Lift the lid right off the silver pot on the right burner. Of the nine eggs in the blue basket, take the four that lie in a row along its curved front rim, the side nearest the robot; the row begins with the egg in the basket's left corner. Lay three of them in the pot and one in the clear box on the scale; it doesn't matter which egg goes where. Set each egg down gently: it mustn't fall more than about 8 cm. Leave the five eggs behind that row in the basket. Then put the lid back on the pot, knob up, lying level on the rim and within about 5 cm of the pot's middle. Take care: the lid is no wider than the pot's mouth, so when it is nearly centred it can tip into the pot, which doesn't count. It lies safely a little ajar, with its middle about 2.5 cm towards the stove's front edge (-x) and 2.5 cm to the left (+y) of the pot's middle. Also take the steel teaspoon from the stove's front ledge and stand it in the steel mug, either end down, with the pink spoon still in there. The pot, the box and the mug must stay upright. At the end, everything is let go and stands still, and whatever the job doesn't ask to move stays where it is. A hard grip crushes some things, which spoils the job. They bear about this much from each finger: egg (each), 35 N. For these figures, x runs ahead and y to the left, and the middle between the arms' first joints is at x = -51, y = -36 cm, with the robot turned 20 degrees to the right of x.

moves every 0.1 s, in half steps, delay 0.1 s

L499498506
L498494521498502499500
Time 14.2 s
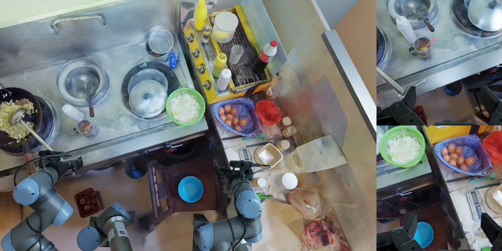C575 R558771276501586550600501498088 L377773284502587548600500495088

L493490545496502498500
L493488576493504497500
L496490603491506496500
L506498631488508497500
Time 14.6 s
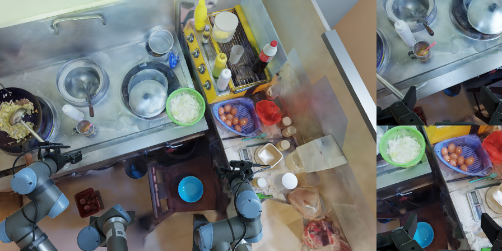C575 R558771276501586550600501498088 L377772293504589546600499493088

L519512657488508497500
L539532681487508499500
L563554696487508499500
L592578704488508502500
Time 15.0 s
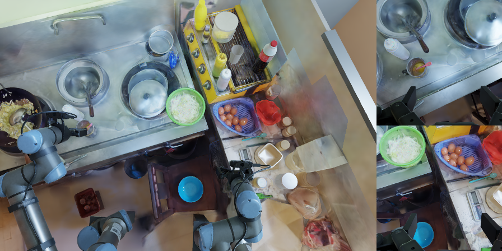C575 R558771276501586550600501498088 L381775323508592538599496488088

L621600703488508502500
L645620692489508504500
L666638675489508504500
L677646649491508505500
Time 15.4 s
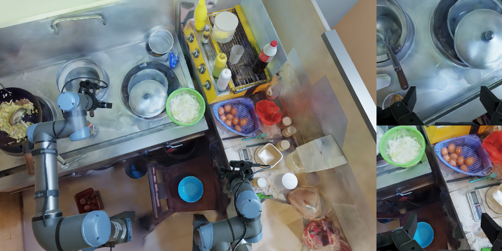C575 R558771276501586550600501498088 L404794359509595531599497483088

L678646621494506504500
L667638592494506504500
L646622566496504505500
L614596543497504503500
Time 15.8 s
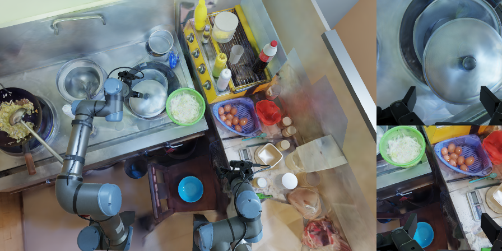C575 R558771276501586550600501498088 L435820380507596526598498479088

L571560522
L530526511
L507506503
hold
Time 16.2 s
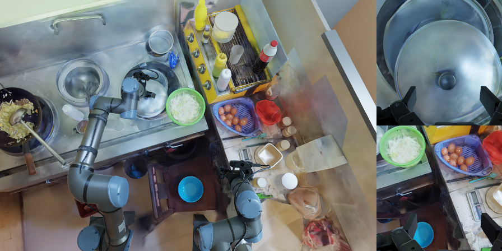C575 R558771276501586550600501498088 L447830384507597525598499478088

hold
hold
L503512503499500502462
L502524505499500502462
L503532508500500500463
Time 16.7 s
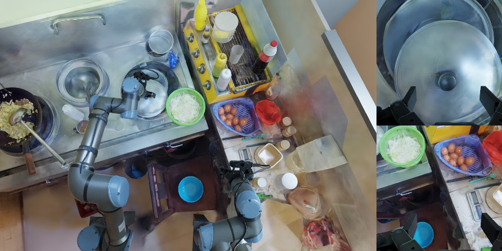C575 R558771276501586550600501498088 L447831384506597525598499478079

L502530510500500500479
L501532507
L500532504
L501526503
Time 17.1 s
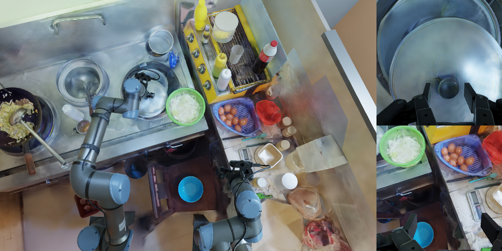C575 R558771276501586550600501498088 L448837386506597524598500478050

L502524501
L500516500
L501514498
L500508500
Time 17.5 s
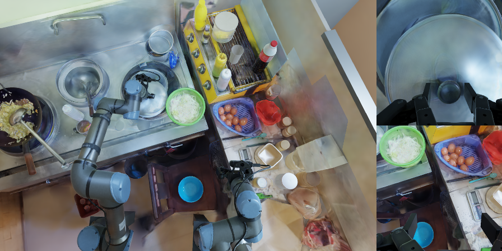C575 R558771276501586550600501498088 L448840386506597524598500478050

L500506500
L500504500500500500460
L500502500502500501460
L500502500500500500460
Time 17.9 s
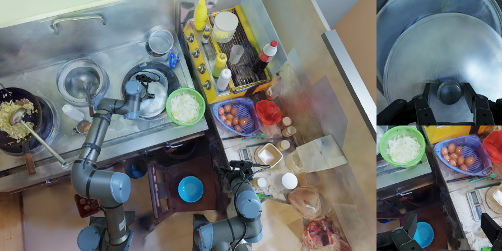C575 R558771276501586550600501498088 L448841386506597525598500478041

L500500500500500500467
L500500500500500500468
L500500500500500500468
L500500500500500500468
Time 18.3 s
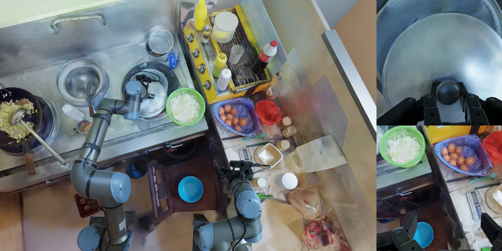C575 R558771276501586550600501498088 L448841386506597525598500478032

hold
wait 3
L493490501
L486480503
L478454506
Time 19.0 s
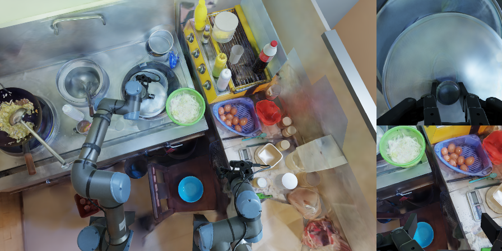C575 R558771276501586550600501498088 L447841386506597524598500478032

L474430509
L482406507
L489394504
L499386502
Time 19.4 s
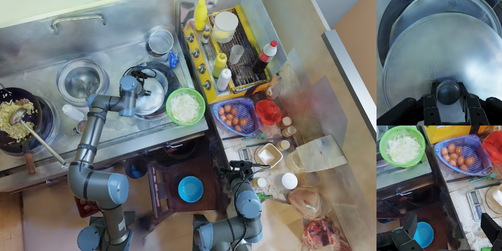C575 R558771276501586550600501498088 L443829387506597524598500478032

L499386502
L499386502
L500386500
L500386500
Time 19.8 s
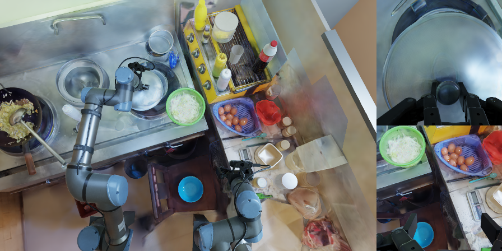C575 R558771276501586550600501498088 L443809387506597524598500478032

L500388500
L499432502
L499474502
hold
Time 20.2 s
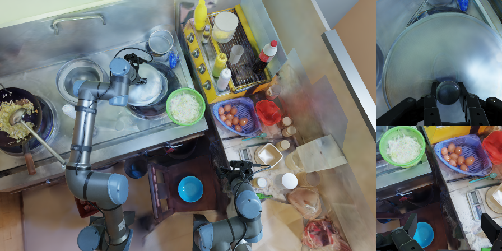C575 R558771276501586550600501498088 L443792387506597525598500478032

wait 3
L462498501
L367496494
L249492476
L174488443
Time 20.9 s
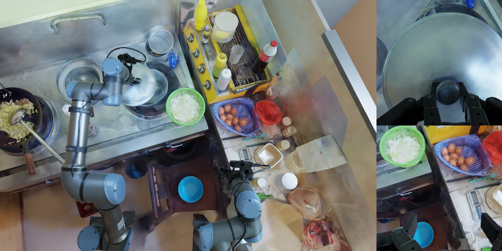C575 R558771276501586550600501498088 L429793387506597524598500478032

L276490453
L295496435
L315500424
L308502414
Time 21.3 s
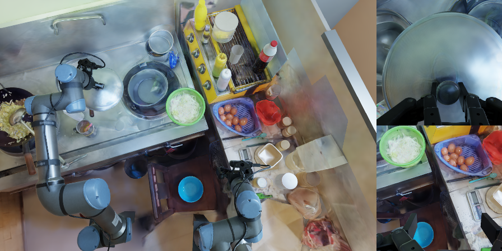C575 R558771276501586550600501498088 L384793376506597524598500478032

L418496458
L482496490
L502496501
L502496501
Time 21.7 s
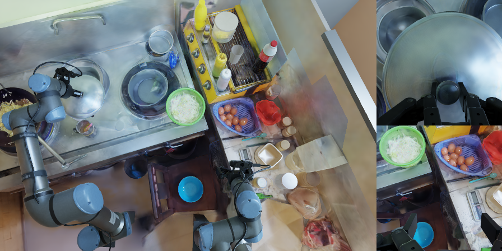C575 R558771276501586550600501498088 L367793369506597525598500478032

L502496501
L502496501
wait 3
R499502506
R501508527496502500500
R504520556490502498500
R507534588484504497500
R512552612481504498500
R523572632478506499500
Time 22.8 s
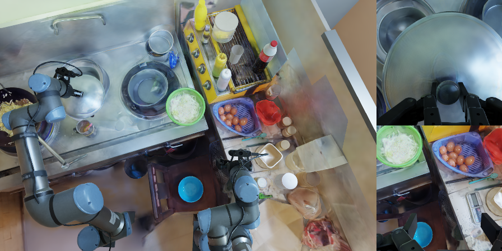C575 R559775287502590544600499496088 L367793369506597525598500478032

R535596644476506500500
R548620650475506502500
R562644649474506504500
R573664639474506504500
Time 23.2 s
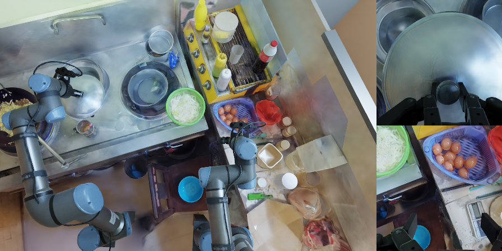C575 R566794313503595530600499492088 L367793369506597525598500478032

R579676624474506504500
R581678601477506507500
R579670580480506506500
R568650558484506506500
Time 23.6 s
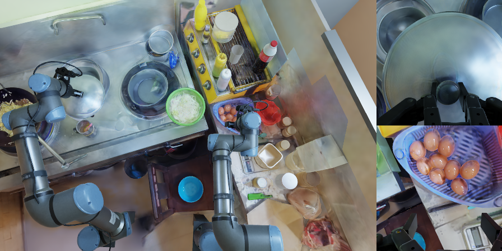C575 R580825335501599514599501489088 L367793369506597525598500478032

R554618541487504505500
R533574523494502504500
R516534509
R504508502
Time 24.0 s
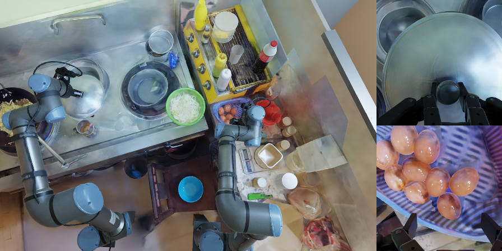C575 R589845342498600507599503486088 L367793369506597525598500478032

hold
hold
hold
R503506499499502502467
R503510497497502501467
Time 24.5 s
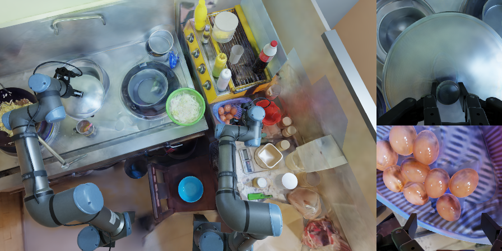C575 R589845342498600507599503486087 L367793369506597525598500478032

R502522494497504501467
R502528494497504501483
R502534494
R504532495498504504500
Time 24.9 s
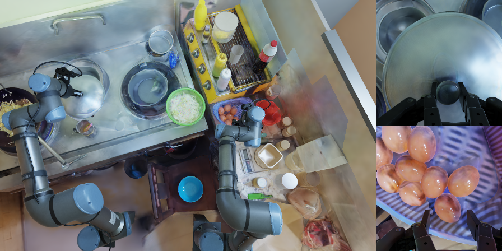C575 R590849341497600506599504484054 L367793369506597525598500478032

R502532496
R501532498
R498530499
R500526500
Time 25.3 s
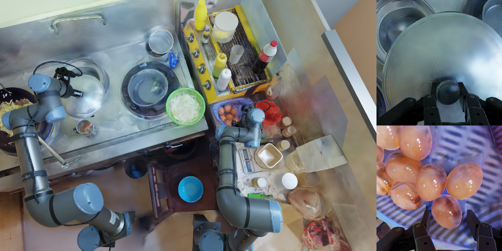C575 R590855340496600506598505483054 L367793369506597525598500478032

R500522500
R500520500
R500516500
R500512500
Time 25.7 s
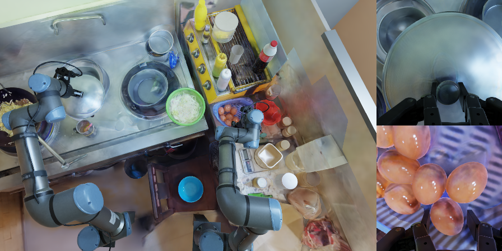C575 R590858340496600506598505483054 L367793369506597525598500478032

R500508500
R498506499
R498504499500500500466
R500504500500500500466
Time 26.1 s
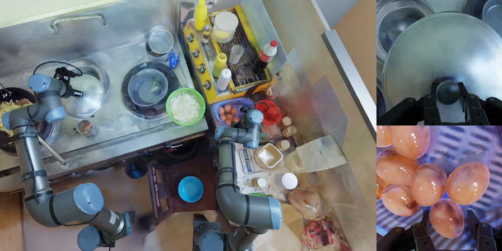C575 R590860340496600506598505483054 L367793369506597525598500478032

R500502500500500500466
R500502500500500500479
R500502500500500500479
R500502500500500500479
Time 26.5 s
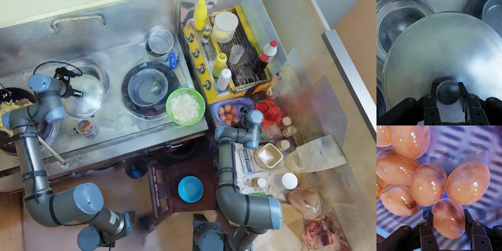C575 R590860340496600506598505483042 L367793369506597525598500478032

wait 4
R498488499
R498476499
R496448500500498500490
R494426504504496500490
R481398505515488500490
R467386505524480500490
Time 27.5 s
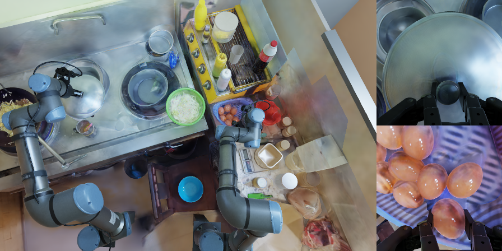C575 R590851340496600507599505484042 L367793369506597525598500478032

R454384506531474498490
R452396505531472498490
R450400504533470499490
R450400504533470499490
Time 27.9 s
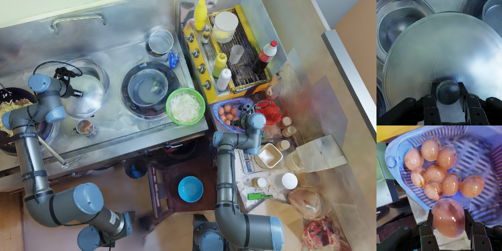C575 R582831341494597524600506501042 L367793369506597525598500478032

R449400506535470500490
R449400506533472499490
R466436503522482501490
R485470500509492500490
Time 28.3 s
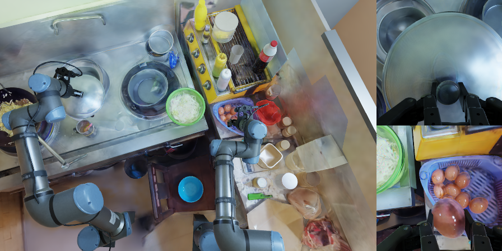C575 R574814342489590542598503520042 L367793369506597525598500478032

hold
hold
hold
hold
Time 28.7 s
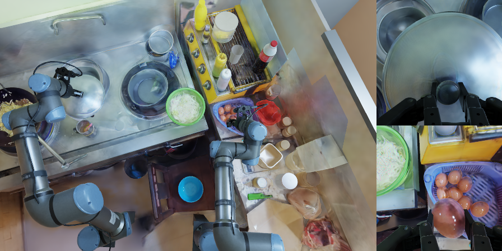C575 R572812342488589543598503522042 L367793369506597525598500478032

R494496508
R480498537
R454498576
R425504616501498498490
R396508644
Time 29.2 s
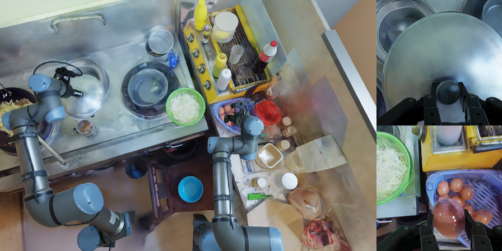C575 R568812351488589544598503522042 L367793369506597525598500478032

R365516664501496498490
R335526674503496499490
R306538675503494499490
R279554667504496500490
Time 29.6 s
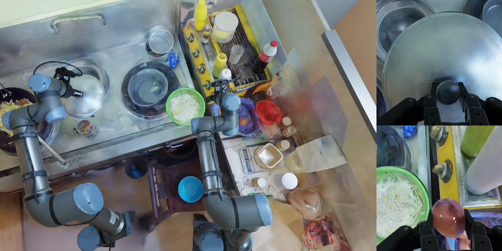C575 R542814381488589545597501524042 L367793369506597525598500478032

R262566650504496500490
R248576628504496500490
R248582604504496500490
R253586576504496500490
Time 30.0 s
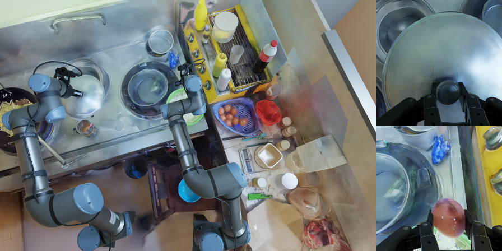C575 R499826408487587547596500527042 L367793369506597525598500478032

R271586549504496502490
R294580528504496502490
R328570514504498502490
R372556503
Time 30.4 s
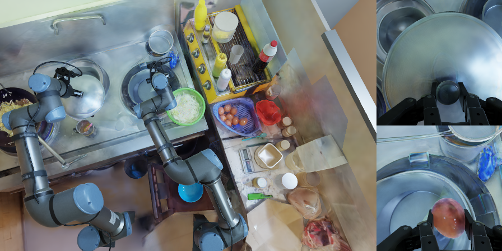C575 R459840417485586549596500529042 L367793369506597525598500478032

R421536501502500501490
R466518498
R489508500
hold
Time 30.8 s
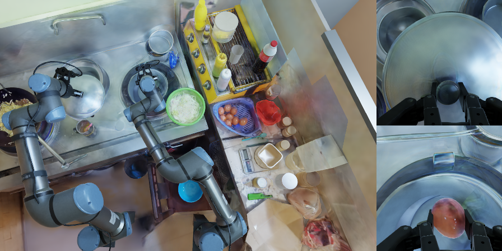C575 R445846417485585550596500529042 L367793369506597525598500478032

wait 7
R496552505
R488648512
R486688511
R491626505
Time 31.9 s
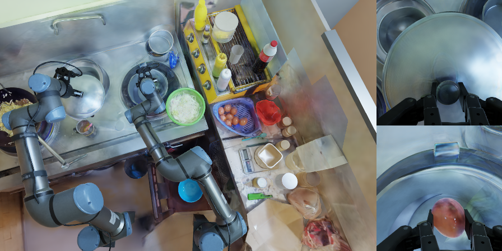C575 R444861418484585551596500529042 L367793369506597525598500478032

R498540499
hold
hold
hold
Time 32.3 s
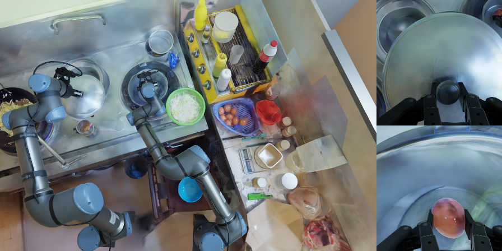C575 R443871419485585550596500529042 L367793369506597525598500478032

hold
R500498500500500500521
R500498500500500500521
R500498500500500500521
R500498500500500500514
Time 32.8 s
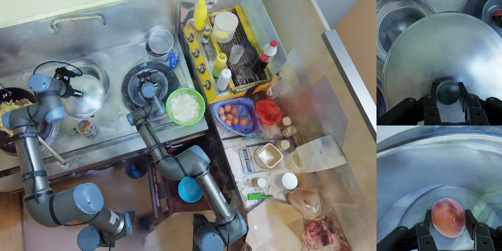C575 R443872419485585550596500529055 L367793369506597525598500478032

hold
hold
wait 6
R501488498
R501476498
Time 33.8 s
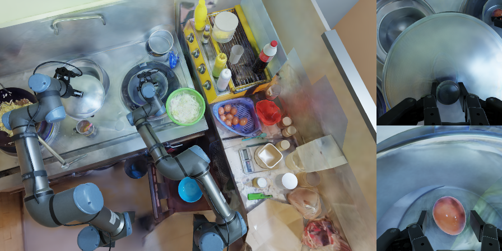C575 R443871419485585550596500529063 L367793369506597525598500478032

R503450493
R505434489
R510410476496508505500
R516402468493514506500
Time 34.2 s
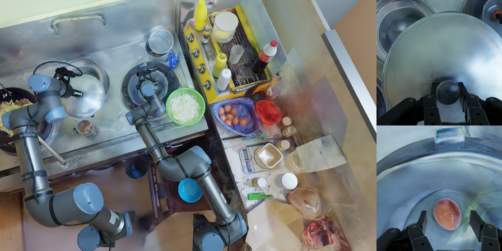C575 R444861417485585550596500529063 L367793369506597525598500478032

R523402453487524510500
R528410447484528511500
R530422441483532514500
R530426441483532514500
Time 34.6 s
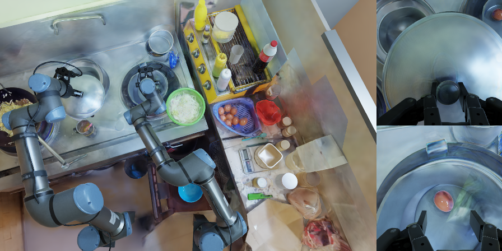C575 R448844409487588546599508514063 L367793369506597525598500478032

R532428442484532513500
R534428443482532512500
R533428440484532513500
R532428442483534514500
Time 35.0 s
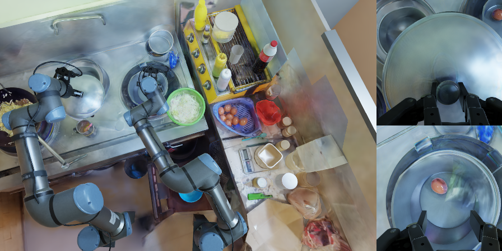C575 R453830398488591539598516493063 L367793369506597525598500478032

R532428442483534514500
R534428443481534514500
R535428441482532512500
R535428441484534513500
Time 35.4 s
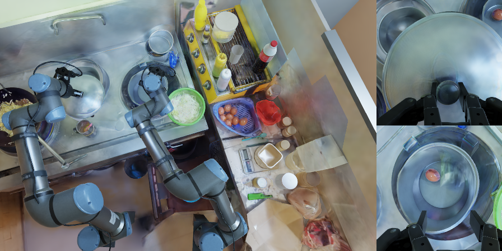C575 R458816387487594531593523470063 L367793369506597525598500478032

R522456464490522509500
R511484485496510505500
R502504501
R502504501
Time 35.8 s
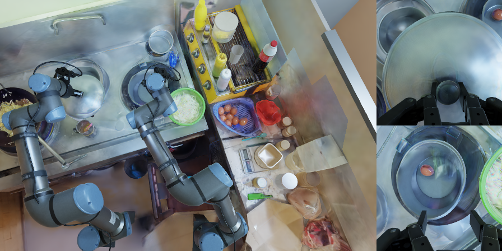C575 R462808381486595527587525457063 L367793369506597525598500478032

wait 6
R520508504
R577524509496504500500
R656546511493508501500
R731564505490514502500
R784580484489518504500
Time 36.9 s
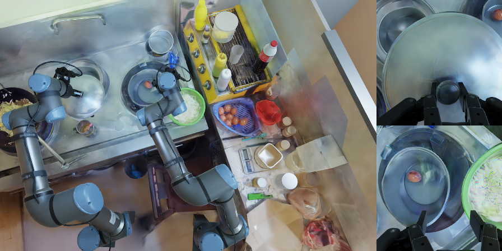C575 R480815382487596525586524454063 L367793369506597525598500478032

R693552482492512503500
R705556461493514506500
R732568433493516506500
R705560439493514506500
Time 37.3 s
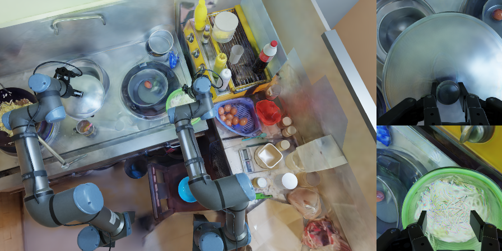C575 R522827378486597520580523445063 L367793369506597525598500478032

R684554423495512507500
R684558403495514507500
R725576365494518508500
R661554387497514507500
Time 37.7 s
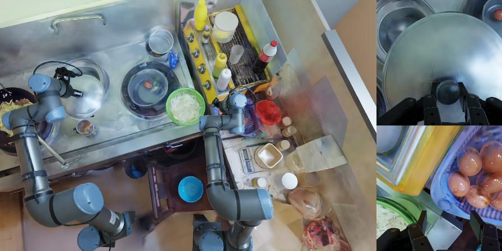C575 R560840361484597518573524436063 L367793369506597525598500478032

R599532423499508506500
R540512467
R508500492
hold
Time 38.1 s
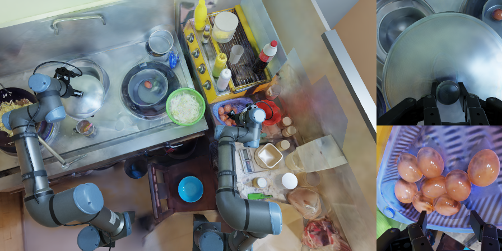C575 R578846348482597518569525433063 L367793369506597525598500478032

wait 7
R500502500
R500504500
R500516500
R497528501498498499500
R497536501
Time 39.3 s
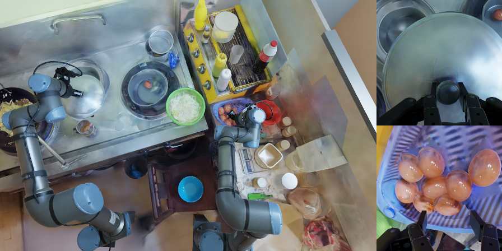C575 R577847348482597518569526433063 L367793369506597525598500478032

R497536501498496499500
R498536499
R498536499
R498532499
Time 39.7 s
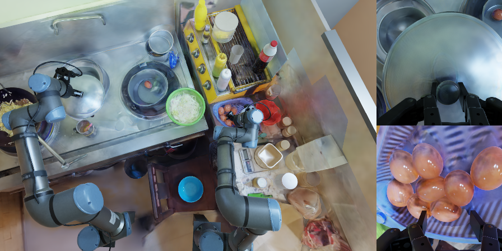C575 R577852348482597517571525434063 L367793369506597525598500478032

R500528500
R500524500
R500524500
R500518500
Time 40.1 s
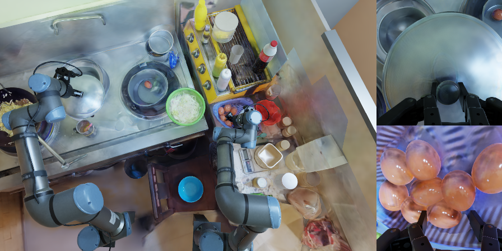C575 R577857349482597517571525434063 L367793369506597525598500478032

R498516499
R498510499
R498510499
R500506500500498500460
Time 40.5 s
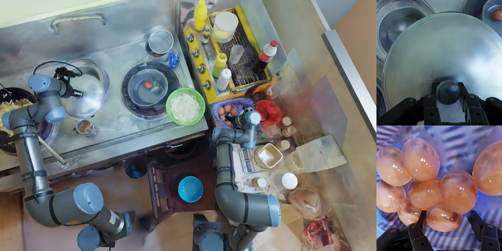C575 R577859349482597517571525434063 L367793369506597525598500478032

R500506500500498500460
R500504500500498500460
R501504498499500502473
R501504498499500502473
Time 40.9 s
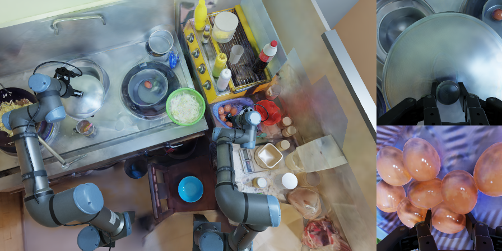C575 R576859349482597517571525434047 L367793369506597525598500478032

R501504498500500500473
R503504499
R503504499
R501504498
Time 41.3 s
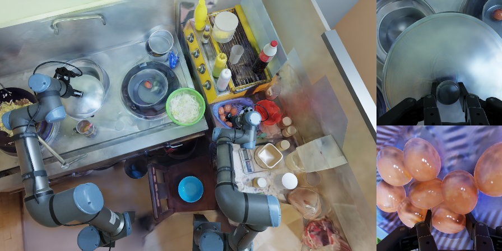C575 R576859349481597518571526434047 L367793369506597525598500478032

R501504498
R501492498
R501480498
R496452498498498499490
R492428503501496498490
R474410504504486495490
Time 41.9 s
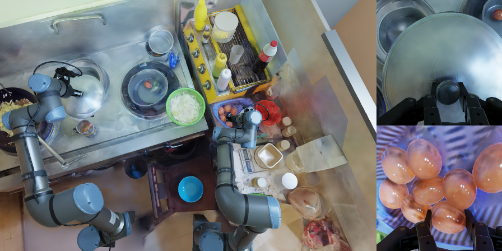C575 R576854348482597517571525434047 L367793369506597525598500478032

R459404504508478492490
R441408505511470490490
R437414505512468488490
R432422505512466488490
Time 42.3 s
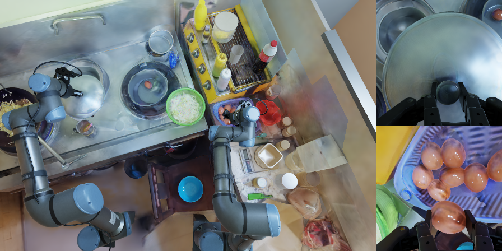C575 R568838349484597519581524446047 L367793369506597525598500478032

R433422504511466490490
R432420505511466490490
R432420505512466488490
R457448503508478491490
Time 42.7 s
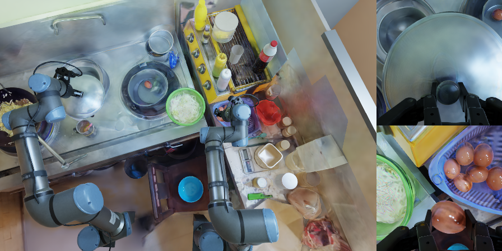C575 R556824350486596523592521466047 L367793369506597525598500478032

R482476501503490497490
hold
hold
hold
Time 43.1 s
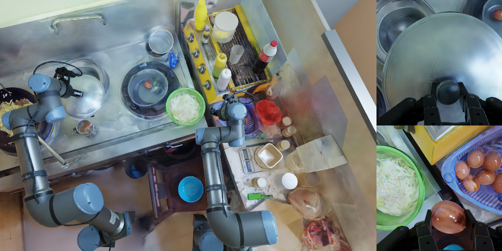C575 R552819350487596524594519473047 L367793369506597525598500478032

hold
R495500511501498498490
R472502538503494497490
R438504578504486495490
R398510615506480492490
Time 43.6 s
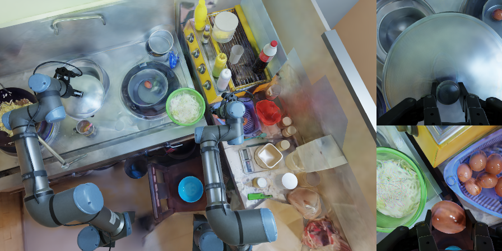C575 R549819354487596525595519476047 L367793369506597525598500478032

R361518638507474490490
R326530649509470489490
R299542650509468489490
R276554638510466487490
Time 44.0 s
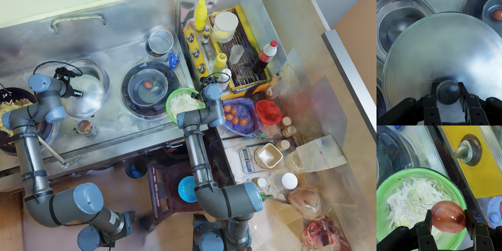C575 R523823379489595528599514493047 L367793369506597525598500478032

R264564620510466487490
R260570596511466490490
R268574571510468491490
R288574547510472491490
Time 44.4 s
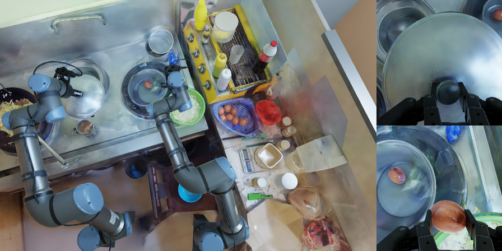C575 R481834400490594532599506514047 L367793369506597525598500478032

R320566528509476493490
R364554513507482494490
R413534504503488497490
R461516498
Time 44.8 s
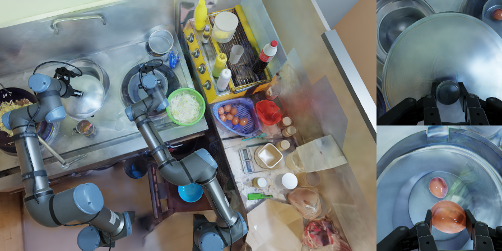C575 R450845406488593535596501528047 L367793369506597525598500478032

R489506500
hold
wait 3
R495552507
R491648516
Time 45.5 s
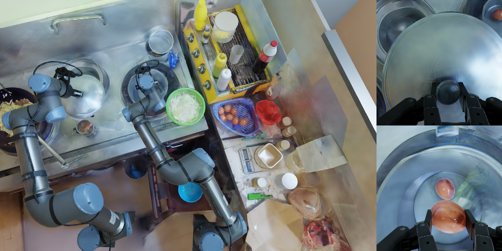C575 R447847406488593535595501530047 L367793369506597525598500478032

R492688518
R496626509
R501538503
hold
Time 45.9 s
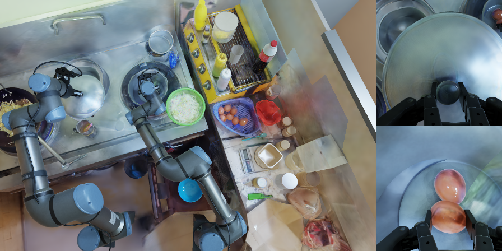C575 R446871408488593535595501530047 L367793369506597525598500478032

hold
hold
hold
R502498501500500500517
R500496500500500500517
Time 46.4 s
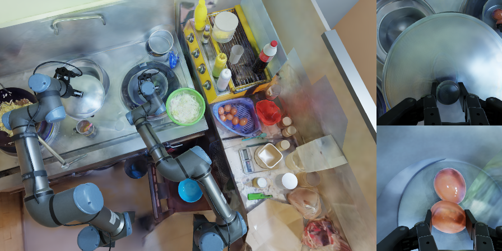C575 R446872408488593535595500530047 L367793369506597525598500478032

R500496500500500500517
R500498500500500500511
hold
hold
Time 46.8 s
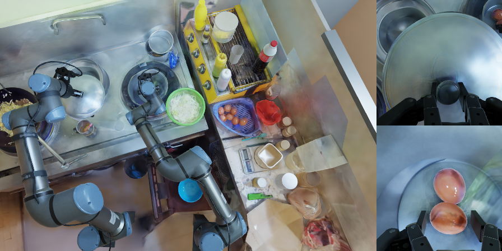C575 R446872408488593535595500530064 L367793369506597525598500478032

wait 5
R500488500
R501476498
R502448494
R504428491500502500500
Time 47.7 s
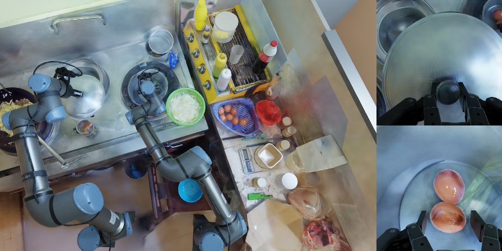C575 R446869408489593535595500530064 L367793369506597525598500478032

R510410478498510504500
R514404467496518505500
R520404454492526508500
R522410449490530509500
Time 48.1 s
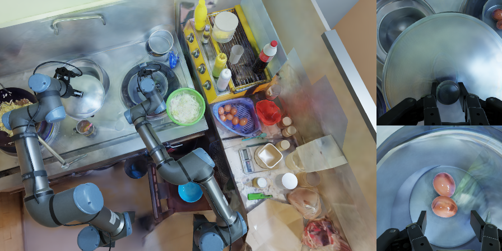C575 R448853404489593535597503523064 L367793369506597525598500478032

R524424445491534511500
R524428445491536511500
R526434446491536511500
R526432446489536510500
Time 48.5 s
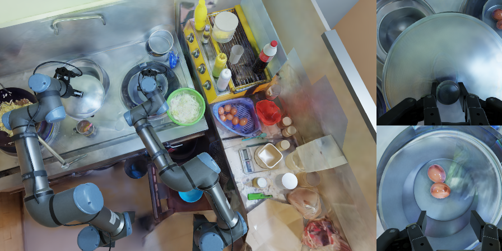C575 R453838394490594531599510501064 L367793369506597525598500478032

R526434446488534512500
R528434447488536512500
R528434447491536511500
R528432447491536511500
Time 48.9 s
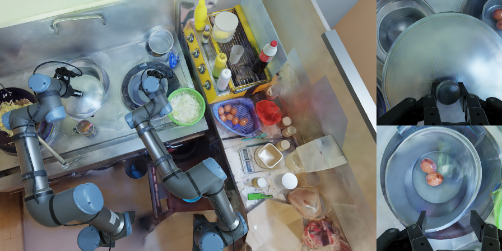C575 R458826385489596527596517478064 L367793369506597525598500478032

R517458466493522506500
R506484485497508503500
hold
hold
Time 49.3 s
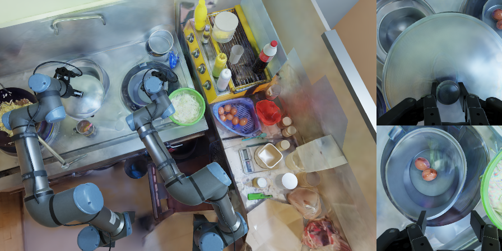C575 R461819379489596525592519465064 L367793369506597525598500478032

hold
hold
R525508502497504501500
R599522508497512503500
R700542511491522505500
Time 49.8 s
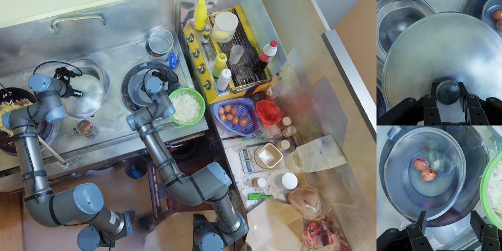C575 R464820380489596524591519464064 L367793369506597525598500478032

R792560496490532509500
R706542492493522506500
R727548466492526508500
R759558436492530509500
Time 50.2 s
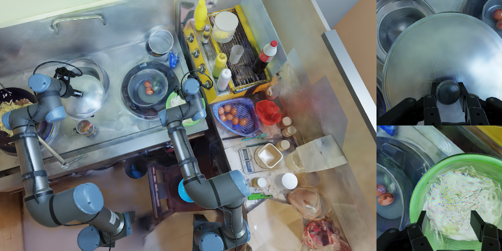C575 R505829379489597521584520449064 L367793369506597525598500478032

R731552441492528509500
R704546423494526508500
R694546406495526511500
R726558376493530510500
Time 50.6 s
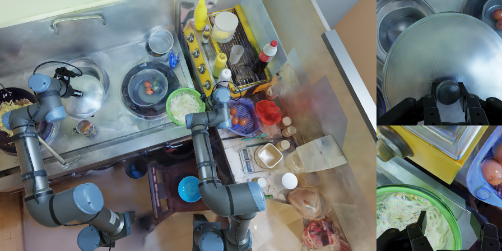C575 R545838367487597518572522434064 L367793369506597525598500478032

R635534415497520507500
R556514461498508504500
R513502490
hold
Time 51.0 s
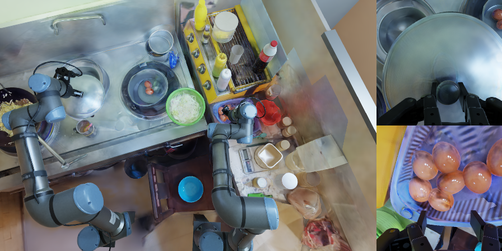C575 R569845353485597518563523426064 L367793369506597525598500478032

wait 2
R500508504
R499516508500502500500
R497526512
R496530514500504500500
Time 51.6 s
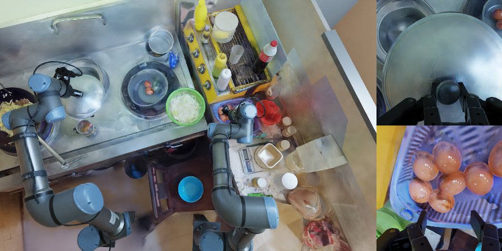C575 R569846354484597518563524426064 L367793369506597525598500478032

R494534515
R494534513
R494534508500502500500
R496534505
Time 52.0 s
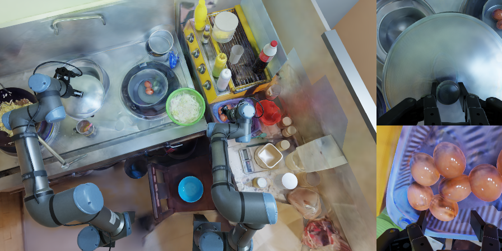C575 R569851356485597518562524425064 L367793369506597525598500478032

R497532503
R497530501
R497524501
R498522499
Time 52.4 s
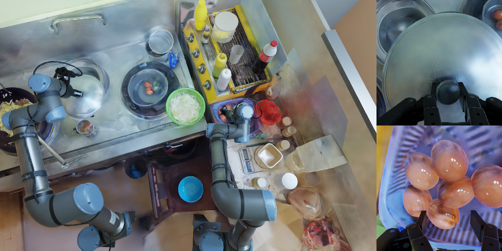C575 R568856357485597519561524425064 L367793369506597525598500478032

R497518501
R498516499
R498512499
R498510499
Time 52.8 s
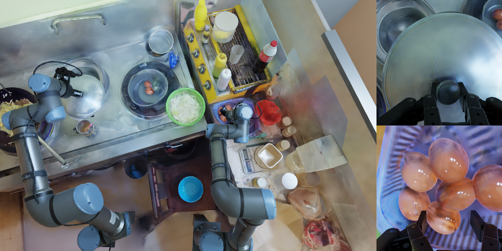C575 R568858357485597519561524425064 L367793369506597525598500478032

R498506499500500500460
R498506499500500500460
R498504499500500500460
R497502501500500500473
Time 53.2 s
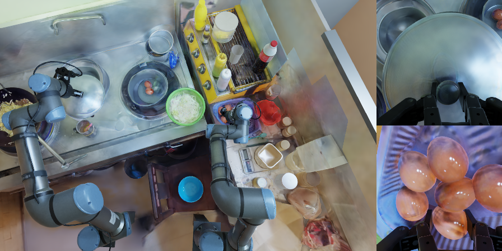C575 R568859357485597519561524425046 L367793369506597525598500478032

R497502501500500500475
R498502499500500500475
R500502500500500500475
hold
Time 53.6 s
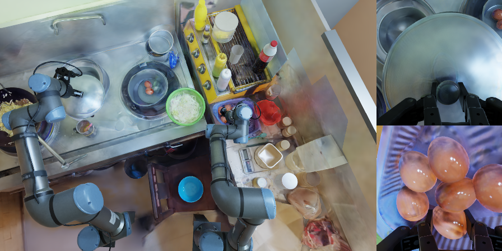C575 R568859357485597519561524425045 L367793369506597525598500478032

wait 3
R500490500
R500478500
R496448500498498499490
R490424502501496498490
R468400503504484495490
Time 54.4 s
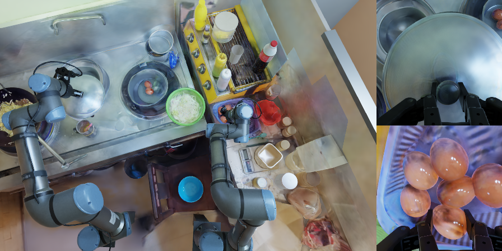C575 R568854356485597518562523425045 L367793369506597525598500478032

R448390504505474493490
R426386505507462490490
R417392505507460488490
R413398505507456488490
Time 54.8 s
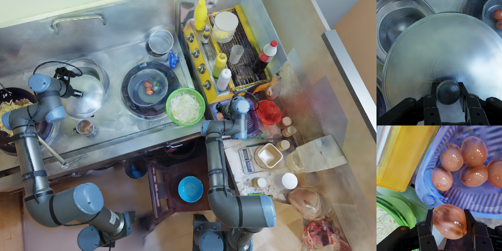C575 R558836357486597518575522437045 L367793369506597525598500478032

R413396505507456488490
R414396506507456488490
R413396505509458489490
R446432505505474493490
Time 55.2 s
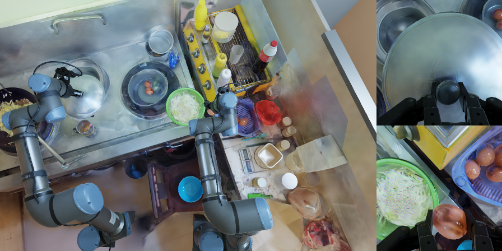C575 R542818358489598519590518461045 L367793369506597525598500478032

R478468501503488497490
R502494501
R502498501
R500496500
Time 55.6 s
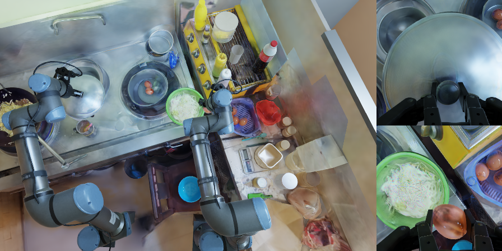C575 R537812358489598519594516469045 L367793369506597525598500478032

R500496500
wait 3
R489502510500498500490
R457510538501490498490
R410524576502478494490
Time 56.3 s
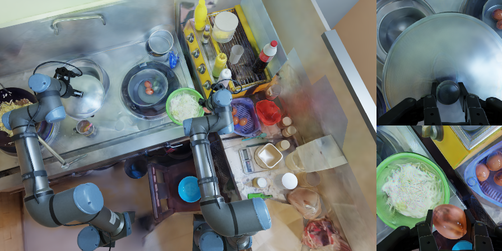C575 R536812360489597520594517470045 L367793369506597525598500478032

R360544607502468490490
R318562622503460488490
R285580622506456487490
R266596607507454488490
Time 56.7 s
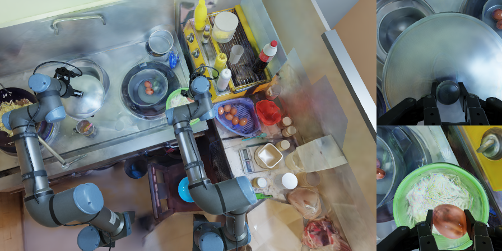C575 R509820379491598520599511490045 L367793369506597525598500478032

R260604585507454488490
R270604561506458487490
R296600538505462489490
R342584518504470491490
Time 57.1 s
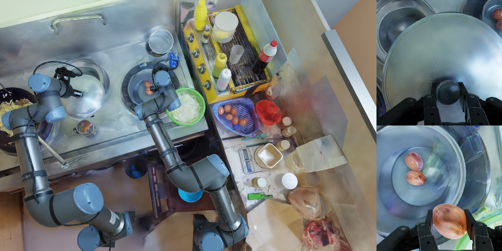C575 R467837394492597522598504519045 L367793369506597525598500478032

R399558506502480494490
R455526502501492498490
R489510500
hold
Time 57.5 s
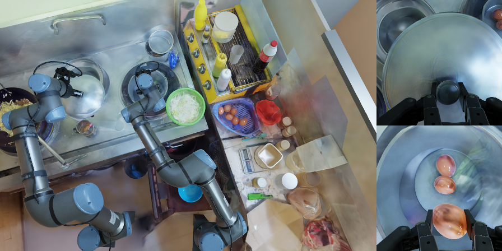C575 R450846395493597523595500530045 L367793369506597525598500478032

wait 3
R498554506
R496650514
R499688513
R501624507
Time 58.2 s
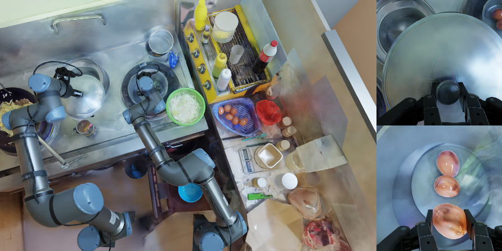C575 R449861397492597523595501530045 L367793369506597525598500478032

R502538501
hold
hold
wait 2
R500500500500500500514
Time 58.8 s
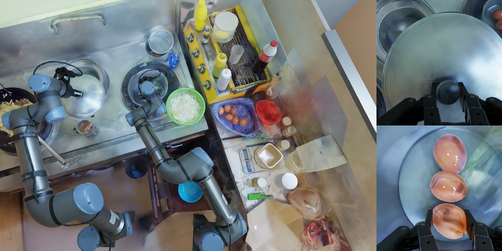C575 R449872397492597523596501530045 L367793369506597525598500478032

R500500500500500500508
R500500500500500500508
hold
hold
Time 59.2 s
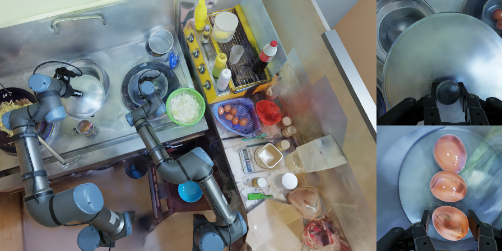C575 R449872397492597523596501530055 L367793369506597525598500478032

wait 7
R501488498
R501476498
R502448494
R504428491500502500500
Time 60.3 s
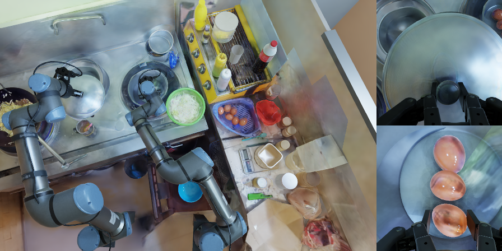C575 R450869397493597522596500530053 L367793369506597525598500478032

R509402480501510503500
R513394471500518504500
R518398458499528508500
R522408450499532508500
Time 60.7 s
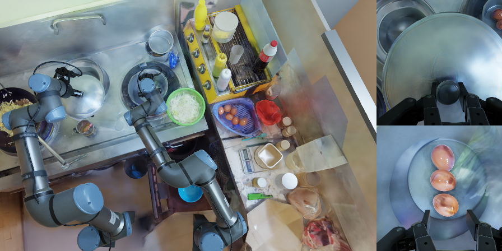C575 R452853393493597523597502522053 L367793369506597525598500478032

R524420445498536510500
R525424448498536510500
R524428449498538510500
R524430449498538510500
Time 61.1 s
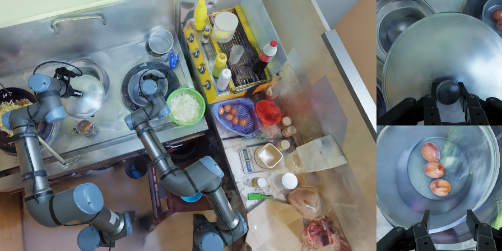C575 R457839383492597523600508500053 L367793369506597525598500478032

R525430448498538510500
R525430448498536510500
R526430446498536510500
R526428446496536509500
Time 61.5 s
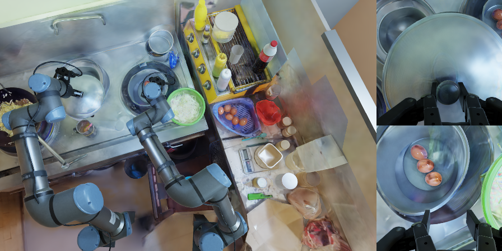C575 R462826374492597524596514476053 L367793369506597525598500478032

R515454465498524506500
R505480485498510504500
hold
hold
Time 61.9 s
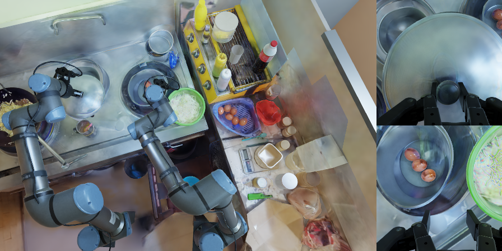C575 R464819368491597523591517463053 L367793369506597525598500478032

hold
hold
R527504508499506502500
R606522522498522506500
R711544535495546511500
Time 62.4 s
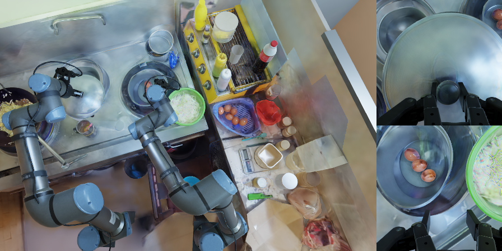C575 R467820369491597523590518461053 L367793369506597525598500478032

R803562530494566515500
R714542515497546512500
R734546493496550514500
R762554470497558516500
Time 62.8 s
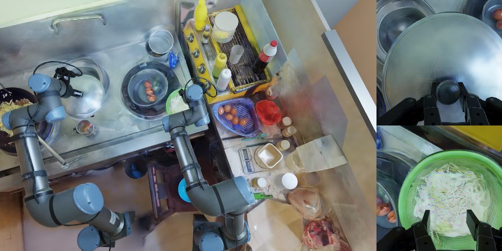C575 R510829373491597523572522434053 L367793369506597525598500478032

R733548471496552514500
R696540455497546512500
R671534448498540510500
R673536443498542510500
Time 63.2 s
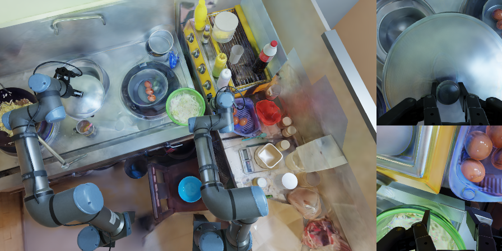C575 R551837367491597524546526415053 L367793369506597525598500478032

R573514473500518504500
R516504494
hold
hold
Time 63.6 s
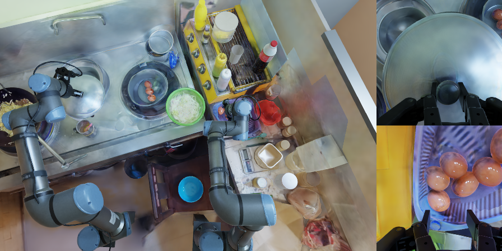C575 R566840362491596525534527410053 L367793369506597525598500478032

hold
R498504504
R498508506
R494518513
R492524518502498501500
R491528520
R493528521
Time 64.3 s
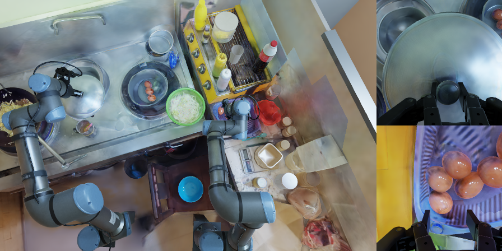C575 R566843364491596526534527410053 L367793369506597525598500478032

R493530517
R495530515
R494532513
R495534511
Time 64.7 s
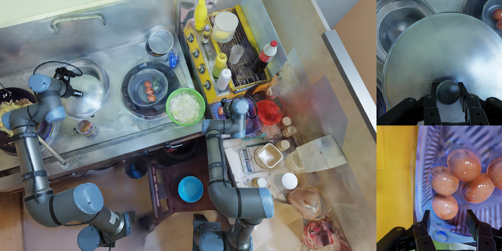C575 R565848367490596526534528410053 L367793369506597525598500478032

R496532509
R498532504
R500530500
R500528500
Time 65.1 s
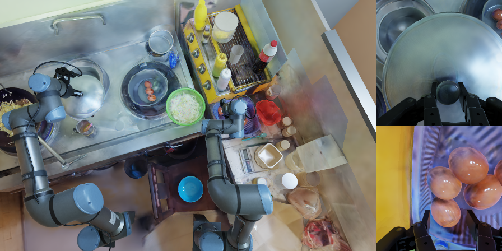C575 R564854368490596526534528410053 L367793369506597525598500478032

R500524500
R500524500
R501518498
R499516497
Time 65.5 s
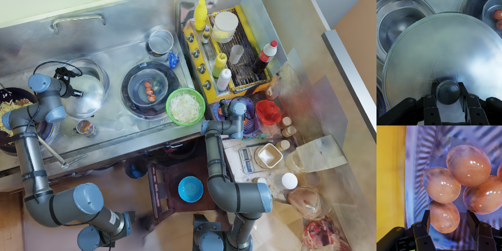C575 R564857368490596526534528410054 L367793369506597525598500478032

R500512496
R501510498
R500506500500500500467
R500504500500500500467
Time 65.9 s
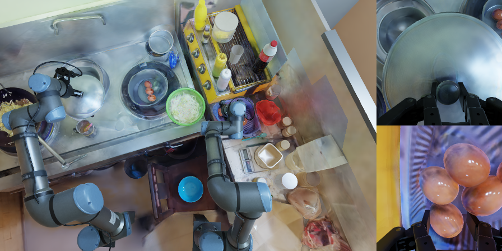C575 R564858368490596526534528410054 L367793369506597525598500478032

R500504500500500500467
R500504500500500500478
R500504500500500500478
R501504498500500500478
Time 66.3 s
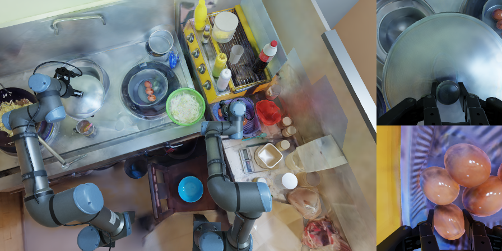C575 R564858368490596526534528410042 L367793369506597525598500478032

R501504498
R501504498
R501504498
R501504498
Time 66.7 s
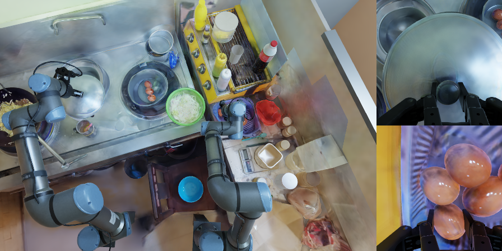C575 R564858368490596527534528411042 L367793369506597525598500478032

R501492498
R501480498
R502452494498498499490
R504426495500496500490
R517400475499484497490
R529390458498474495490
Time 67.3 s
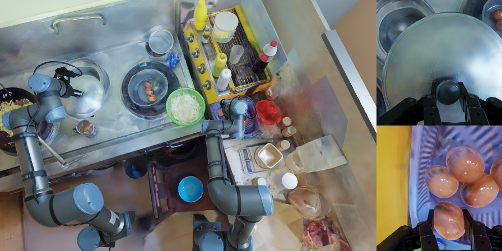C575 R565850366490596525536527411042 L367793369506597525598500478032

R542386438495462491490
R545392432495458491490
R549398428495456491490
R547398427495456491490
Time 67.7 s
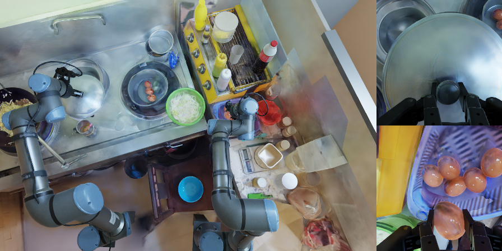C575 R572831355489598519557522421042 L367793369506597525598500478032

R547398427495458491490
R547396427493458491490
R533432455496474494490
R514468482499488497490
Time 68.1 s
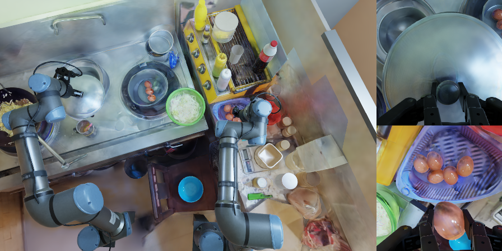C575 R580814342490599512577515438042 L367793369506597525598500478032

hold
hold
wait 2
R508500497
R523504486501494498490
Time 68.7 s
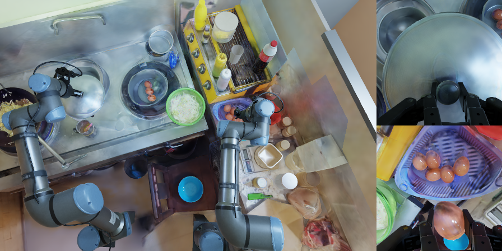C575 R581812341491599512579515440042 L367793369506597525598500478032

R548512471500486496490
R568520453499478493490
R587526440498474490490
R597530427496470489490
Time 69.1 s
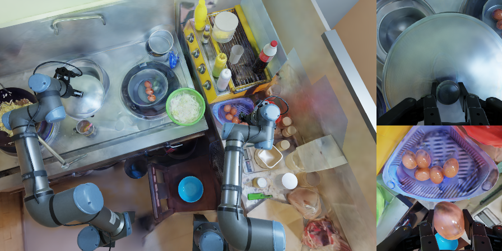C575 R590814335492599511585512448042 L367793369506597525598500478032

R604532417496468489490
R604534408493466491490
R601534404492464492490
R595532402492464492490
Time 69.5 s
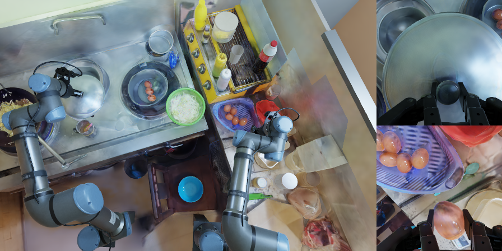C575 R609820319497600506594505466042 L367793369506597525598500478032

R584532402493466495490
R571528411493470495490
R557524424494474498490
R543518440494480498490
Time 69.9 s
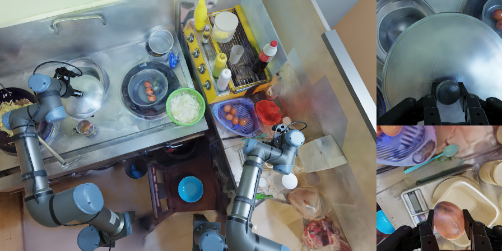C575 R624826302499600502599501487042 L367793369506597525598500478032

R528510462498488499490
R512504483
R504500495
hold
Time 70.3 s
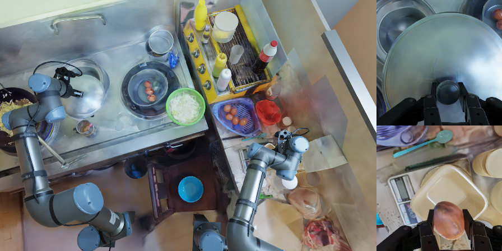C575 R628828296500600500600501494042 L367793369506597525598500478032

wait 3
R502538505
R503612508
R503642503
R501594498
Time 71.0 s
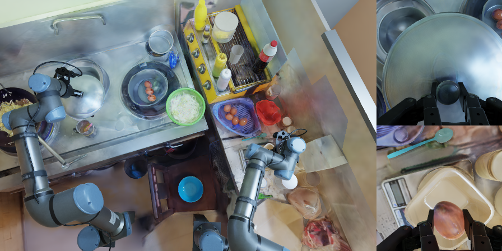C575 R629839297500600500600500494042 L367793369506597525598500478032

R501528498
hold
hold
hold
R500502500500498500514
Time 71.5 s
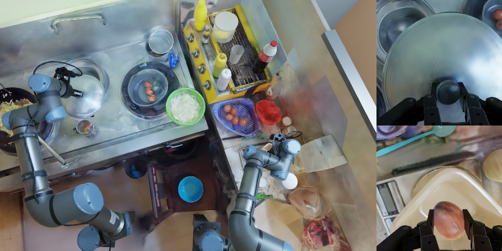C575 R629846297500600500600500494042 L367793369506597525598500478032

R500502500500498500508
R500502500500500500508
hold
hold
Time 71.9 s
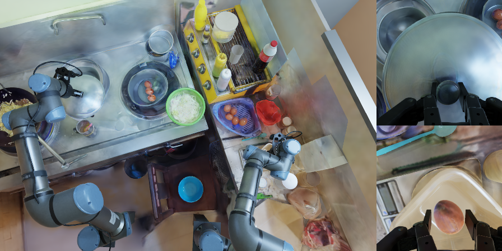C575 R629846297500600500600501494050 L367793369506597525598500478032

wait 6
R500488500
R500476500
R500446500
R502424501
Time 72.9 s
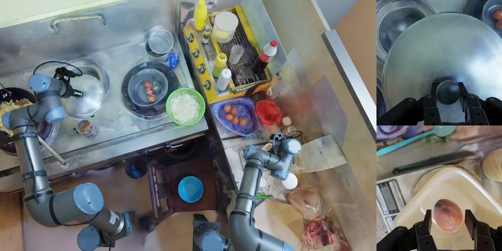C575 R629844296499600500600501494050 L367793369506597525598500478032

R501398503
R501386503
R499376502
R500374500
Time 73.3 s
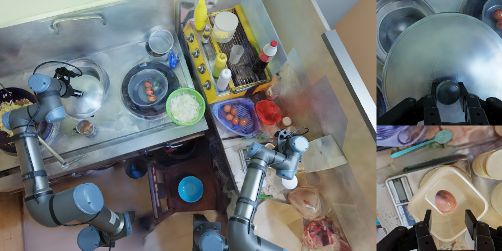C575 R629827297499600500600501494050 L367793369506597525598500478032

R500418500
R499464502
hold
hold
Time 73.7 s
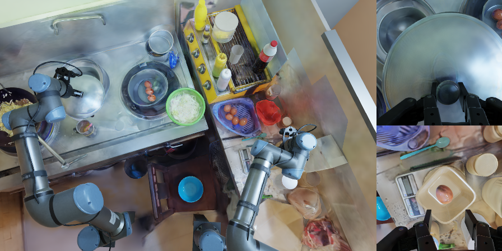C575 R629814297499600500600501494050 L367793369506597525598500478032

L513498510
L549496537
L605494574
L659496600
L706502607
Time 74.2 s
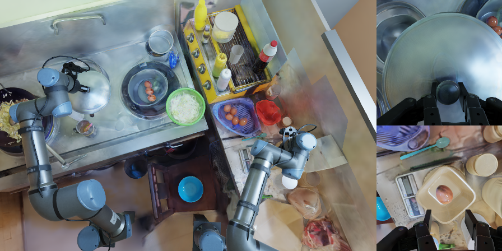C575 R629814297499600500600501494050 L379791377506597525598500478032

L734508598
L745516578
L732522553
L694522530
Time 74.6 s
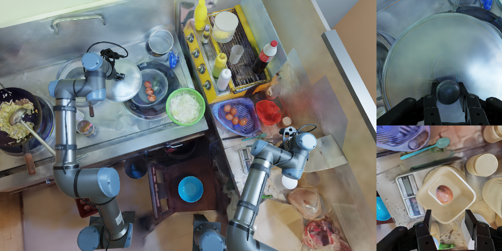C575 R629814297500600500600501494050 L421793394506597525598500478032

L627516514
L555508504
L513504501
hold
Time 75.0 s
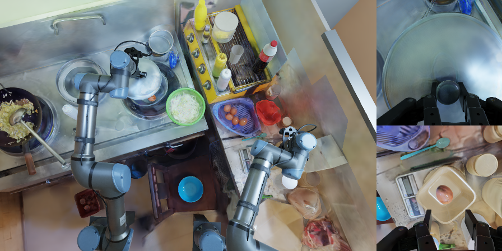C575 R629814297500600500600501494050 L442795397506597525598500478032

hold
hold
hold
L500522504
L501574513
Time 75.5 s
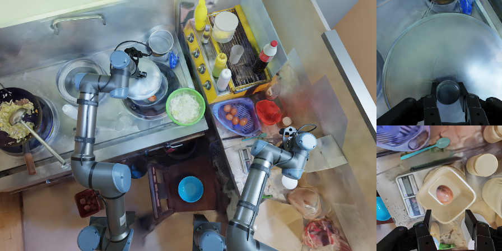C575 R629814297500600500600501494050 L442795397506597525598500478032

L502640520
L501684513
L499696497
L499674482
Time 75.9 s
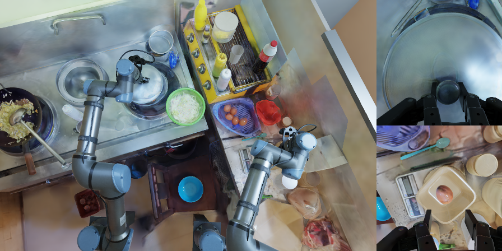C575 R629814297500600500600501494050 L442821399506597524598500478032

L498616480
L498550488
L499506497
hold
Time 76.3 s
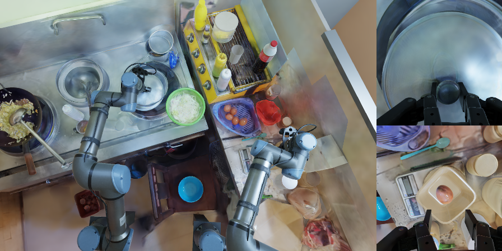C575 R629814297500600500600501494050 L442841397506597524598500478032

hold
hold
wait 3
L500498500500500500514
L500500500500500500514
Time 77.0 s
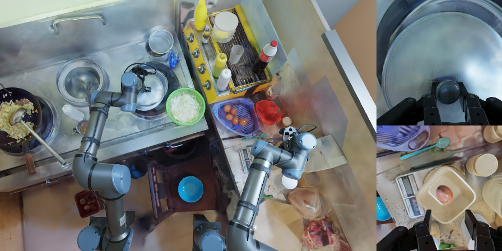C575 R629814297500600500600501494050 L442841397506597525598500478032

L500500500500500500514
L500500500500500500510
hold
hold
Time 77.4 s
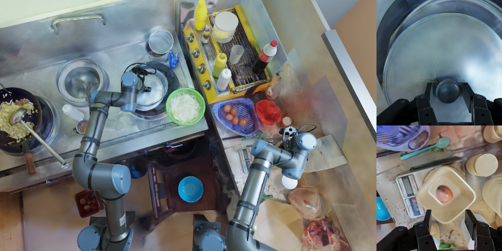C575 R629814297500600500600501494050 L442841397506597525598500478046

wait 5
L500490500
L500478500
L504450495500498500500
L508430491502494501500
L521414472503484503484
L532414457504476506484
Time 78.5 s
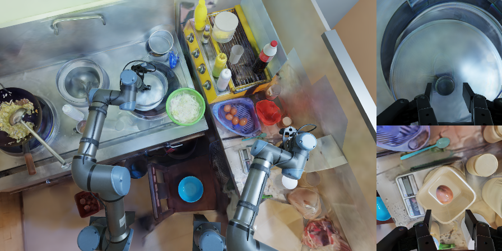C575 R629814297500600500600501494050 L443832396505597525598500480045

L542416444506470507485
L543420442506468507500
L543422440506466507500
L543420440505466509500
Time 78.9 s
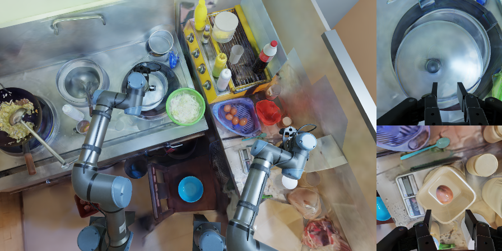C575 R629814297500600500600501494050 L450816386496596529600505499030

L545418441505468509500
L545418441505468509500
L543420440506468507500
L543420440508466508500
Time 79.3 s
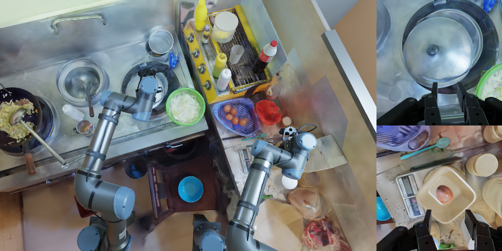C575 R629814297500600500600501494050 L458802376485594530598510520030

L528448462504478506500
L513476484501490503500
hold
L500506500
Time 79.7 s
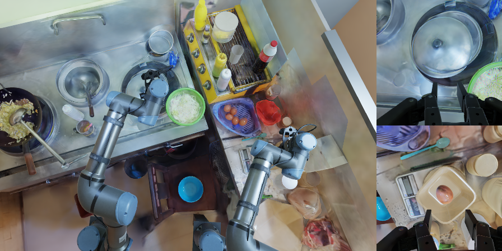C575 R629814297500600500600501494050 L462793369478593530594512532030

L500506500
L500506500
hold
hold
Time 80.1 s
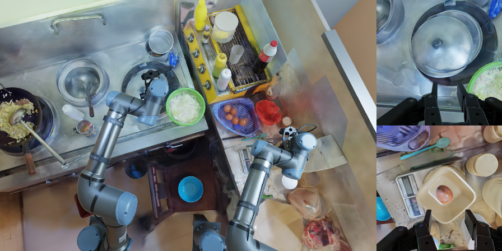C575 R629814297500600500600501494050 L462793369478593529594512532030

L494504499500498500500
L473508497500490500500
L441516494501478503500
L409518489501466503500
L384528482500456504500
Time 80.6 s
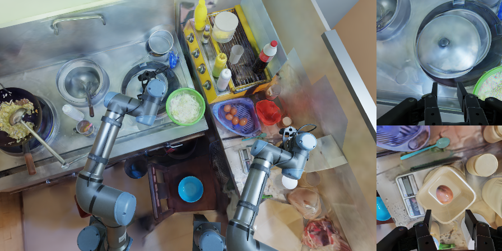C575 R629814297500600500600501494050 L456796369475593527591513540030

L360534472502446505500
L342540457503438508500
L330542445504434511500
L321546431505430513500
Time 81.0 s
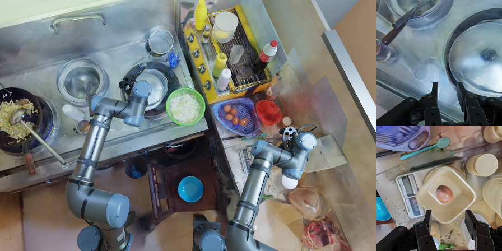C575 R629814297500600500600501494050 L430803363464592517571515568030

L316550416506426516500
L318548401508424517500
L326546389510426517500
L335548378511428520500
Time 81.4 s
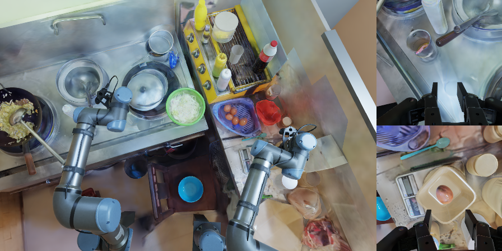C575 R629814297500600500600501494050 L397813347451587500531517593030

L347544370512430523500
L361542368511434524500
L377538368509440524500
L396536374509446524500
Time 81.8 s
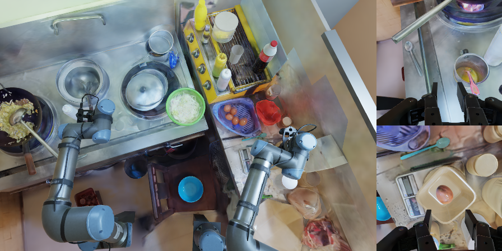C575 R629814297500600500600501494050 L370821324442580482486512598030

L412532381508452521500
L430526395508460521500
L446520413506468516500
L463512434505476513500
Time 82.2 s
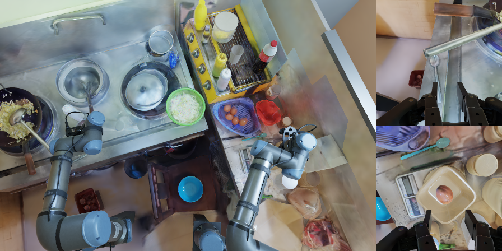C575 R629814297500600500600501494050 L354828303439573468457504590030

L478506460503486508500
L491502481502494505500
L498500495
L498498499
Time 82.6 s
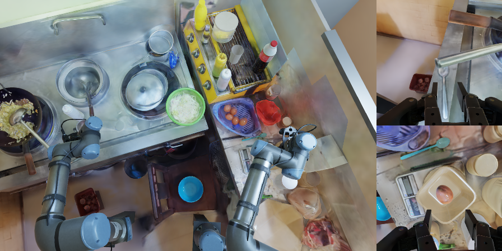C575 R629814297500600500600501494050 L351829296439571464450500586030

hold
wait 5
L501518503
L500566509
L502626510
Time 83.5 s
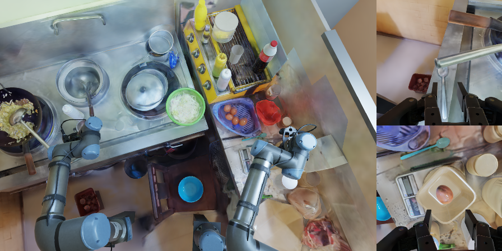C575 R629814297499600500600501494050 L350831296439571465449499586030

L504660506
L508652497
L508608492498498499500
L505554493
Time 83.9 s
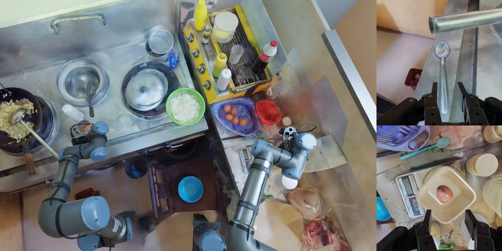C575 R629814297499600500600501494050 L351856297439570465449499586030

L503516497
L501504498
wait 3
L501504498
L500504500
L498506499
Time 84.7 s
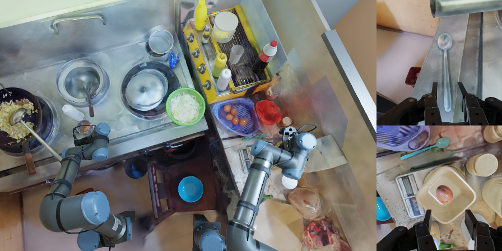C575 R629814297499600500600501494050 L351860296439570464449500586030

L498506499
L498506499
L498504499
L498504499
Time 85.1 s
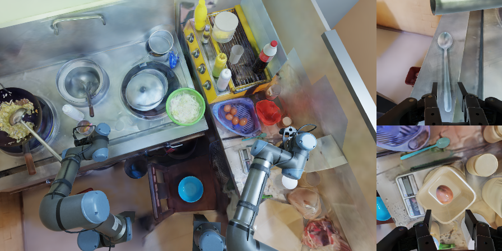C575 R629814297499600500600501494050 L351861296439570464449500586030

L498504499
L498506499
L498506499
L498506499
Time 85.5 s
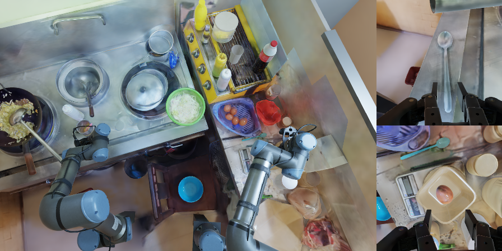C575 R629814297499600500600501494050 L351862296439571464449500586030

L498504499
L498506499
L500506500
L500506500
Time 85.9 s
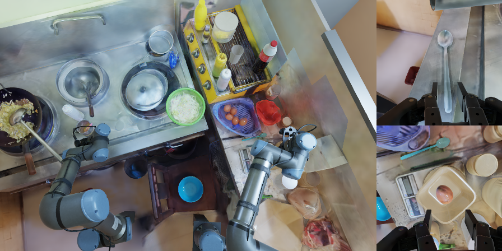C575 R629814297499600500600501494050 L351863296439571464449500586030

L500504500
L500500500
hold
L500498500
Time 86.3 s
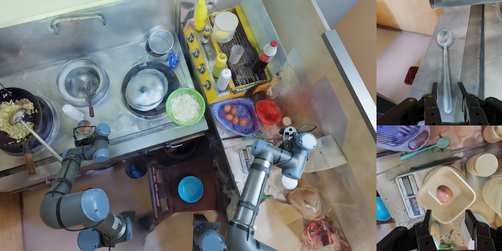C575 R629814297499600500600501494050 L350864296439570464449500586030

L502496501
L502494501
L502494501
L499494502
L499496502
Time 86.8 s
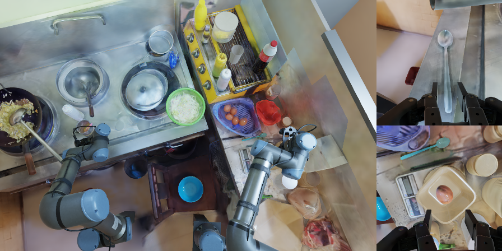C575 R629814297499600500600501494050 L351863296439570463449500586030

L499496502500500500470
L501496503500500500470
L501496503500500500471
L500498500502500501486
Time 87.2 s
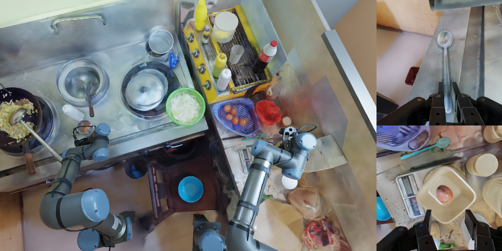C575 R629814297499600500600501494050 L351863296439570463449500586012

L500500500502500501490
L500500500500500500490
L500500500500500500490
hold
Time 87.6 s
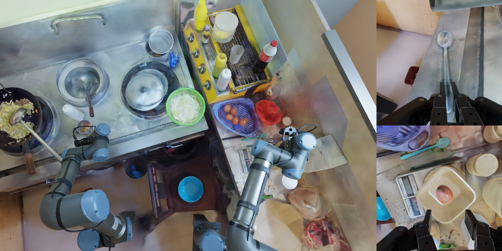C575 R629814297499600500600501494050 L351863296439571464449500586010

hold
hold
hold
L500488500
L500478500
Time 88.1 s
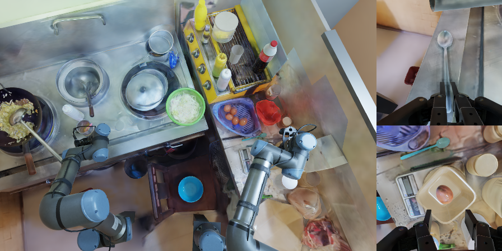C575 R629814297499600500600501494050 L351863296439571464449500586010

L500452500
L500434500
L499450502
L499478502
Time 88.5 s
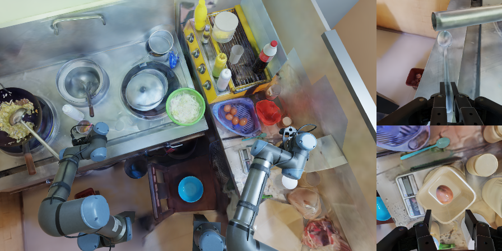C575 R629814297499600500600501494050 L351854296439571464449500586010

hold
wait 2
L502490512506496496490
L503480519515490491490
L504464530526482485490
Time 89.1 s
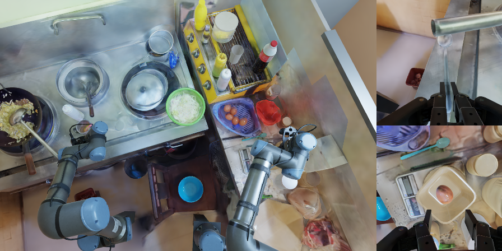C575 R629814297499600500600501494050 L351852297440572465448499585010

L505458535532478481490
L504452541535478480490
L504454541535478480490
L504454541534478482490
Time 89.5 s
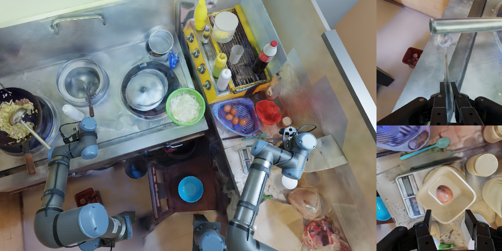C575 R629814297499600500600501494050 L352845303453584473436489576010

L504454541534476482490
L504454541533476479490
L503452543535476480490
L503452543535478480490
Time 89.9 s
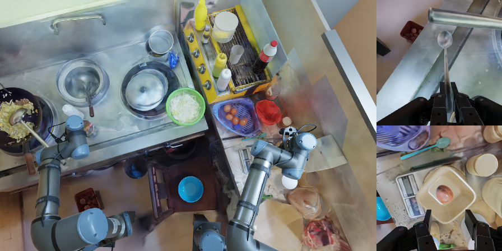C575 R629814297500600500600501494050 L353837311467594486424483563010

L504452541534478482490
L504452541533478479490
L503452543535476480490
L503452543535476480490
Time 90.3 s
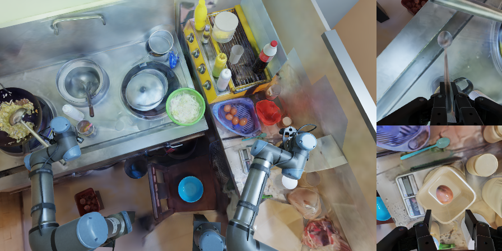C575 R629814297500600500600501494050 L353828319480598503414481548010

L503452543535476480490
L505454539533478479490
L504452541535478480490
L504452541534478482490
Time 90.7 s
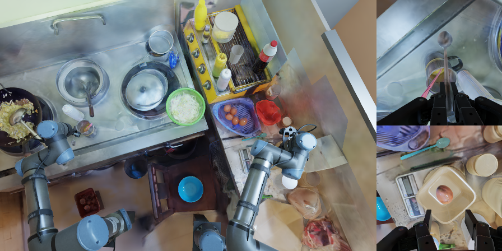C575 R629814297500600500600501494050 L354819327491597523406484531010

L504452541534476482490
L504454541533476479490
L503454538533478479490
L502452540533478479490
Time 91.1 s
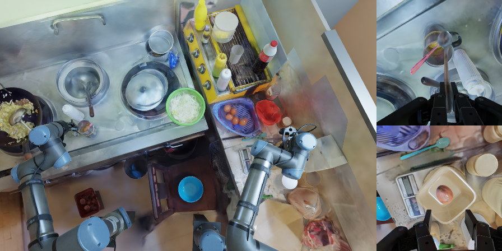C575 R629814297500600500600501494050 L355811334497591542401491514010

L502452540533478479490
L502470525521486487490
L502488510509494495490
hold
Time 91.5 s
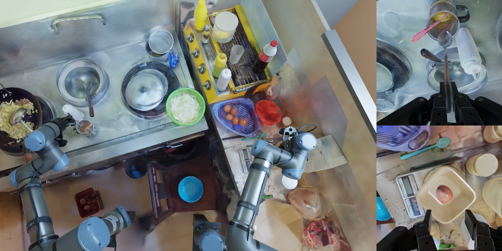C575 R629814297500600500600501494050 L355803341501582557400500502010

hold
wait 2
L498524504
L494580508500502500490
L493648512500506500490
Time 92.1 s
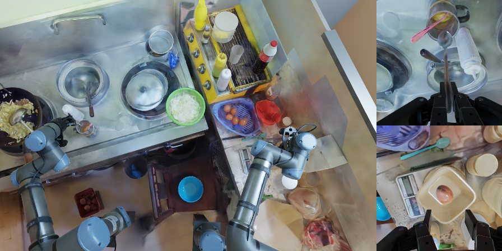C575 R629814297500600500600501494050 L355806341500582557400499501010

L498688504501508498490
L505678493501508498490
L507626488
L506558492
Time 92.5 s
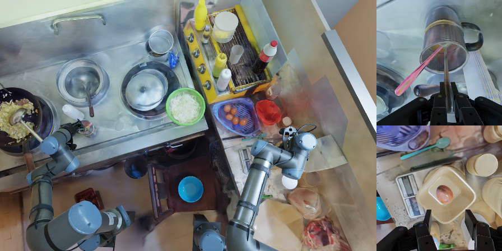C575 R629814297500600500600501494050 L355836341503582558400500506010

L502516496
hold
hold
hold
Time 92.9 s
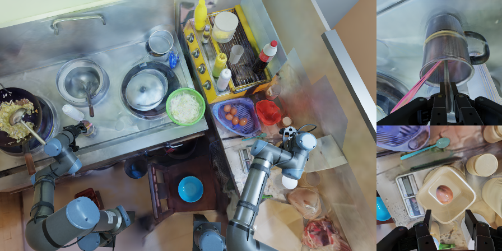C575 R629814297500600500600501494050 L355840340503582557400500506010

L500500500500500500520
L500500500500500500520
L500500500500500500520
L500500500500500500511
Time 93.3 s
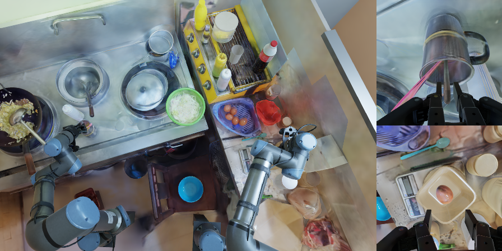C575 R629814297500600500600501494050 L355840340503582557400500506024

hold
hold
hold
hold
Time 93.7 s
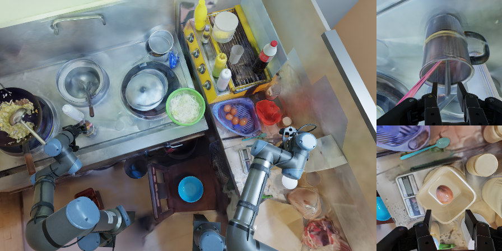C575 R629814297500600500600501494050 L355840340503582557400500506030

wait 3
L499490493
L499480487
L498458471
L497444462
L495420446
L497410437
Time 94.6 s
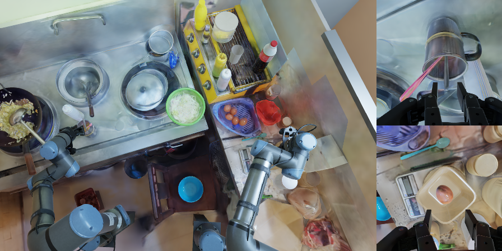C575 R629814297500600500600501494050 L355833335503582557400500506030

L495400430
L495402430
L497436457
L498470484
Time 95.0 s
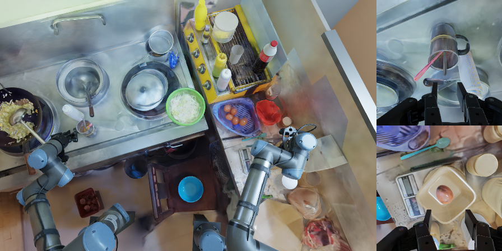C575 R629814297500600500600501494050 L354816323504582557400500506030

hold
hold
hold
hold
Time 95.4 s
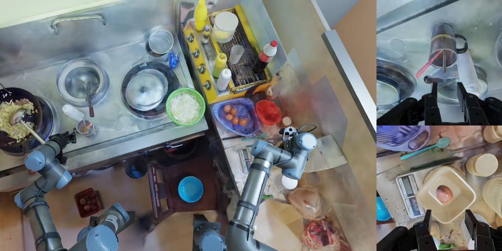C575 R629814297500600500600501494050 L354814322503582557400500506030

hold
hold
hold
hold
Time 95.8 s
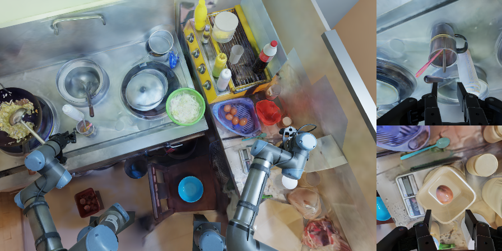C575 R629814297500600500600501494050 L354814322503582557400500506030

hold
hold
hold
hold
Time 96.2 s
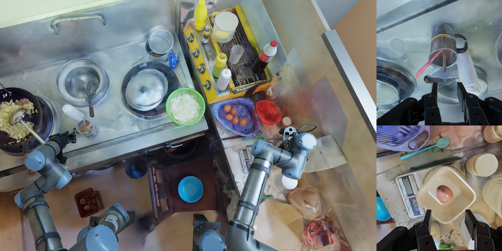C575 R629814297500600500600501494050 L354814322503582557400500506030

done
